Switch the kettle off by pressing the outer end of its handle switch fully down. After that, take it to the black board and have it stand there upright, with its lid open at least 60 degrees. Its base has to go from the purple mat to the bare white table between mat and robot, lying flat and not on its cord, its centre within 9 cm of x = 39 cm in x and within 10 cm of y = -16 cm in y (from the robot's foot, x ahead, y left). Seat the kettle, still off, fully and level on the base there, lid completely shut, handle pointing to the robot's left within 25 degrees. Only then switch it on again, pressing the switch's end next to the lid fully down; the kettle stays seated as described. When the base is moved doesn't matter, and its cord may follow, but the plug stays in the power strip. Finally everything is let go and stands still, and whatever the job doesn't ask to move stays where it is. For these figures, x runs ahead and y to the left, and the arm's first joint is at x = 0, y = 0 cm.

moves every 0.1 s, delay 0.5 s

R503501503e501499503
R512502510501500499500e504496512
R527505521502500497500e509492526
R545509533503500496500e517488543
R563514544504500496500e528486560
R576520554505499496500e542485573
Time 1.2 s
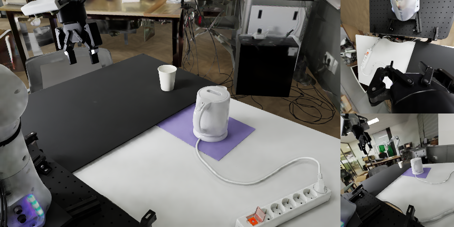C534 R444590441516596477418526551088e389487353

R587528560506498497500e558488580
R595536563508497499500e574494581
R601543563510497501500e589502575
R604548561513497502500e600512565
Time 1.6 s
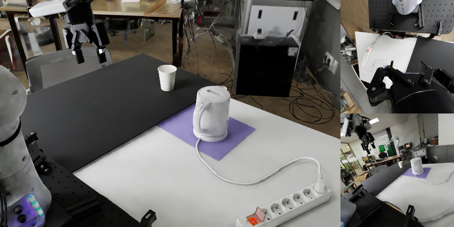C534 R453592447520596481419527552088e393485359

R605551556516498503500e606521552
R605551548518498502500e607530538
R603547542520499502500e606537521
R598541536522500502500e602541506
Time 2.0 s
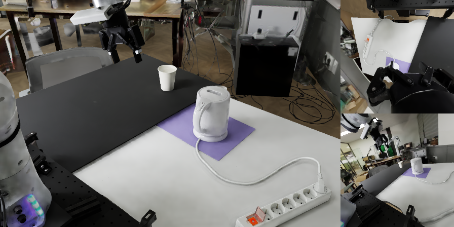C534 R479599463525596491420526554088e407483377

R587534529522501502500e590543495
R573526523520501501500e574540490
R557518519516501500500e557534488
R539509515512500499500e538525490
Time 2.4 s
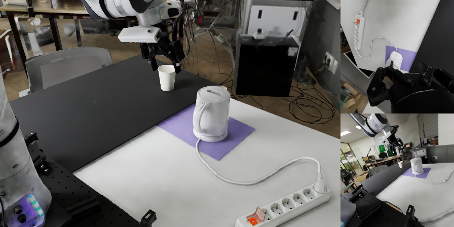C534 R508614474524597506420516557088e433488389

R522502514507499499500e522515493
R511497511504498499500
R505494509502498499500
R504494506
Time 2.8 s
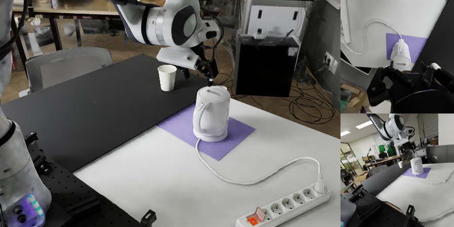C534 R532624478523594524422503562088e456498388

R505495503
R505496501
R505497501
R503499500
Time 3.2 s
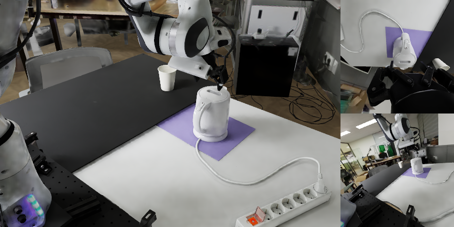C534 R536626480523593529422500563088e462502387

hold
hold
hold
hold
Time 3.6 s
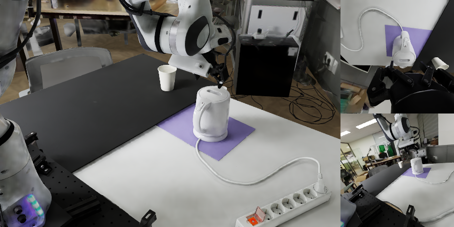C534 R537624481524592530422500562088e463502386

hold
hold
R492509493500499500460
R484518485500499500460
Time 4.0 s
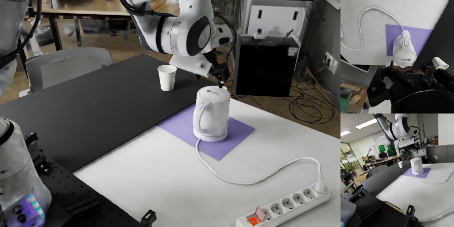C534 R537624481524592530421500562088e463503386

R477526479500499500460
R475529475501499500460
R479523479501500500460
R483520483501502500460
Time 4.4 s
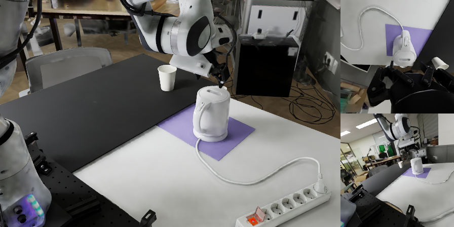C534 R537625481524592530421500561085e463503386

R487517488501503499460
R491511492500503499465
R492511494500503499474
R494510495501503500484
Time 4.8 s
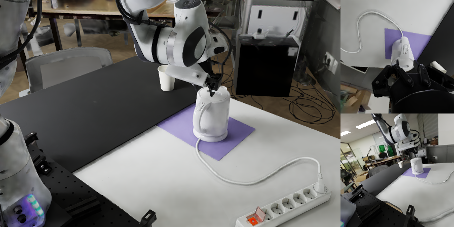C534 R532633476522593531419500558046e464503386

R495510494501503500494
R496508495501503500500
R496508495501503500500
R496508496501503499500
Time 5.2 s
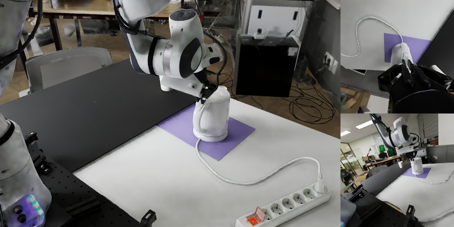C534 R529637474522593531418500558006e464504387

R496506496501503499500
R495507496501503500500
R494510495500503501500
R494510494500503501500
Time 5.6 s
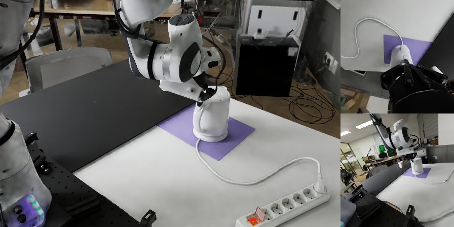C534 R529640473522593531418500558000e465505388

R494510495500503501500
R494510495500503501500
R494510495500503501500
R493510495500503501500
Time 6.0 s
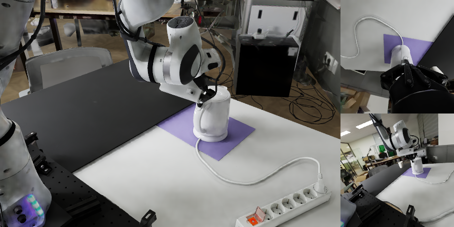C534 R529640473523592532418500558000e465505389

R493510494499503501500
R493510494499503502500
R493510494499503502500
R493510494499503502500
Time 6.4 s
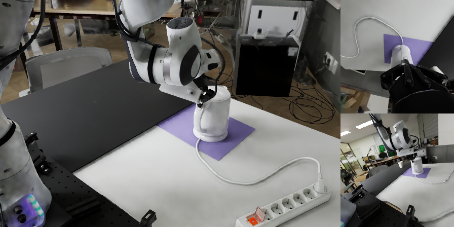C534 R529641473524592532418501558000e465505389

R493510494499503502500
R493510494499503502500
R493510494499503502500
R493510494499503502500
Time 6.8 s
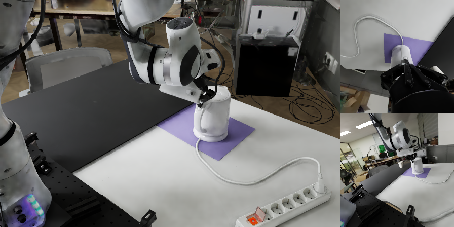C534 R529641473524592532418501558000e465506389

R493510494499503502500
R492510492499503502500
R490511490499503502500
R489512489499503502500
R487512487499503502500
R486513485499503502500
R485513483498503502500
R484514482498503502500
R483514481498503503500
R482511480497504503500
R482508479497504503500
R486500483497503503540
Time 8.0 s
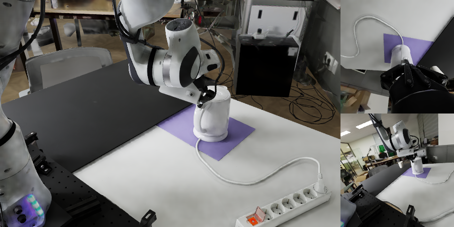C534 R529641473524591534418501557000e465505389

R490491488498503502540
R500482499498503501540
R508476507498503500540
R514473513498503500540
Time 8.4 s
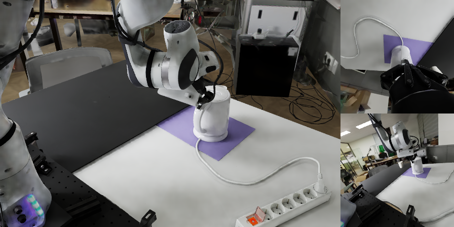C534 R527642471524591533418500558002e465505389

R518473517498503500540
R513480511498502501540
R507488504498502501531
R502495498498502501522
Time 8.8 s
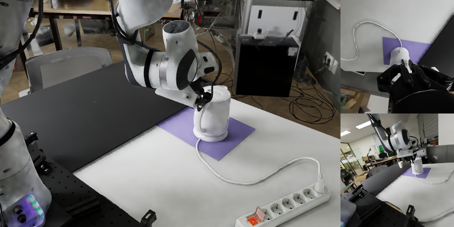C534 R526640472523592533418499558031e465505388

R500499495499502501513
R499500495
R499500495
R498500495
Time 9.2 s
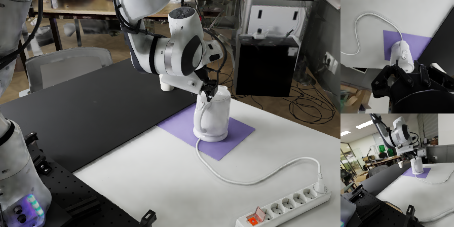C534 R531634477524592532419500559068e464504387

R498499496
R498499497
R498499497
R498498497
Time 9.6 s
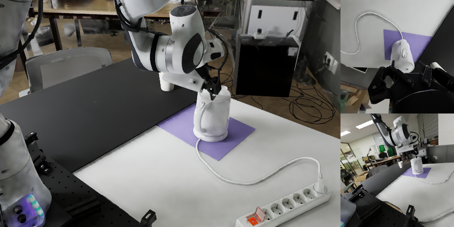C534 R532634477523592532420500559081e464504387

R498498497
R499498498
R500498498
hold
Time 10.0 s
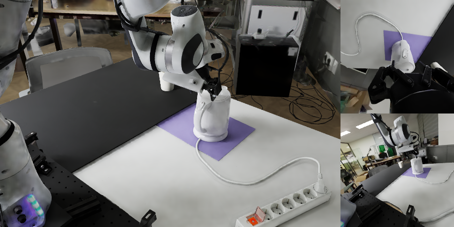C534 R532634476523592532420499560081e464504387

hold
hold
hold
hold
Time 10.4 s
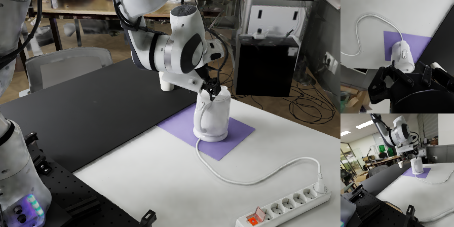C534 R531634476523592531420500560081e464503387

hold
hold
hold
hold
R502511503
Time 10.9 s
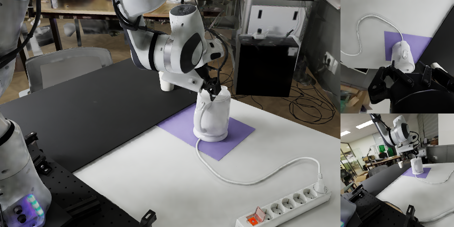C534 R531633475523592531420500560081e463503387

R503522504
R505531507
R506536511
R507530513
R508529514503500500476
R509525514503500500476
R509524513503500500479
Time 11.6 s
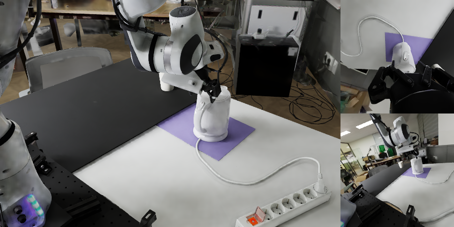C534 R531637474524593529420502560081e464504389

R508522513503500500489
R506520512
R505519511
R505518511
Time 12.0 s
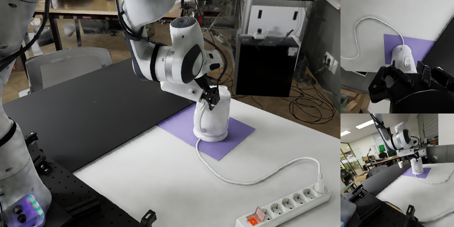C534 R531644475523593529420501560068e466508392

R505517510
R504516510
R504514510
R503511509
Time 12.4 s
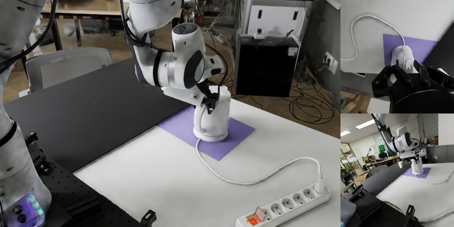C534 R532648476523593529420501559057e469511395

R503509509
R503508508
R503508508
R503508508
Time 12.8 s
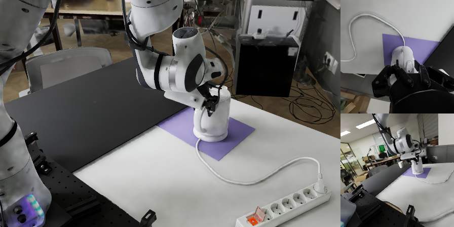C534 R533650476523593529420501559057e469513396

R502508507
R502507505
R502504503
hold
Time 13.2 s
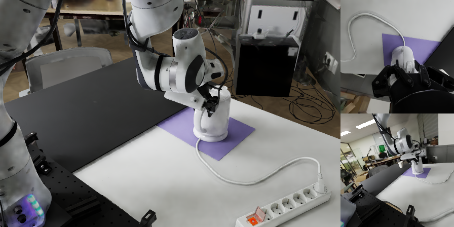C534 R533651477523593530420501560057e470514396

R501498500
R500497499
R499497498
R498498498
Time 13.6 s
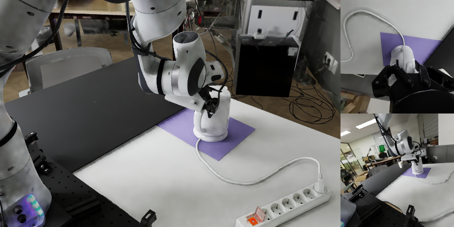C534 R533653478523592531420500560057e471516397

R498498498
R498498498
R498498498
R498498498
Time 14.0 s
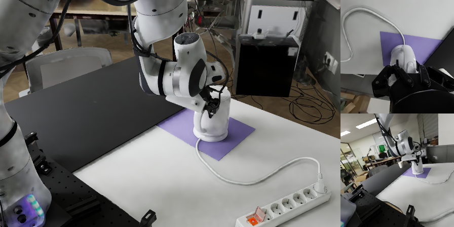C534 R534653479523592531420500560057e472516397

R498498498
R498498498499500500460
R498498498499500500460
R498498498499500500460
R499498498500500500460
R500498499500500500467
R500499500500500500477
R500500500500500500479
R500500500500500500479
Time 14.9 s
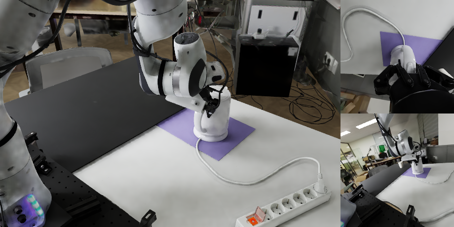C534 R534653479523592531420500560034e472516397

R500500500500500500479
hold
hold
hold
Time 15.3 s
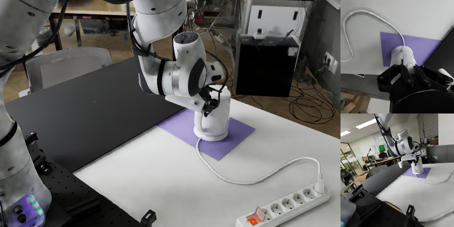C534 R533653478523592531420500560021e471515396

hold
R500488500
R500476500
R500465500
R502455501
R492454504500501499490
R481456507500503499490
R466470511500506500490
R456481514500509500490
R453489516500511500490
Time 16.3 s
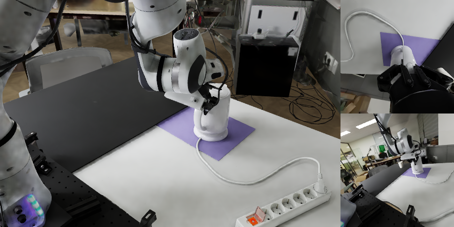C534 R533646479523592531420499560021e469512394

R467491513501508499490
R470490515502508498490
R472489515503509497490
R468491516503510497490
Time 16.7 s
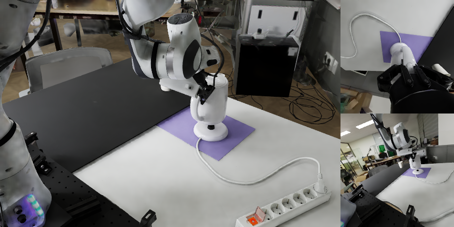C534 R526640480523593529423499563021e463506394

R475490514503507497490
R471490516503507498490
R469490517503507498490
R465491518503509498490
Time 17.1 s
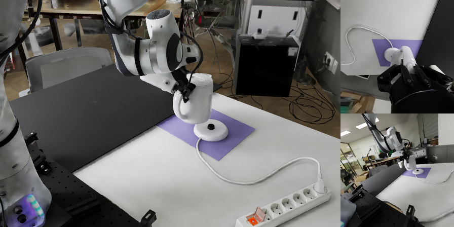C534 R513641484525593525429500570021e454502402

R474490515502506498490
R471491517502506498490
R470491516502508498490
R466493516501509498490
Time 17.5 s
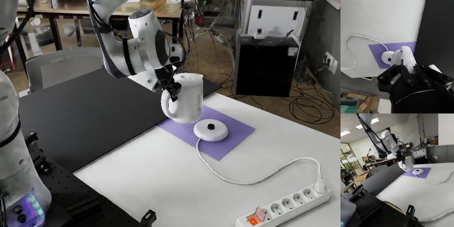C534 R503642487528593523435501576021e446501409

R475492512501507498490
R473492514500507498490
R472492514500508497490
R468493515500509497490
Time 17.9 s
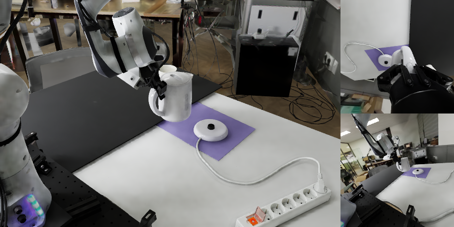C534 R492643492530593522441499581021e439500413

R476492513500507497490
R474492514500507497490
R473492515500508497490
R468493517500509497490
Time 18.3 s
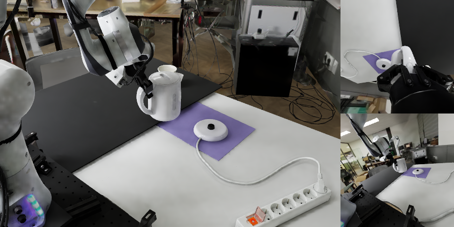C534 R481643495531593520448499585021e432499416

R477492516501506497490
R474494519501507498490
R473496521501508498490
R471498522500509498490
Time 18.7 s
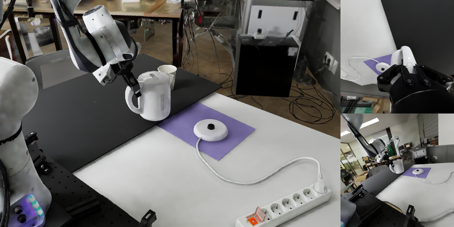C534 R470644498533593517455500589021e427499418

R475499520500507498490
R482507518500505498490
R490513516500504498490
R497517514499503499490
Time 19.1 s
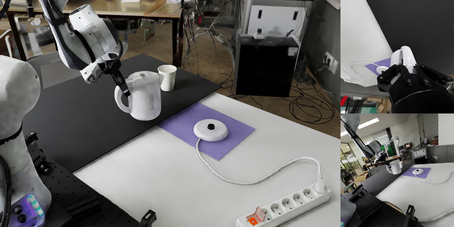C534 R459645501534593515462500593021e421499419

R501518514
R503517514
R503514515
R503512515
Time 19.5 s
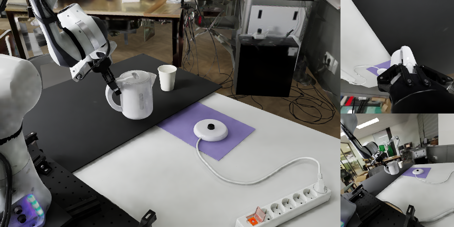C534 R452646502535593513467499594021e419500421

R502509516
R502509516
R502509516
R502509516502499498490
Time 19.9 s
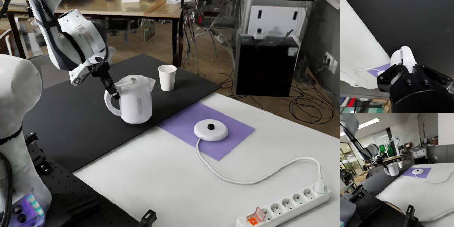C534 R452651502535593511468501595021e419502424

R502507515502498498490
R503504515502498498490
R503503515
R503503515
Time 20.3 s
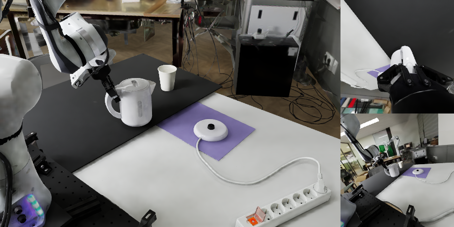C534 R452653502536593510469502595021e419504425

R503503515
R502502513
R502502509
R501501505
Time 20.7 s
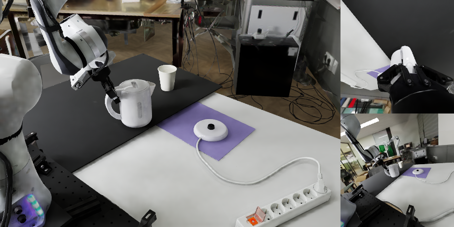C534 R452654502536593510469501595021e418505426

hold
hold
R500500497
R500500497
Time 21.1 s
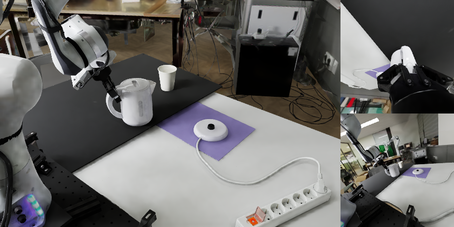C534 R452655506537592512468500595021e418506428

R500500497
R500500497
R500500497
R500500497
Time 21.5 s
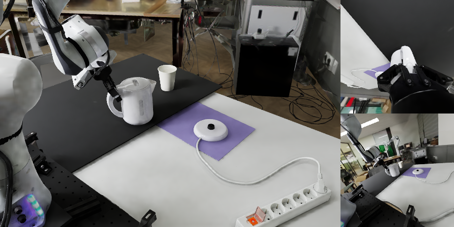C534 R452655506537592513468500595021e418507428

R500500497
R499500497
R499500497500500500538
R499500497500500500538
R499500497500500500537
R498500498500500501527
R497500498500500501518
R497500498500500501509
R498500498
R498499499
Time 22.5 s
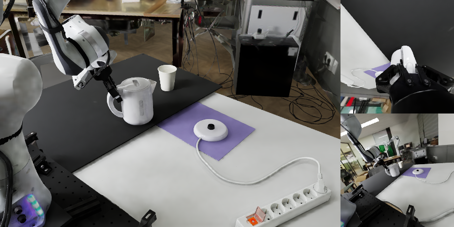C534 R453655506537592513468500595045e418507428

hold
hold
hold
hold
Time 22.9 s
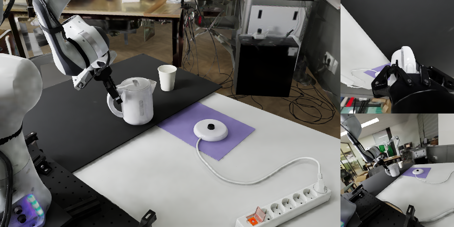C534 R453655506537592513467500595059e418506428

hold
R498482500497498506530
R497464499495496512530
R498446498492493516527
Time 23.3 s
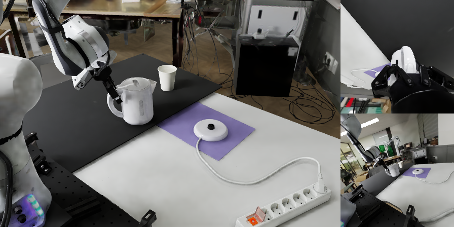C534 R452654506537592513467500595059e418506428

R503435495491491517517
R508444494491485515508
R509458495492480512500
R512480496493476508500
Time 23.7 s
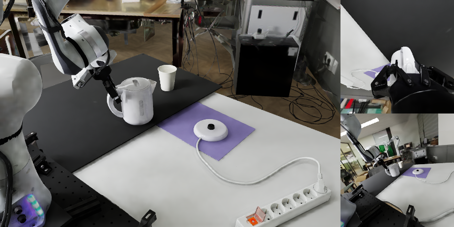C534 R450651507530595511467499594076e421503423

R513496500494474505500
R515505504495473504500
R517507508495473504500
R519508512495473504500
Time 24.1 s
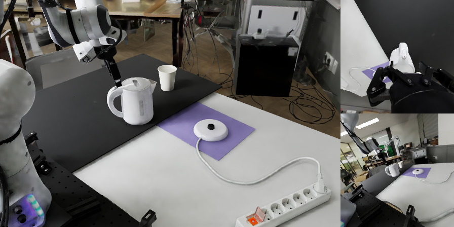C534 R453634507516598508457499590089e427497415

R520509514495473504500
R520510516496473504500
R520510516496473504500
R520510516496473505500
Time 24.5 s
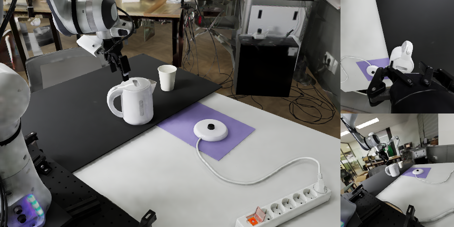C534 R458632506511599507432502573089e431496411

R521509516496473505500
R521509517496473505500
R521509517496473504500
R521509517496473504500
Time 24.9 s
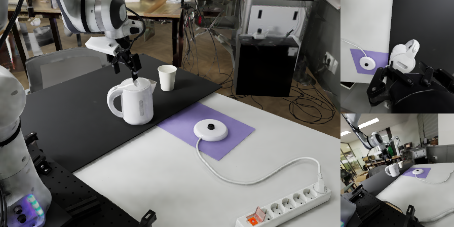C534 R463633507509599507417504555089e435498411

R522509517496472504500
R522509516497474504500
R521509515497477503500
R519509513498480503500
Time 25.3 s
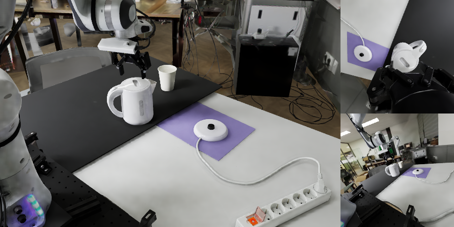C534 R469634510505600505404503527089e441501413

R514508512498486502500
R513507511498488502500
R513506510498488502500
R514506510498487502500
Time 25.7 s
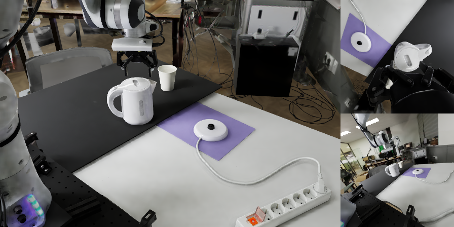C534 R473635511502600503400502505089e445504414

R516506510498486502500
R515507509498488502500
R512507509499492501500
R509506508499495501500
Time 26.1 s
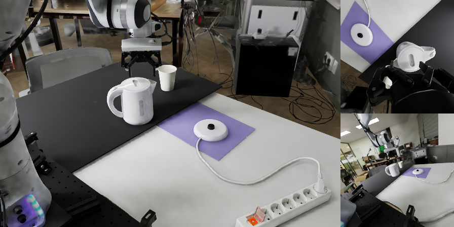C534 R476635513500600502400501491089e449506415

R507506507499497501500
R506505506
R506505506
R506505505
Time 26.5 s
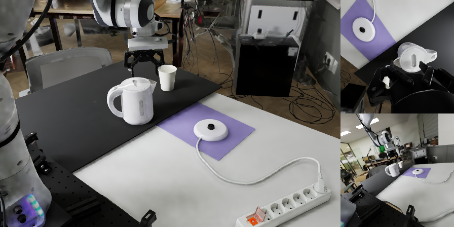C534 R478635514500600501402500482089e450508415

R505504504
R503503502
R500501501
hold
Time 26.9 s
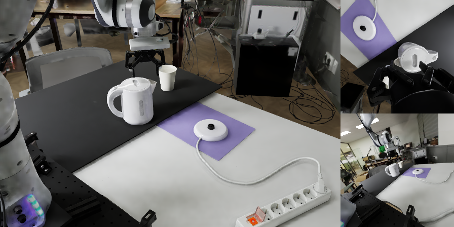C534 R479636514500600501402500480089e451509416

R498498499
R499498499
R500498498
R500498498
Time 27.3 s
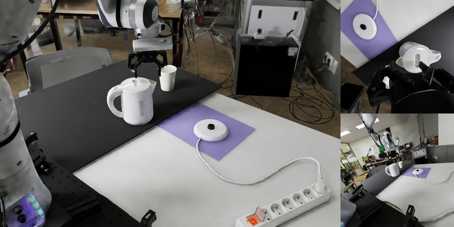C534 R480638515499600500402499479089e453511416

R500498498
R500498498
R500498498
R500498498
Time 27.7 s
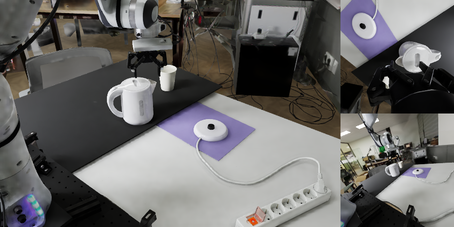C534 R480638516499600500402499479089e453512417

R501508498
R502518497
R502522497
R501525498
R501525500501504500500
R500524502502506500500
R501518501502514499500
R501514498502521499500
R500510496502526499500
R498507493502528499500
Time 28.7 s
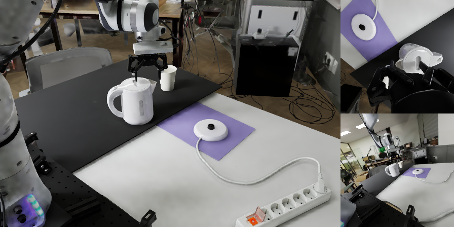C534 R480641514498600498402498478089e454513417

R497504492503529497500
R495500490503529495500
R496494491504525490500
R497490492505520486500
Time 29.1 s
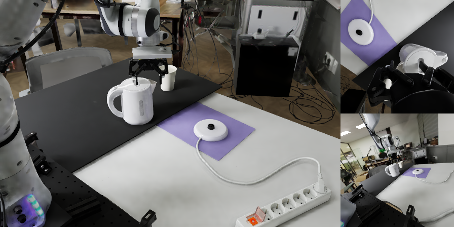C534 R481645512499600498400498494089e455514418

R497486493506515481500
R496483493506513478500
R495482493505511477500
R493481493505510477500
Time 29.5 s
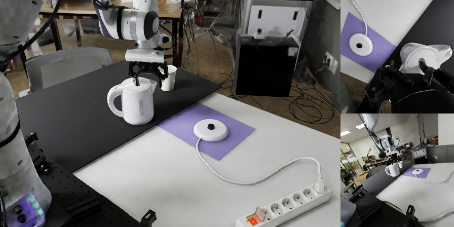C534 R482646510502600499402502520089e451511418

R492480497504504489500
R491478501503499502500
R492486503502497514500
R493496504500496522500
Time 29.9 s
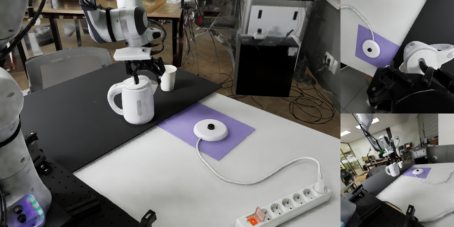C534 R482641510524597500408522532089e442506419

R492504505499495527500
R491509509498495528500
R492511512500496521500
R491514516500496520500
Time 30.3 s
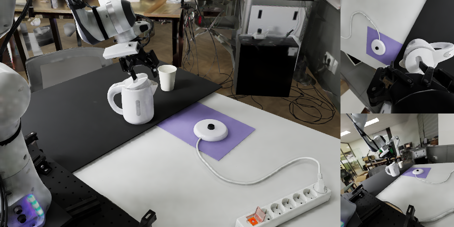C534 R480634511530595502410528533089e437503418

R488515516500497520500
R488514517500497521500
R490512517500497521500
R492512517500497522500
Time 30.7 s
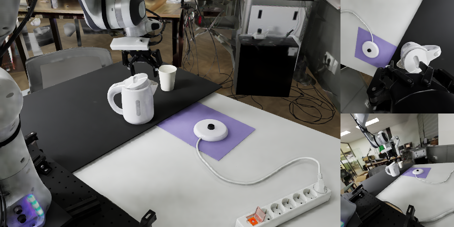C534 R479634510507600500405507529089e443503415

R492512518500497522500
R494510517501499517500
R495509515502500512500
R495507513502500508500
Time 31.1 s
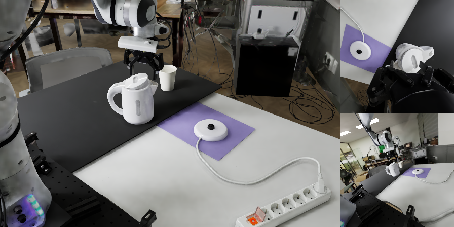C534 R476636511491600498404491526089e450508416

R494505510502500506500
R494503509502501505500
R495503508502501505500
R497503506501501504500
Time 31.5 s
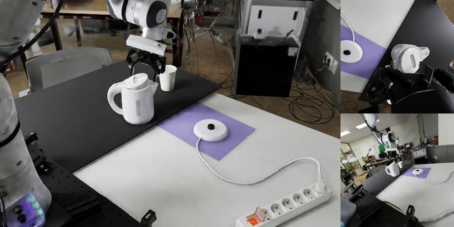C534 R476638513477597496405478524089e455513417

R499503504
R500502502
hold
hold
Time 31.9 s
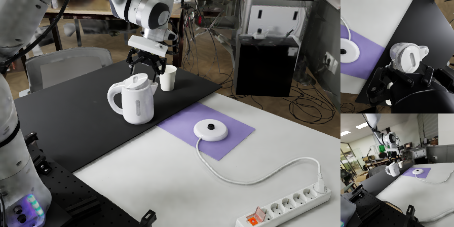C534 R474638515474596497406475523089e457516418

hold
hold
hold
hold
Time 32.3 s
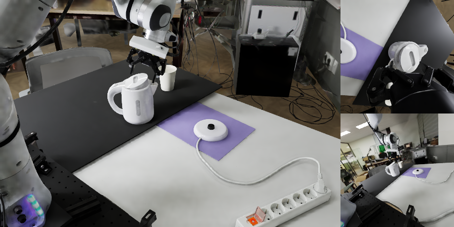C534 R474639516471596498407472524089e458517418

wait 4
R493499498500499504500
R486498498499498508500
R483497498499499510500
R483498500500499509500
R485496501500500508500
R485494502500500508500
R487489502500500507500
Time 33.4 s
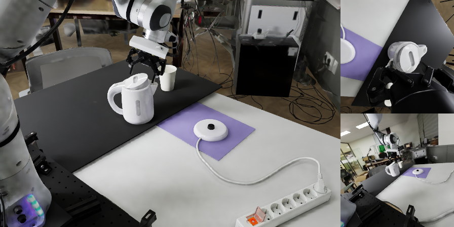C534 R472639515468595497408470523089e458517418

R488485502501500506500
R487482502501500505500
R487480501501500503500
R485479499
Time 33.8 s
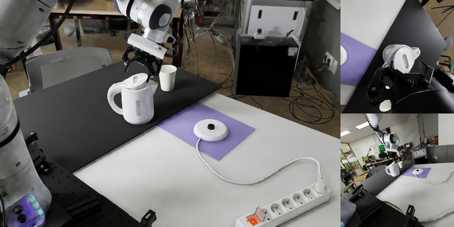C534 R467637514461592496410463523089e459517417

R483478498
R480480496
R478482493
R481487491
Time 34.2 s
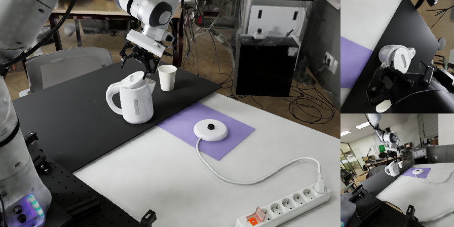C534 R464632515455589497413457523089e459516416

R484491490
R488494490498502499500
R490495491498503499500
R490495491498503498500
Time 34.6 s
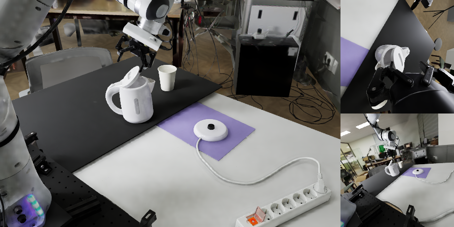C534 R459626517455589497413456521089e458514415

R492497492498503498500
R495498492498503498500
R497499493499503498500
R498499494499503498500
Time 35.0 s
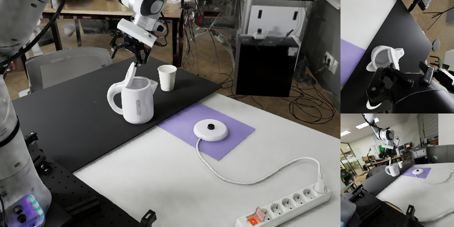C534 R455624516454589497413456520089e456511414

R499499494499503498500
R499499494499503498500
R499500496499503499500
R499500498
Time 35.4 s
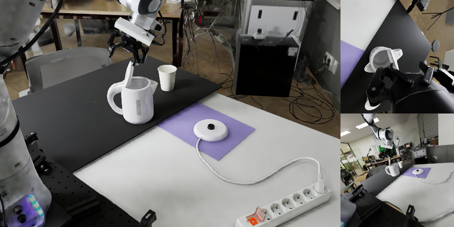C534 R454623515454589496413456520089e455510414

hold
hold
hold
hold
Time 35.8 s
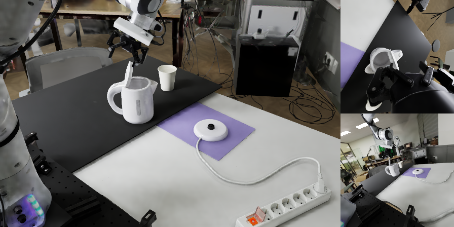C534 R453623514455589496413457522089e454509413

hold
hold
R513492503
R524484505
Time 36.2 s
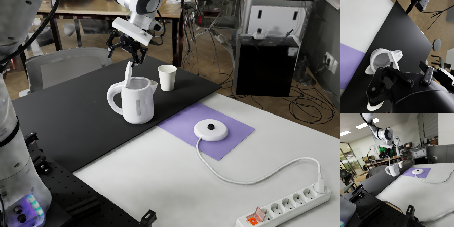C534 R453623514455589496413457523089e454509412

R538484502500503497500
R547487498499505495500
R544493494498505495500
R545502489497507493500
R546508487497509491500
R549513487497511488500
R537511489497507490500
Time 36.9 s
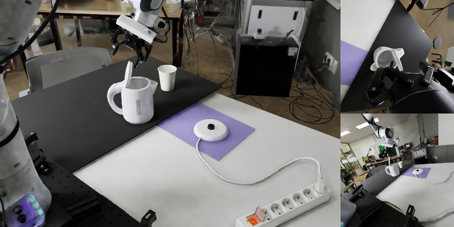C534 R463619515457590501413458527089e455508411

R537512487497508489500
R539513486497509488500
R546514483497511487500
R535511485497508489500
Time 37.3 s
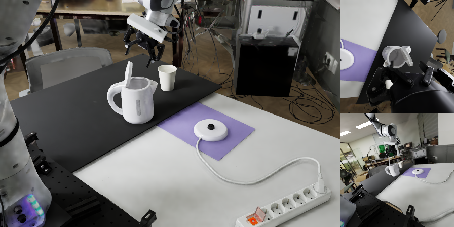C534 R475621512463593504414464537089e456508409

R536511485497508489500
R539512485497509488500
R545513483497511487500
R535511486497508490500
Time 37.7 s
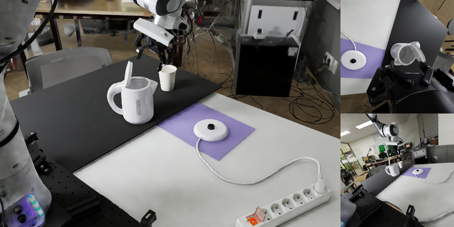C534 R485623510470595507416470546089e457508408

R535511486497508490500
R538512486497509489500
R544514485497511487500
R533512488497507490500
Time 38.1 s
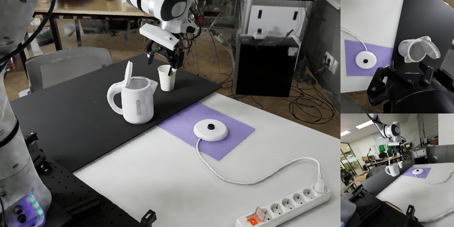C534 R496627506479597509420478555089e457507407

R533515489497508490500
R535518490496509490500
R541523490496511489500
R533521493497507491500
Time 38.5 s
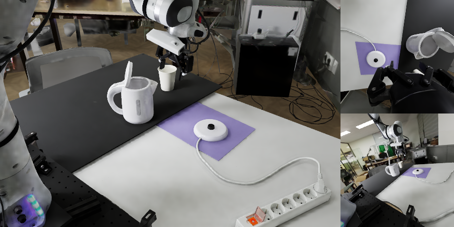C534 R508630501489599510426485566089e458507406

R533527495497507492478
R534532496497508493478
R538537496497510493481
R539543498497510494491
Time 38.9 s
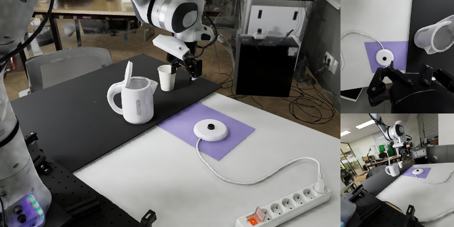C534 R517632498497599510432491573089e459508407

R539547500497510495500
R537548502497509495500
R535550504497508496500
R533551504497508496500
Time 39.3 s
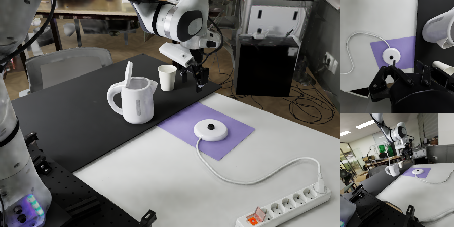C534 R525638494504600509441495580066e461511408

R532551505497507497500
R529552505497506497500
R526550506497504497500
R523546506497503497500
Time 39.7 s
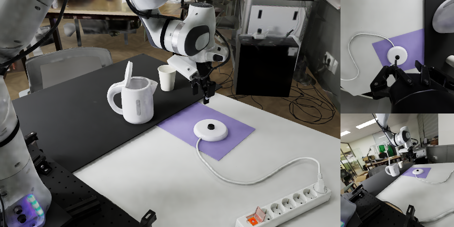C534 R533649491507599508451496587066e465519411

R518535507497501497500
R514530507497500496489
R511526507497498496489
R509525506497498496492
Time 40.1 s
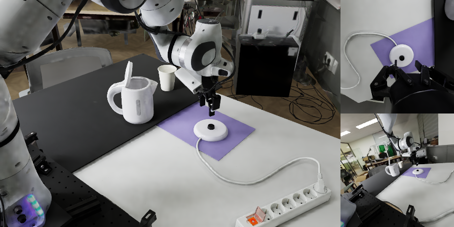C534 R540663490507599507460496592066e470529415

R508524505496497497500
R508522504496497497500
R508521503496497497500
R508520502496497496500
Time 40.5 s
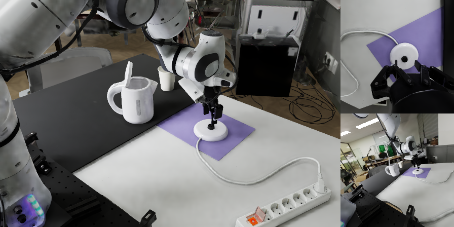C534 R542669490507599507463496593055e472535416

R507521502496497496500
R507520502497497496500
R507518503497497497500
R507515502497497497500
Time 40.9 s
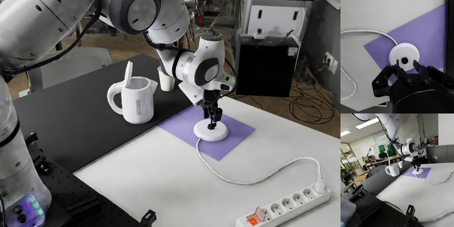C534 R542673490507599507463496593055e473538417

R507512502496497497500
R507511502496497497500
R507511502496497497500
R506511502496497497500
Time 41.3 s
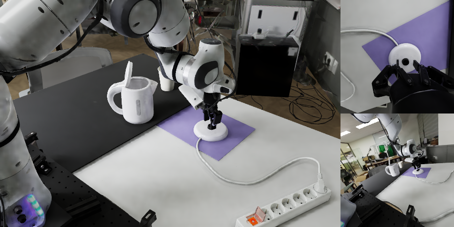C534 R542676490508599507463496593055e473540418

R505510502497497497500
R503507501497498498500
R502503501
hold
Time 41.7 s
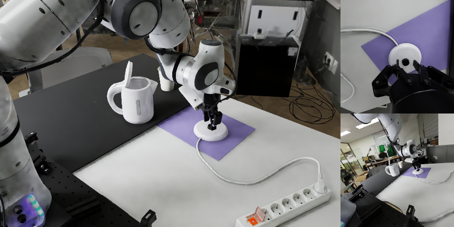C534 R543676491508599507463497593055e473541418

R501497498
R500497498
R499498497
R498499498
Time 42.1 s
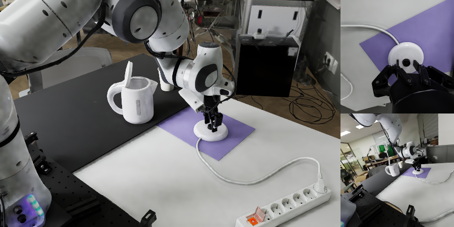C534 R544679491511599505461500592055e473543420

R498499498
R498499498
R498499499
R498499499
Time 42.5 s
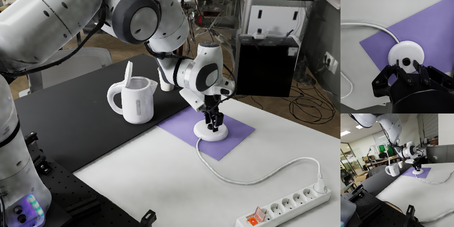C534 R544679491511599504461501592055e473544420

R498499499501500501460
R498499499501500501460
R498499499501500501460
R497499499501500501460
R497499499501500501469
R497499499500500501472
R497499499500500501472
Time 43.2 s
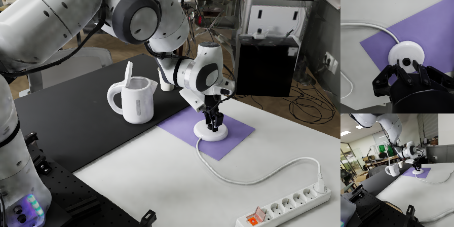C534 R544679491511599504461501592037e473544420

R497499499500499500472
R497499500
R498499500
hold
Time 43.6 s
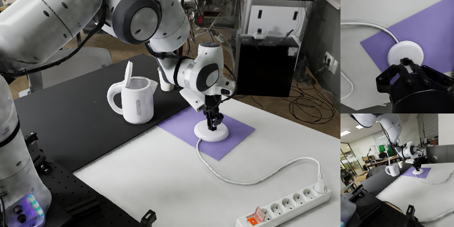C534 R545679491511599504461500592028e473544420

hold
R502489501
R502478501
R496472490501495500490
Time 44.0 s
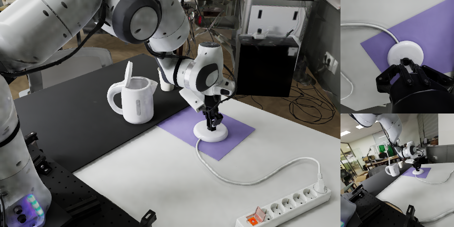C534 R544679491510599504461501592028e473543420

R489469478501490500490
R483476465500486500490
R479484457500484499490
R477490454500483499490
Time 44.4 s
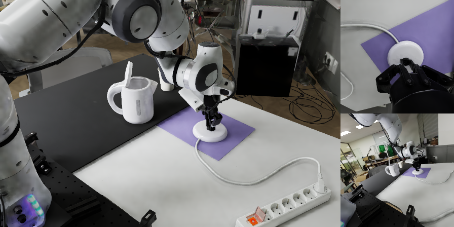C534 R543677491510599504460500592028e473540418

R475493454501482499490
R475494455501482499490
R476493456501482499490
R478492457501482499490
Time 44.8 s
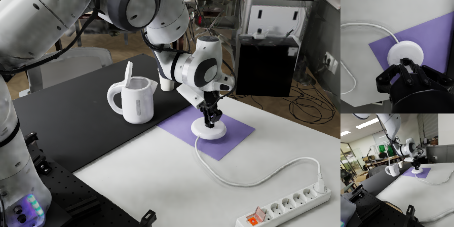C534 R540671484509599505451500587028e472533414

R479491457502482499490
R480491458502482499490
R481491458502482499490
R482491458501482498490
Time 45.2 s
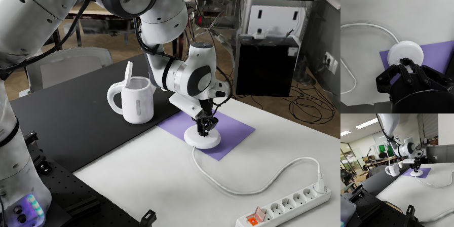C534 R531672470508600506436500577028e472525407

R483491459501482498490
R483492460502482498490
R485492462502483498490
R488493465502485498490
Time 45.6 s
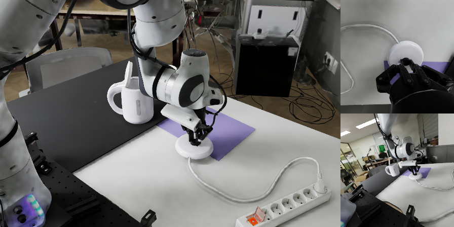C534 R522672455505600508422499562028e472518398

R493493473502488498490
R498499481502491498490
R502504488502493498490
R506507492501494497490
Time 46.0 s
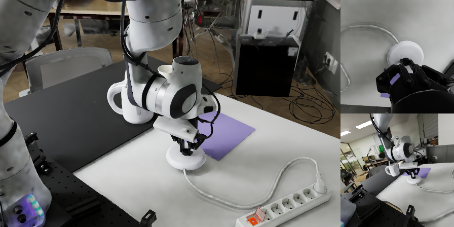C534 R514672444503600508413499549028e472514392

R510507495501496497490
R513509498501498497490
R515511501501499497490
R515513503501499497490
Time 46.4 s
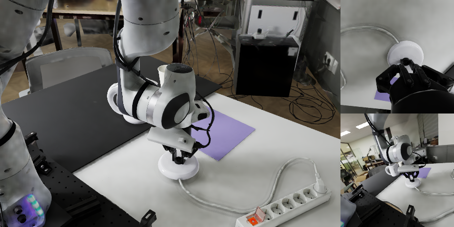C534 R509672435502600509408498539028e472512388

R515515504501499497490
R516516505501500497490
R518516505501500497490
R519514505501500497490
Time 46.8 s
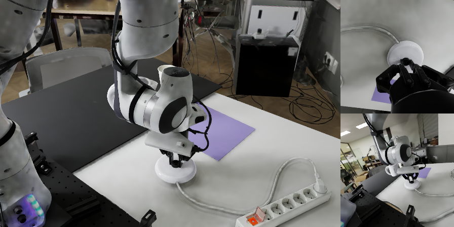C534 R507673433501600509407498536028e472512387

R520512505501500497490
R521509505501500497490
R521508505501500497490
R521507505501500497490
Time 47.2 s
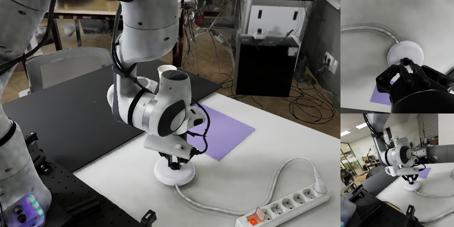C534 R506676433501600510406498535028e473513389

R521507505501500497490
R518507504
R512506504
R506504503
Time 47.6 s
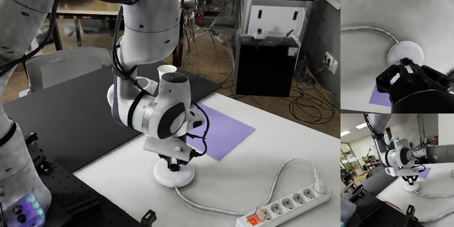C534 R506677433501600510406498535028e473515389

R502501502
hold
R499498499
R499498499
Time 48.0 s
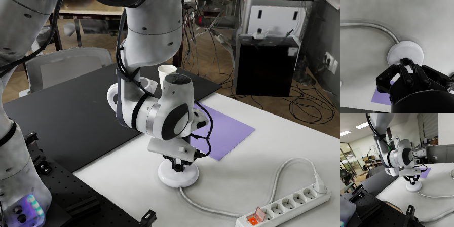C534 R510678434503599510406499535028e474516390

R499498499
R499498499
R499498499
R499498499
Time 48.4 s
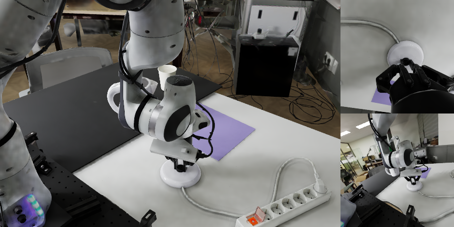C534 R511679435504599511406500535028e475517391

R499498499
R499498499
R499498499500501500521
R499498499500501500521
R499498499500501500521
R499498498500501500513
R498499498
R498499498
R498499499
hold
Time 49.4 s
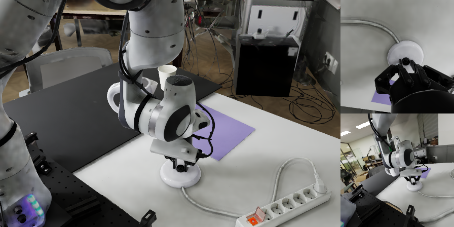C534 R511679435504599511406500535045e475517391

hold
hold
hold
hold
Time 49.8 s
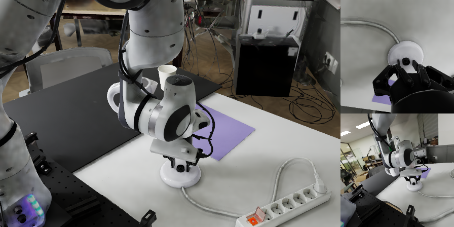C534 R511679434504599511406500535049e475517391

R500478500
R500456500
R492438505499502500500
R483428506498505501500
R472439510497508501500
R463453514497510502500
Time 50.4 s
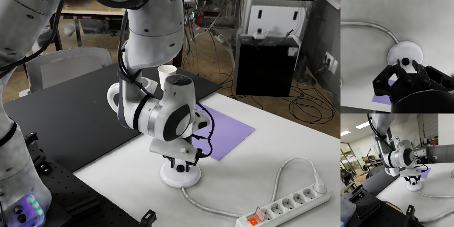C534 R511678434504599511407500536049e473515389

R458466516497512502500
R457474519497513502500
R459477521497513502500
R461478523497513502500
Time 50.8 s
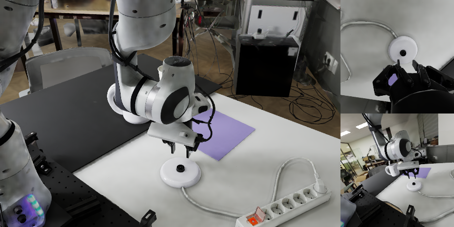C534 R509659439506599513409500541049e464504385

R473483515497510501500
R474483515498510501500
R472482516498511501500
R467480521498513501500
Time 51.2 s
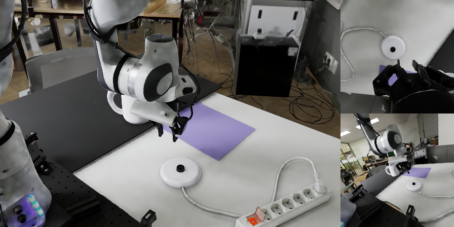C534 R498652445506599511414499550049e455497386

R475483516498509501500
R473482518497510501500
R472481518497511501500
R467479522498513501500
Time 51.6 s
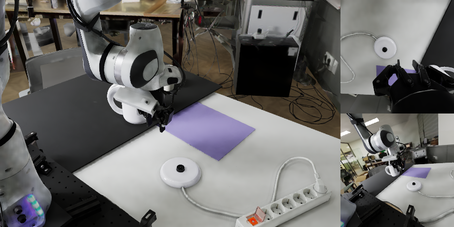C534 R489647451506599510420499559049e447493389

R474483517498509501500
R472482518498509501500
R471481519498511501500
R466479523498513501500
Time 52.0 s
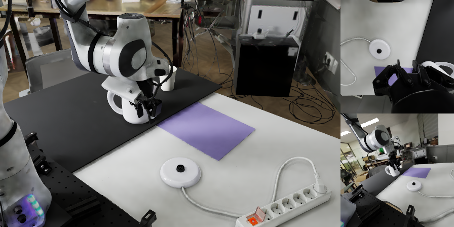C534 R481643457507599509426499568049e440490390

R462478526498513501500
R461476528498513501500
R462475530498513501500
R466476535499514500500
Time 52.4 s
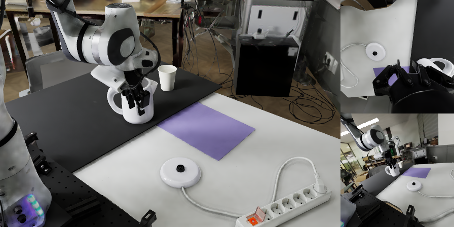C534 R472638463507599508435499576049e431487391

R469477539500515498500
R472479542500515498500
R479482546500515495500
R486485550501515493500
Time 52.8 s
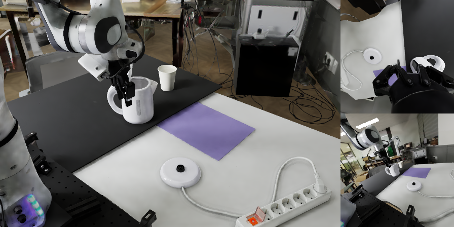C534 R461632470509599506446499584049e424486391

R490489551501514493500
R494495554502513493500
R498499555502513493500
R502502552501512493500
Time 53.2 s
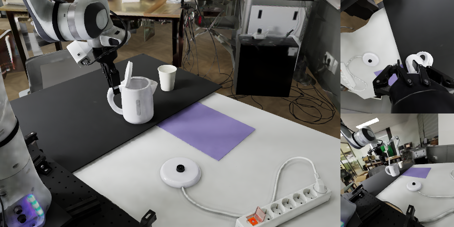C534 R454627479513599506458500591049e421485392

R503505541500509496500
R503506537500508497500
R504505533500507497500
R504504531500506496500
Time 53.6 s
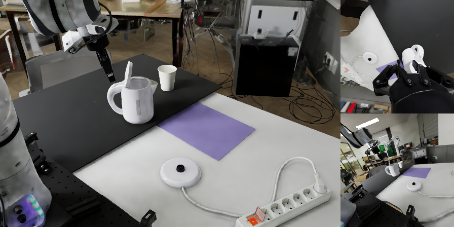C534 R451622492526596508471500596049e422487395

R502504529499505497500
R502504526499505497500
R502505523499504498500
R502505521499504498500
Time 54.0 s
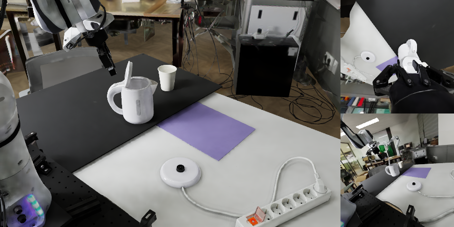C534 R452621501532594507480499598049e427490401

R503505520499503498500
R502505520499503498500
R502505518499503498500
R502505515
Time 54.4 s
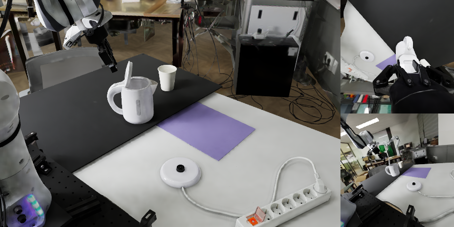C534 R452621506536593507484499599049e428492405

R502505512
R502505510
R502505509
R501505508
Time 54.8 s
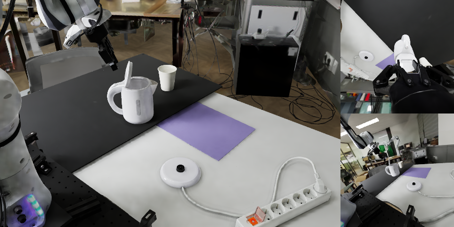C534 R452620509538592506487499599049e429493407

R500505508
R500504506
R500503504
hold
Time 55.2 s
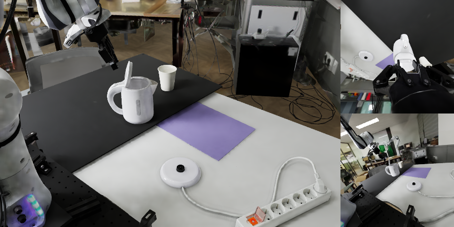C534 R453621510539592506488499599049e430494408

hold
R500498498
R500498498
R500498498
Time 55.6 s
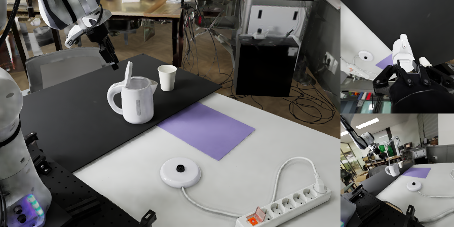C534 R453622512538592505488500599049e431495410

R500498498
R500498498
R500498498
R500498498
R500498498
R512500499
R524503501
R534506502
R538509505
R537515509500497502500
R535522512500496503500
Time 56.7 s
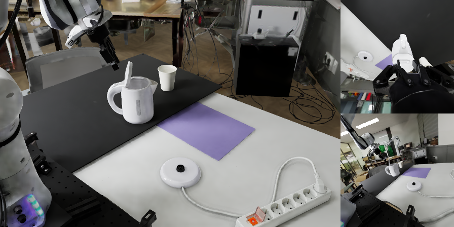C534 R453622512538592505488500599049e431496411

R531530513501496504500
R527534514501497504500
R518530513501497504500
R512529512501497504500
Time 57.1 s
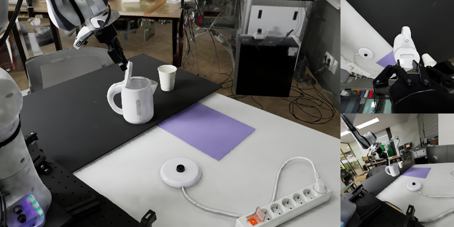C534 R464622511541591503490501600049e433497411

R508527512501497503500
R507525511501497503500
R505522511501498503500
R504520510502499503500
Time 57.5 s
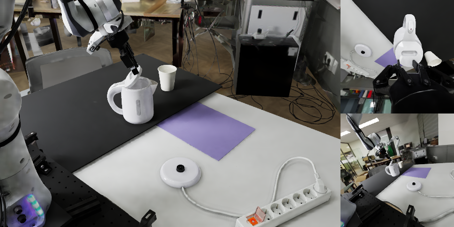C534 R473629511541591503490501599049e438500413

R502519510502499503500
R501519510502499503500
R500516509502499503500
R500517509502499502500
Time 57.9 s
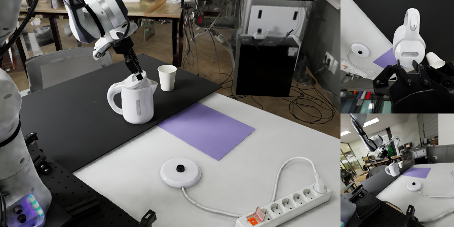C534 R475634512541591503488502599049e441503416

R500517509502499502500
R499516509502500502500
R499514509502500502500
R498512509502500503500
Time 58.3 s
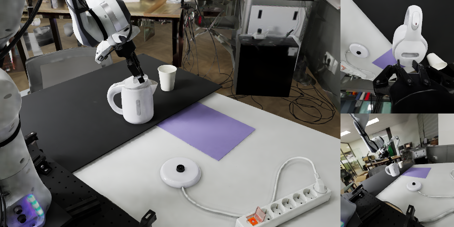C534 R476637512540592503488502599049e442505417

R499510508502499502500
R499509508502499502500
R499509507502499502500
R498509507502500503500
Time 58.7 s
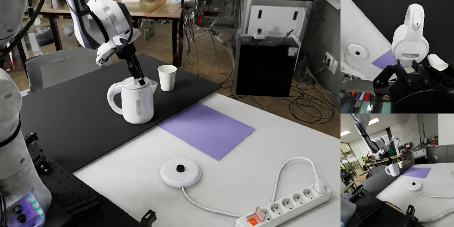C534 R477639513540591503488502599049e443506418

R499508506
R499506505
R499505502
R498505500
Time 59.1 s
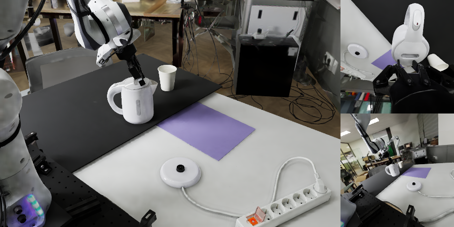C534 R477639513540591503487502599049e443507419

R498504499
R498504499
R498504499
R498504499
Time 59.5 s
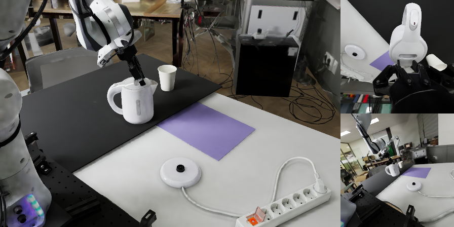C534 R477640515539592505487500599049e444507419

R498504499
R498504499
R498504499
R498504499
R494491499
R491478498
R476476496500500501533
R463474493500499500533
R463475489499499499529
R460477484499500498520
R458478480498501498510
R463480479498502498500
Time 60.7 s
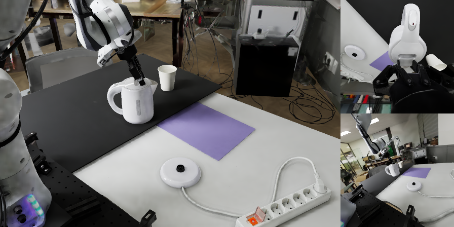C534 R475640516538592505488499599052e443507419

R463485478498502497500
R463490477497502496500
R476501479497502496500
R490509482498502496500
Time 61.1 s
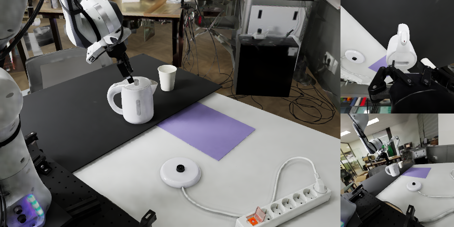C534 R462638517536593508485498599082e440505419

R504515487498501496500
R513520490499501496500
R513515494499501496500
R510512499500500497475
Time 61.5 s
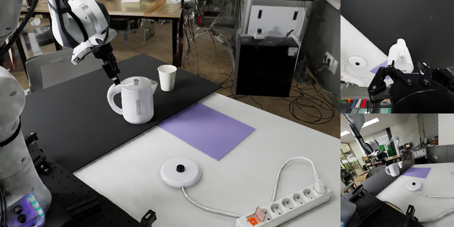C534 R450640515535593507486498599082e437504420

R508508503501500497475
R507505505501499497479
R507503505501499497489
R507502505501500497500
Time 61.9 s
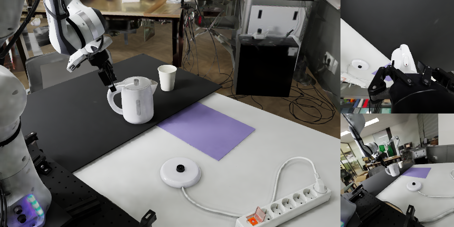C534 R450648510536593504487501599080e438507422

R507500505502500497500
R506500504502500497500
R506500504501499497500
R505498504
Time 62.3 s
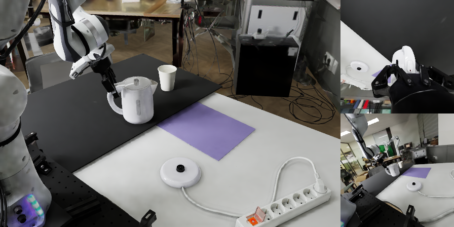C534 R451652510536593504487501599057e439510425

R505495504
R505492504502500497500
R505490504502500497500
R505490504502500497500
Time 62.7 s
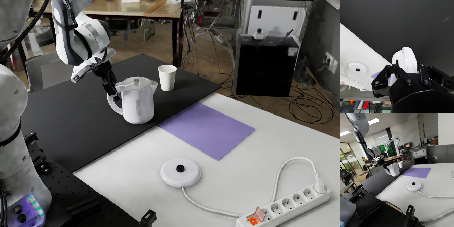C534 R451656510536593504488501599057e440512426

R505489504501499497500
R505490502
R504491500
R503492498
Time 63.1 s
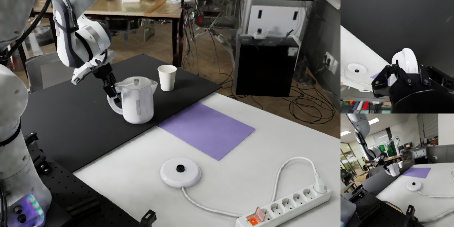C534 R451657511536593504488501599057e440513427

R502494497
R501496496
R501498495
R501499494
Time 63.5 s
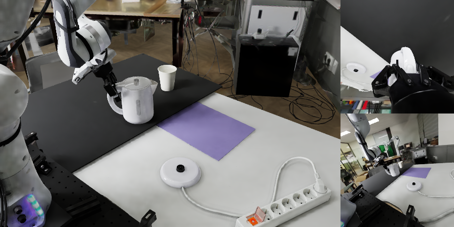C534 R452656512537593505487500599057e440513427

R500500495
R500500496
hold
hold
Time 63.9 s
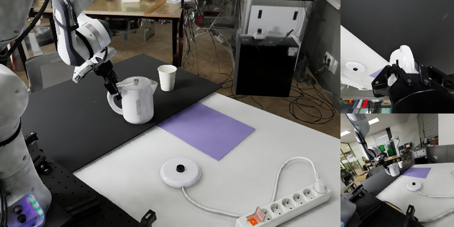C534 R453655513538592506487499599057e439512427

hold
hold
R500500501500501501460
R500500501500501501460
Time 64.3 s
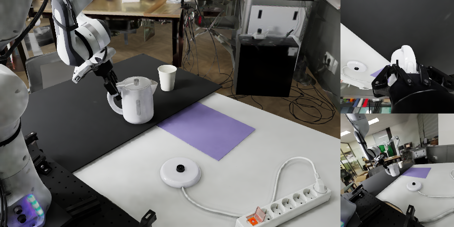C534 R453655511539592505487500599057e439511426

R500500501500501501460
R500500501500501501460
R500501501500501501467
R500501501500501501477
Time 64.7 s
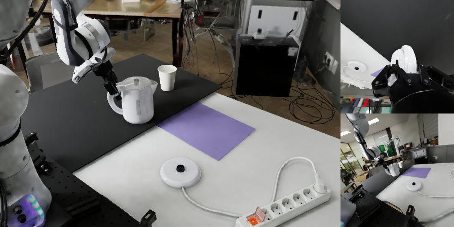C534 R453654511539592505487500599053e439511426

R499501501500500501480
R499501501500500501480
R499501501500500501480
hold
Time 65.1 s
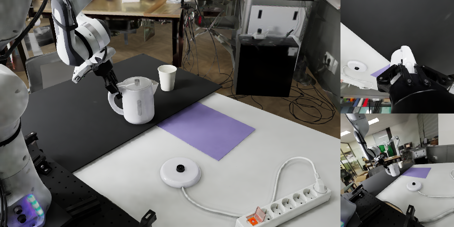C534 R453654511539592505487500599020e439511426

hold
hold
hold
R499489501
R499478501
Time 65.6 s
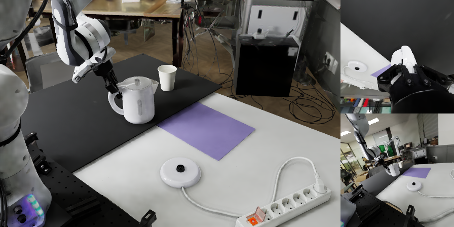C534 R453654511539592505487500599020e439511426

R502467497500500500490
R506458492500501499490
R516460478500504497490
R523466465499507496490
R528474455499510496490
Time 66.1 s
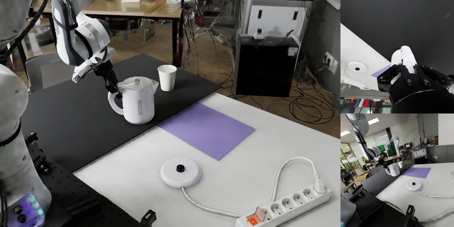C534 R453654511538593504488500599020e439510425

R522480462499508497490
R522483462500509497490
R522484462501510497490
R524484460501512497490
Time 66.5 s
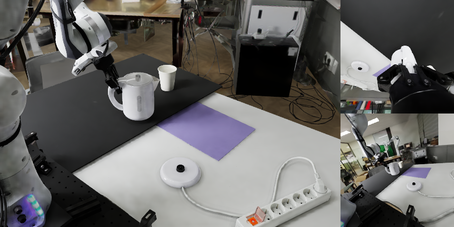C534 R455647509536593503493499600020e439507421

R520484468502509497490
R521484468503510497490
R522484466503511497490
R525484462503512497490
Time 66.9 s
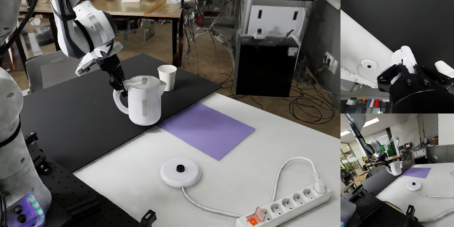C534 R462646497536593497503502600020e439502416

R520484469502509497490
R521484468503509497490
R522484467503511497490
R524485463503512497490
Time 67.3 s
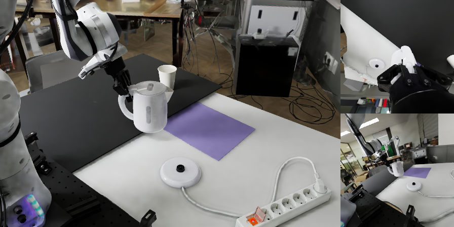C534 R469645486536593492515503599020e439499411

R520485470502509497490
R521485469502510497490
R522485468503511498490
R525485464503512497490
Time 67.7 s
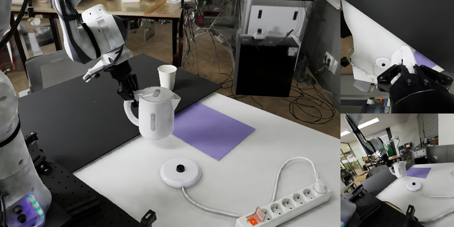C534 R475644477536593489524503597020e439497407

R520485471503509497490
R521485469502509497490
R521485468502510497490
R524485464502512497490
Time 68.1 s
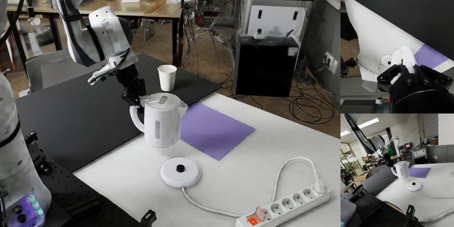C534 R482644465534593484536503593020e439494403

R520486472503509497490
R519490474503509497490
R516493477503508497490
R514495479502507497490
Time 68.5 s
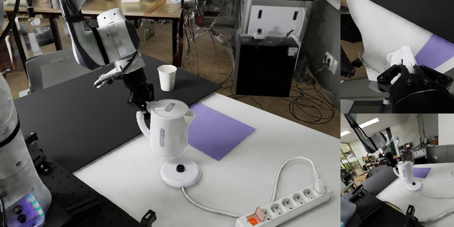C534 R487643456533593481544503590020e439493399

R514495482502506497490
R511494488502504497490
R508497495502502497490
R506500499502500497490
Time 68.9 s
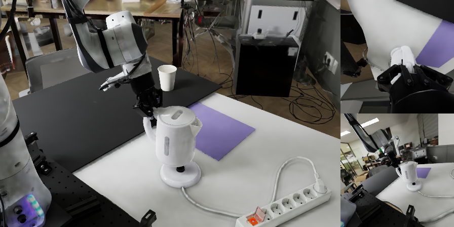C534 R493643447530593478553503585020e440492397

R504502501502499497490
R505505502502499497490
R505506502501499497490
R506507503501499497490
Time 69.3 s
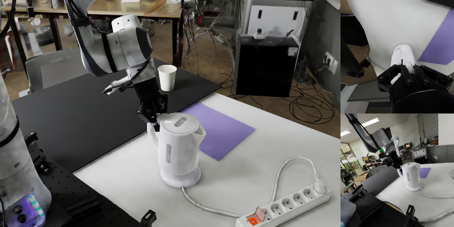C534 R495645442529593476558503581020e441492396

R507505504501499497490
R508502505502499496490
R509499506502498496490
R509497507502498496490
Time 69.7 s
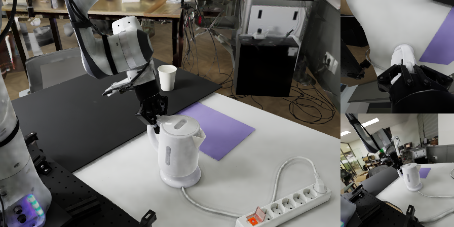C534 R495646441528593476559503581020e442493396

R509497507501498496490
R509496507501499496490
R507497506501499497490
R505498505
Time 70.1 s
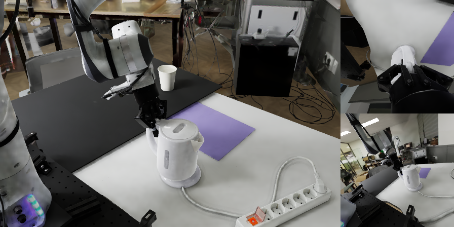C534 R494649440528593476559503581020e443493397

R502499503
hold
hold
hold
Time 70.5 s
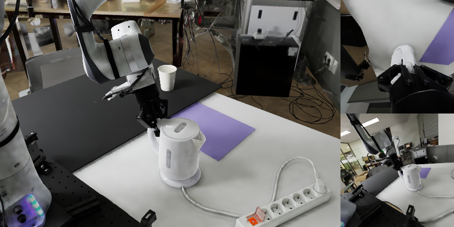C534 R496648441531592477558501581020e443494397

hold
R500504501
R499507502
R499507502
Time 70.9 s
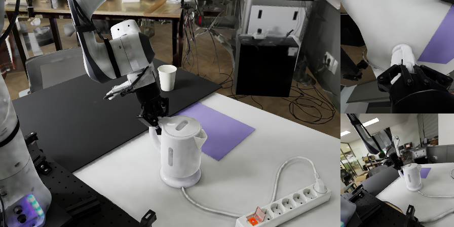C534 R497648442532592477558500582020e443494397

R499506502
R500505502
R501503501
R501503501
R500503501
R500503501
R499504501
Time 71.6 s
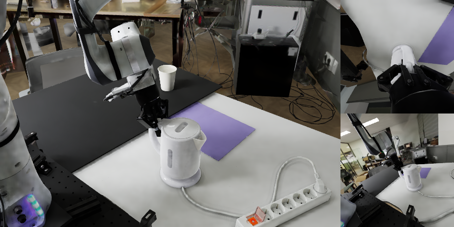C534 R496650442531592477558500582020e444495398

R499506501
R499507501499500499490
R499509501
R500507501
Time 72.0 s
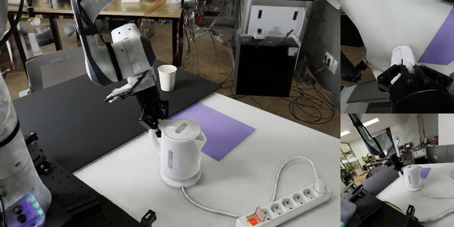C534 R496650442532592477558500582020e445495399

R500504501
hold
hold
hold
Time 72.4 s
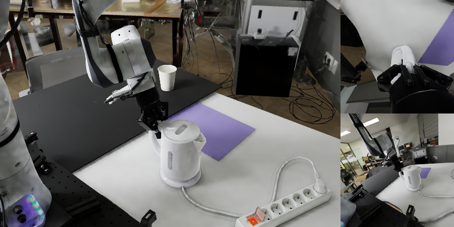C534 R496652443532592477558500582020e446496400

hold
hold
hold
hold
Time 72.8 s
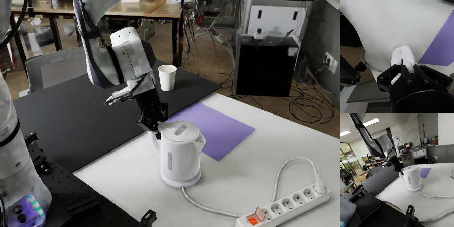C534 R496653443532592477558500582020e447497401

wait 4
R500501498
R500501498500500500538
R500501498500500500538
R500501498500500500538
R498501499500500501527
R498501500500500501519
R498501500500500501510
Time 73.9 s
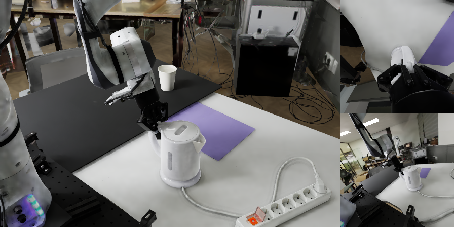C534 R496653443533592477558500582021e447497401

R498501500
hold
hold
hold
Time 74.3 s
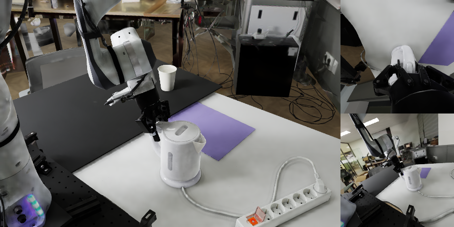C534 R497653443533591476558500582059e447497401

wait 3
R497487502503499504500
R495474503506498508500
R495461503508497511500
R495451499509496511500
R495450495509496510500
R493453492508496509500
R493458491507497508500
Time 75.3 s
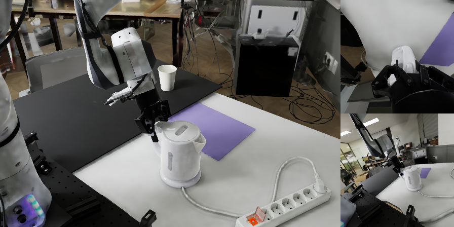C534 R496653444529593478558501581059e446496399

R493461492507497507500
R494472491504497504460
R494482490502498502460
R494490490500498500460
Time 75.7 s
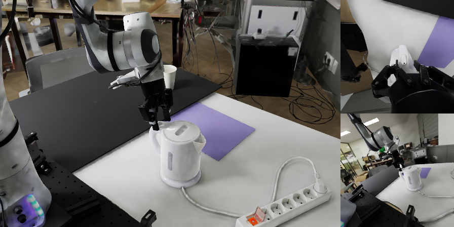C534 R496641446517598486557502582059e441491392

R493494491499499500460
R494495492499499500465
R495495493499499500475
R497495493499499500484
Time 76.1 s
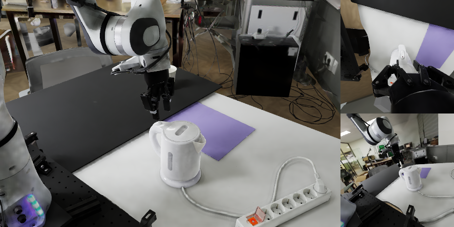C534 R496633446511599493556499583040e434487388

R498495495499500499495
R499497497
hold
hold
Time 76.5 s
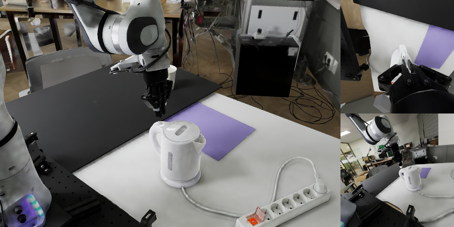C534 R495632445511599493555500583006e432486387

hold
R501501501
R501501501
R501501501
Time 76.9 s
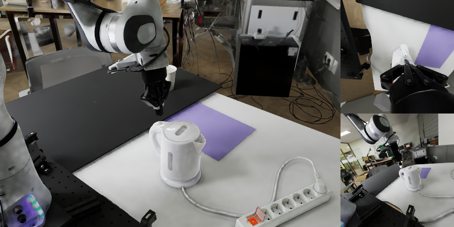C534 R494631443512599492555500584000e430486386

R501501501
R501501501
R501501501
R501501501
R501501501
R501501501
R501501501
R501501501
R501501501
R501501501
R501501501
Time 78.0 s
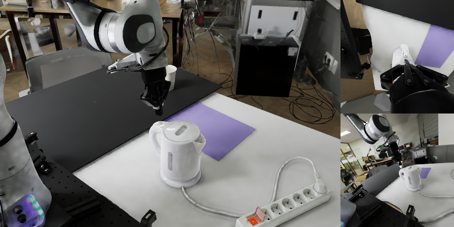C534 R494631443512599492555500583000e430486386

R501501501
R501501501
R501501501
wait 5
R499505503
R497510506
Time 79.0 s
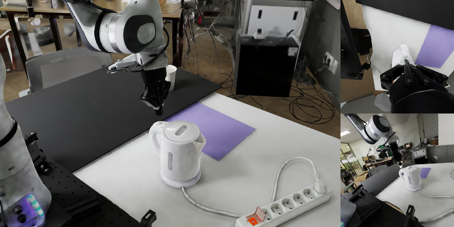C534 R495631444511599492555500583000e430486386

R495515509
R494518512
R495514513
R496513513
R497512512
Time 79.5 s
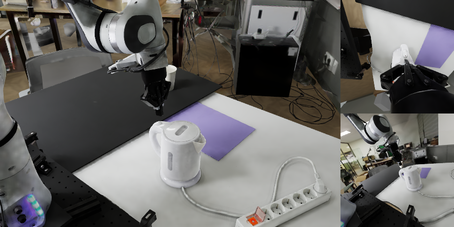C534 R495632443512599492555501583000e431486387

R498510510
R500509507
R502508504
R503507502
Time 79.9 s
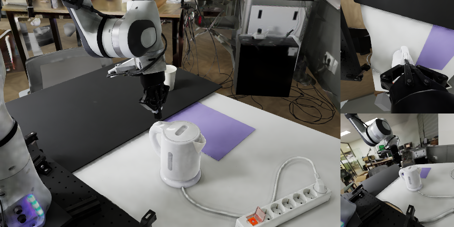C534 R493636445511599490555502583000e435488388

R503506501
R503506501
R503506501
R501506502
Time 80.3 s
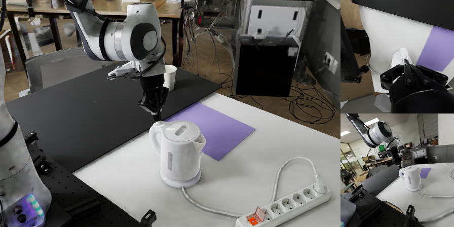C534 R493639446511599490555502583000e438489389

R500504503
R500504503
R500504503
R500504503
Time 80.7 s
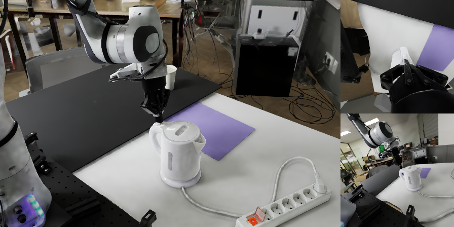C534 R494640445511599490555502583000e439489390

R500504503
R499504502
R498504502
R498504501
R497504501
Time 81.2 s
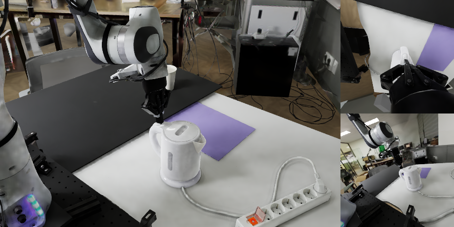C534 R495640445512599491555501583000e439490390

R497504500
R497504500
R497504500
R497493500
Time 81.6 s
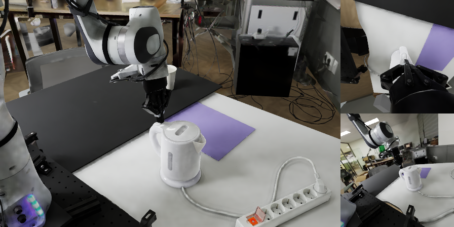C534 R495640446512599492555500583000e439490390

R497482500
R501465496501499501540
R505448492500499501540
R511431485499499500540
R514421479498498499540
R507437481498498499540
R499458486498498500540
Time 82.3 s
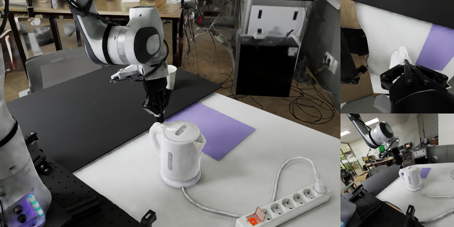C534 R495639447511599493556500583004e437489389

R492478490498498501540
R489490493499498502538
R488494493499498503529
R489493494499499502520
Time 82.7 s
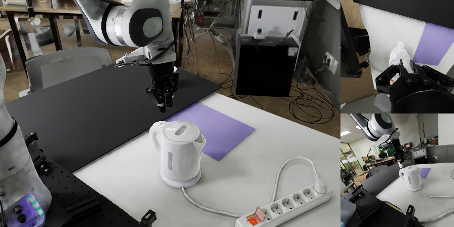C534 R502622444512599494556498583041e429485385

R491492494499499501510
R494492495
R497494496
R499497498
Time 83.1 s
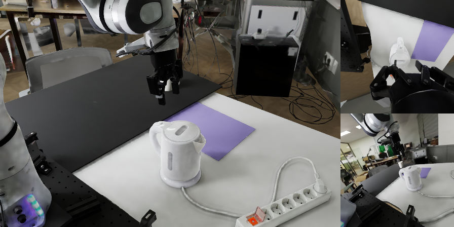C534 R502619443512599493555499583078e423484383

hold
hold
R501502501
R501502502
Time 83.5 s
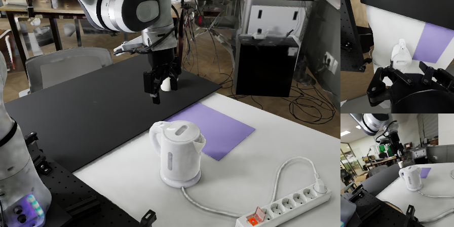C534 R499616442512599492555500584089e420483383

R501502502
R501502502
R501502502
R501502502
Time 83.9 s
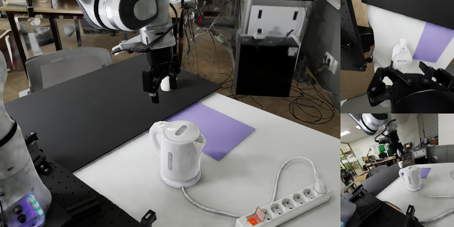C534 R499616441512599492555500584089e419483382

R501502502
R501502502
R501501502
R501501502
R502500502
R502499502
R502499502
R502499502
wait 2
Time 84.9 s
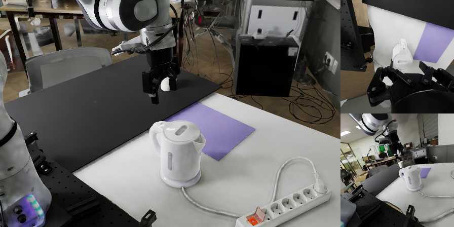C534 R499617441511599492555500584089e419483382

hold
hold
hold
hold
hold
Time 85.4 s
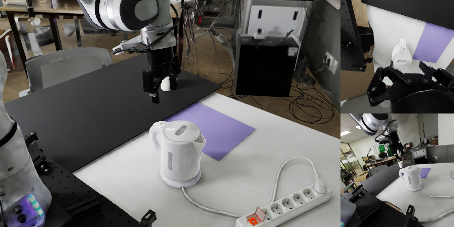C534 R500617442512599492555500584089e420483382

hold
hold
hold
hold
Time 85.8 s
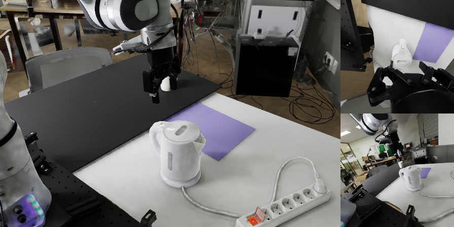C534 R500617442512599492555500584089e420483383

hold
hold
hold
hold
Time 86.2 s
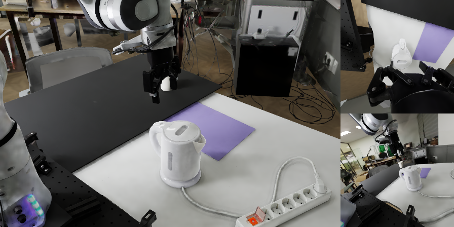C534 R500617442512599492555500584089e420483383

done
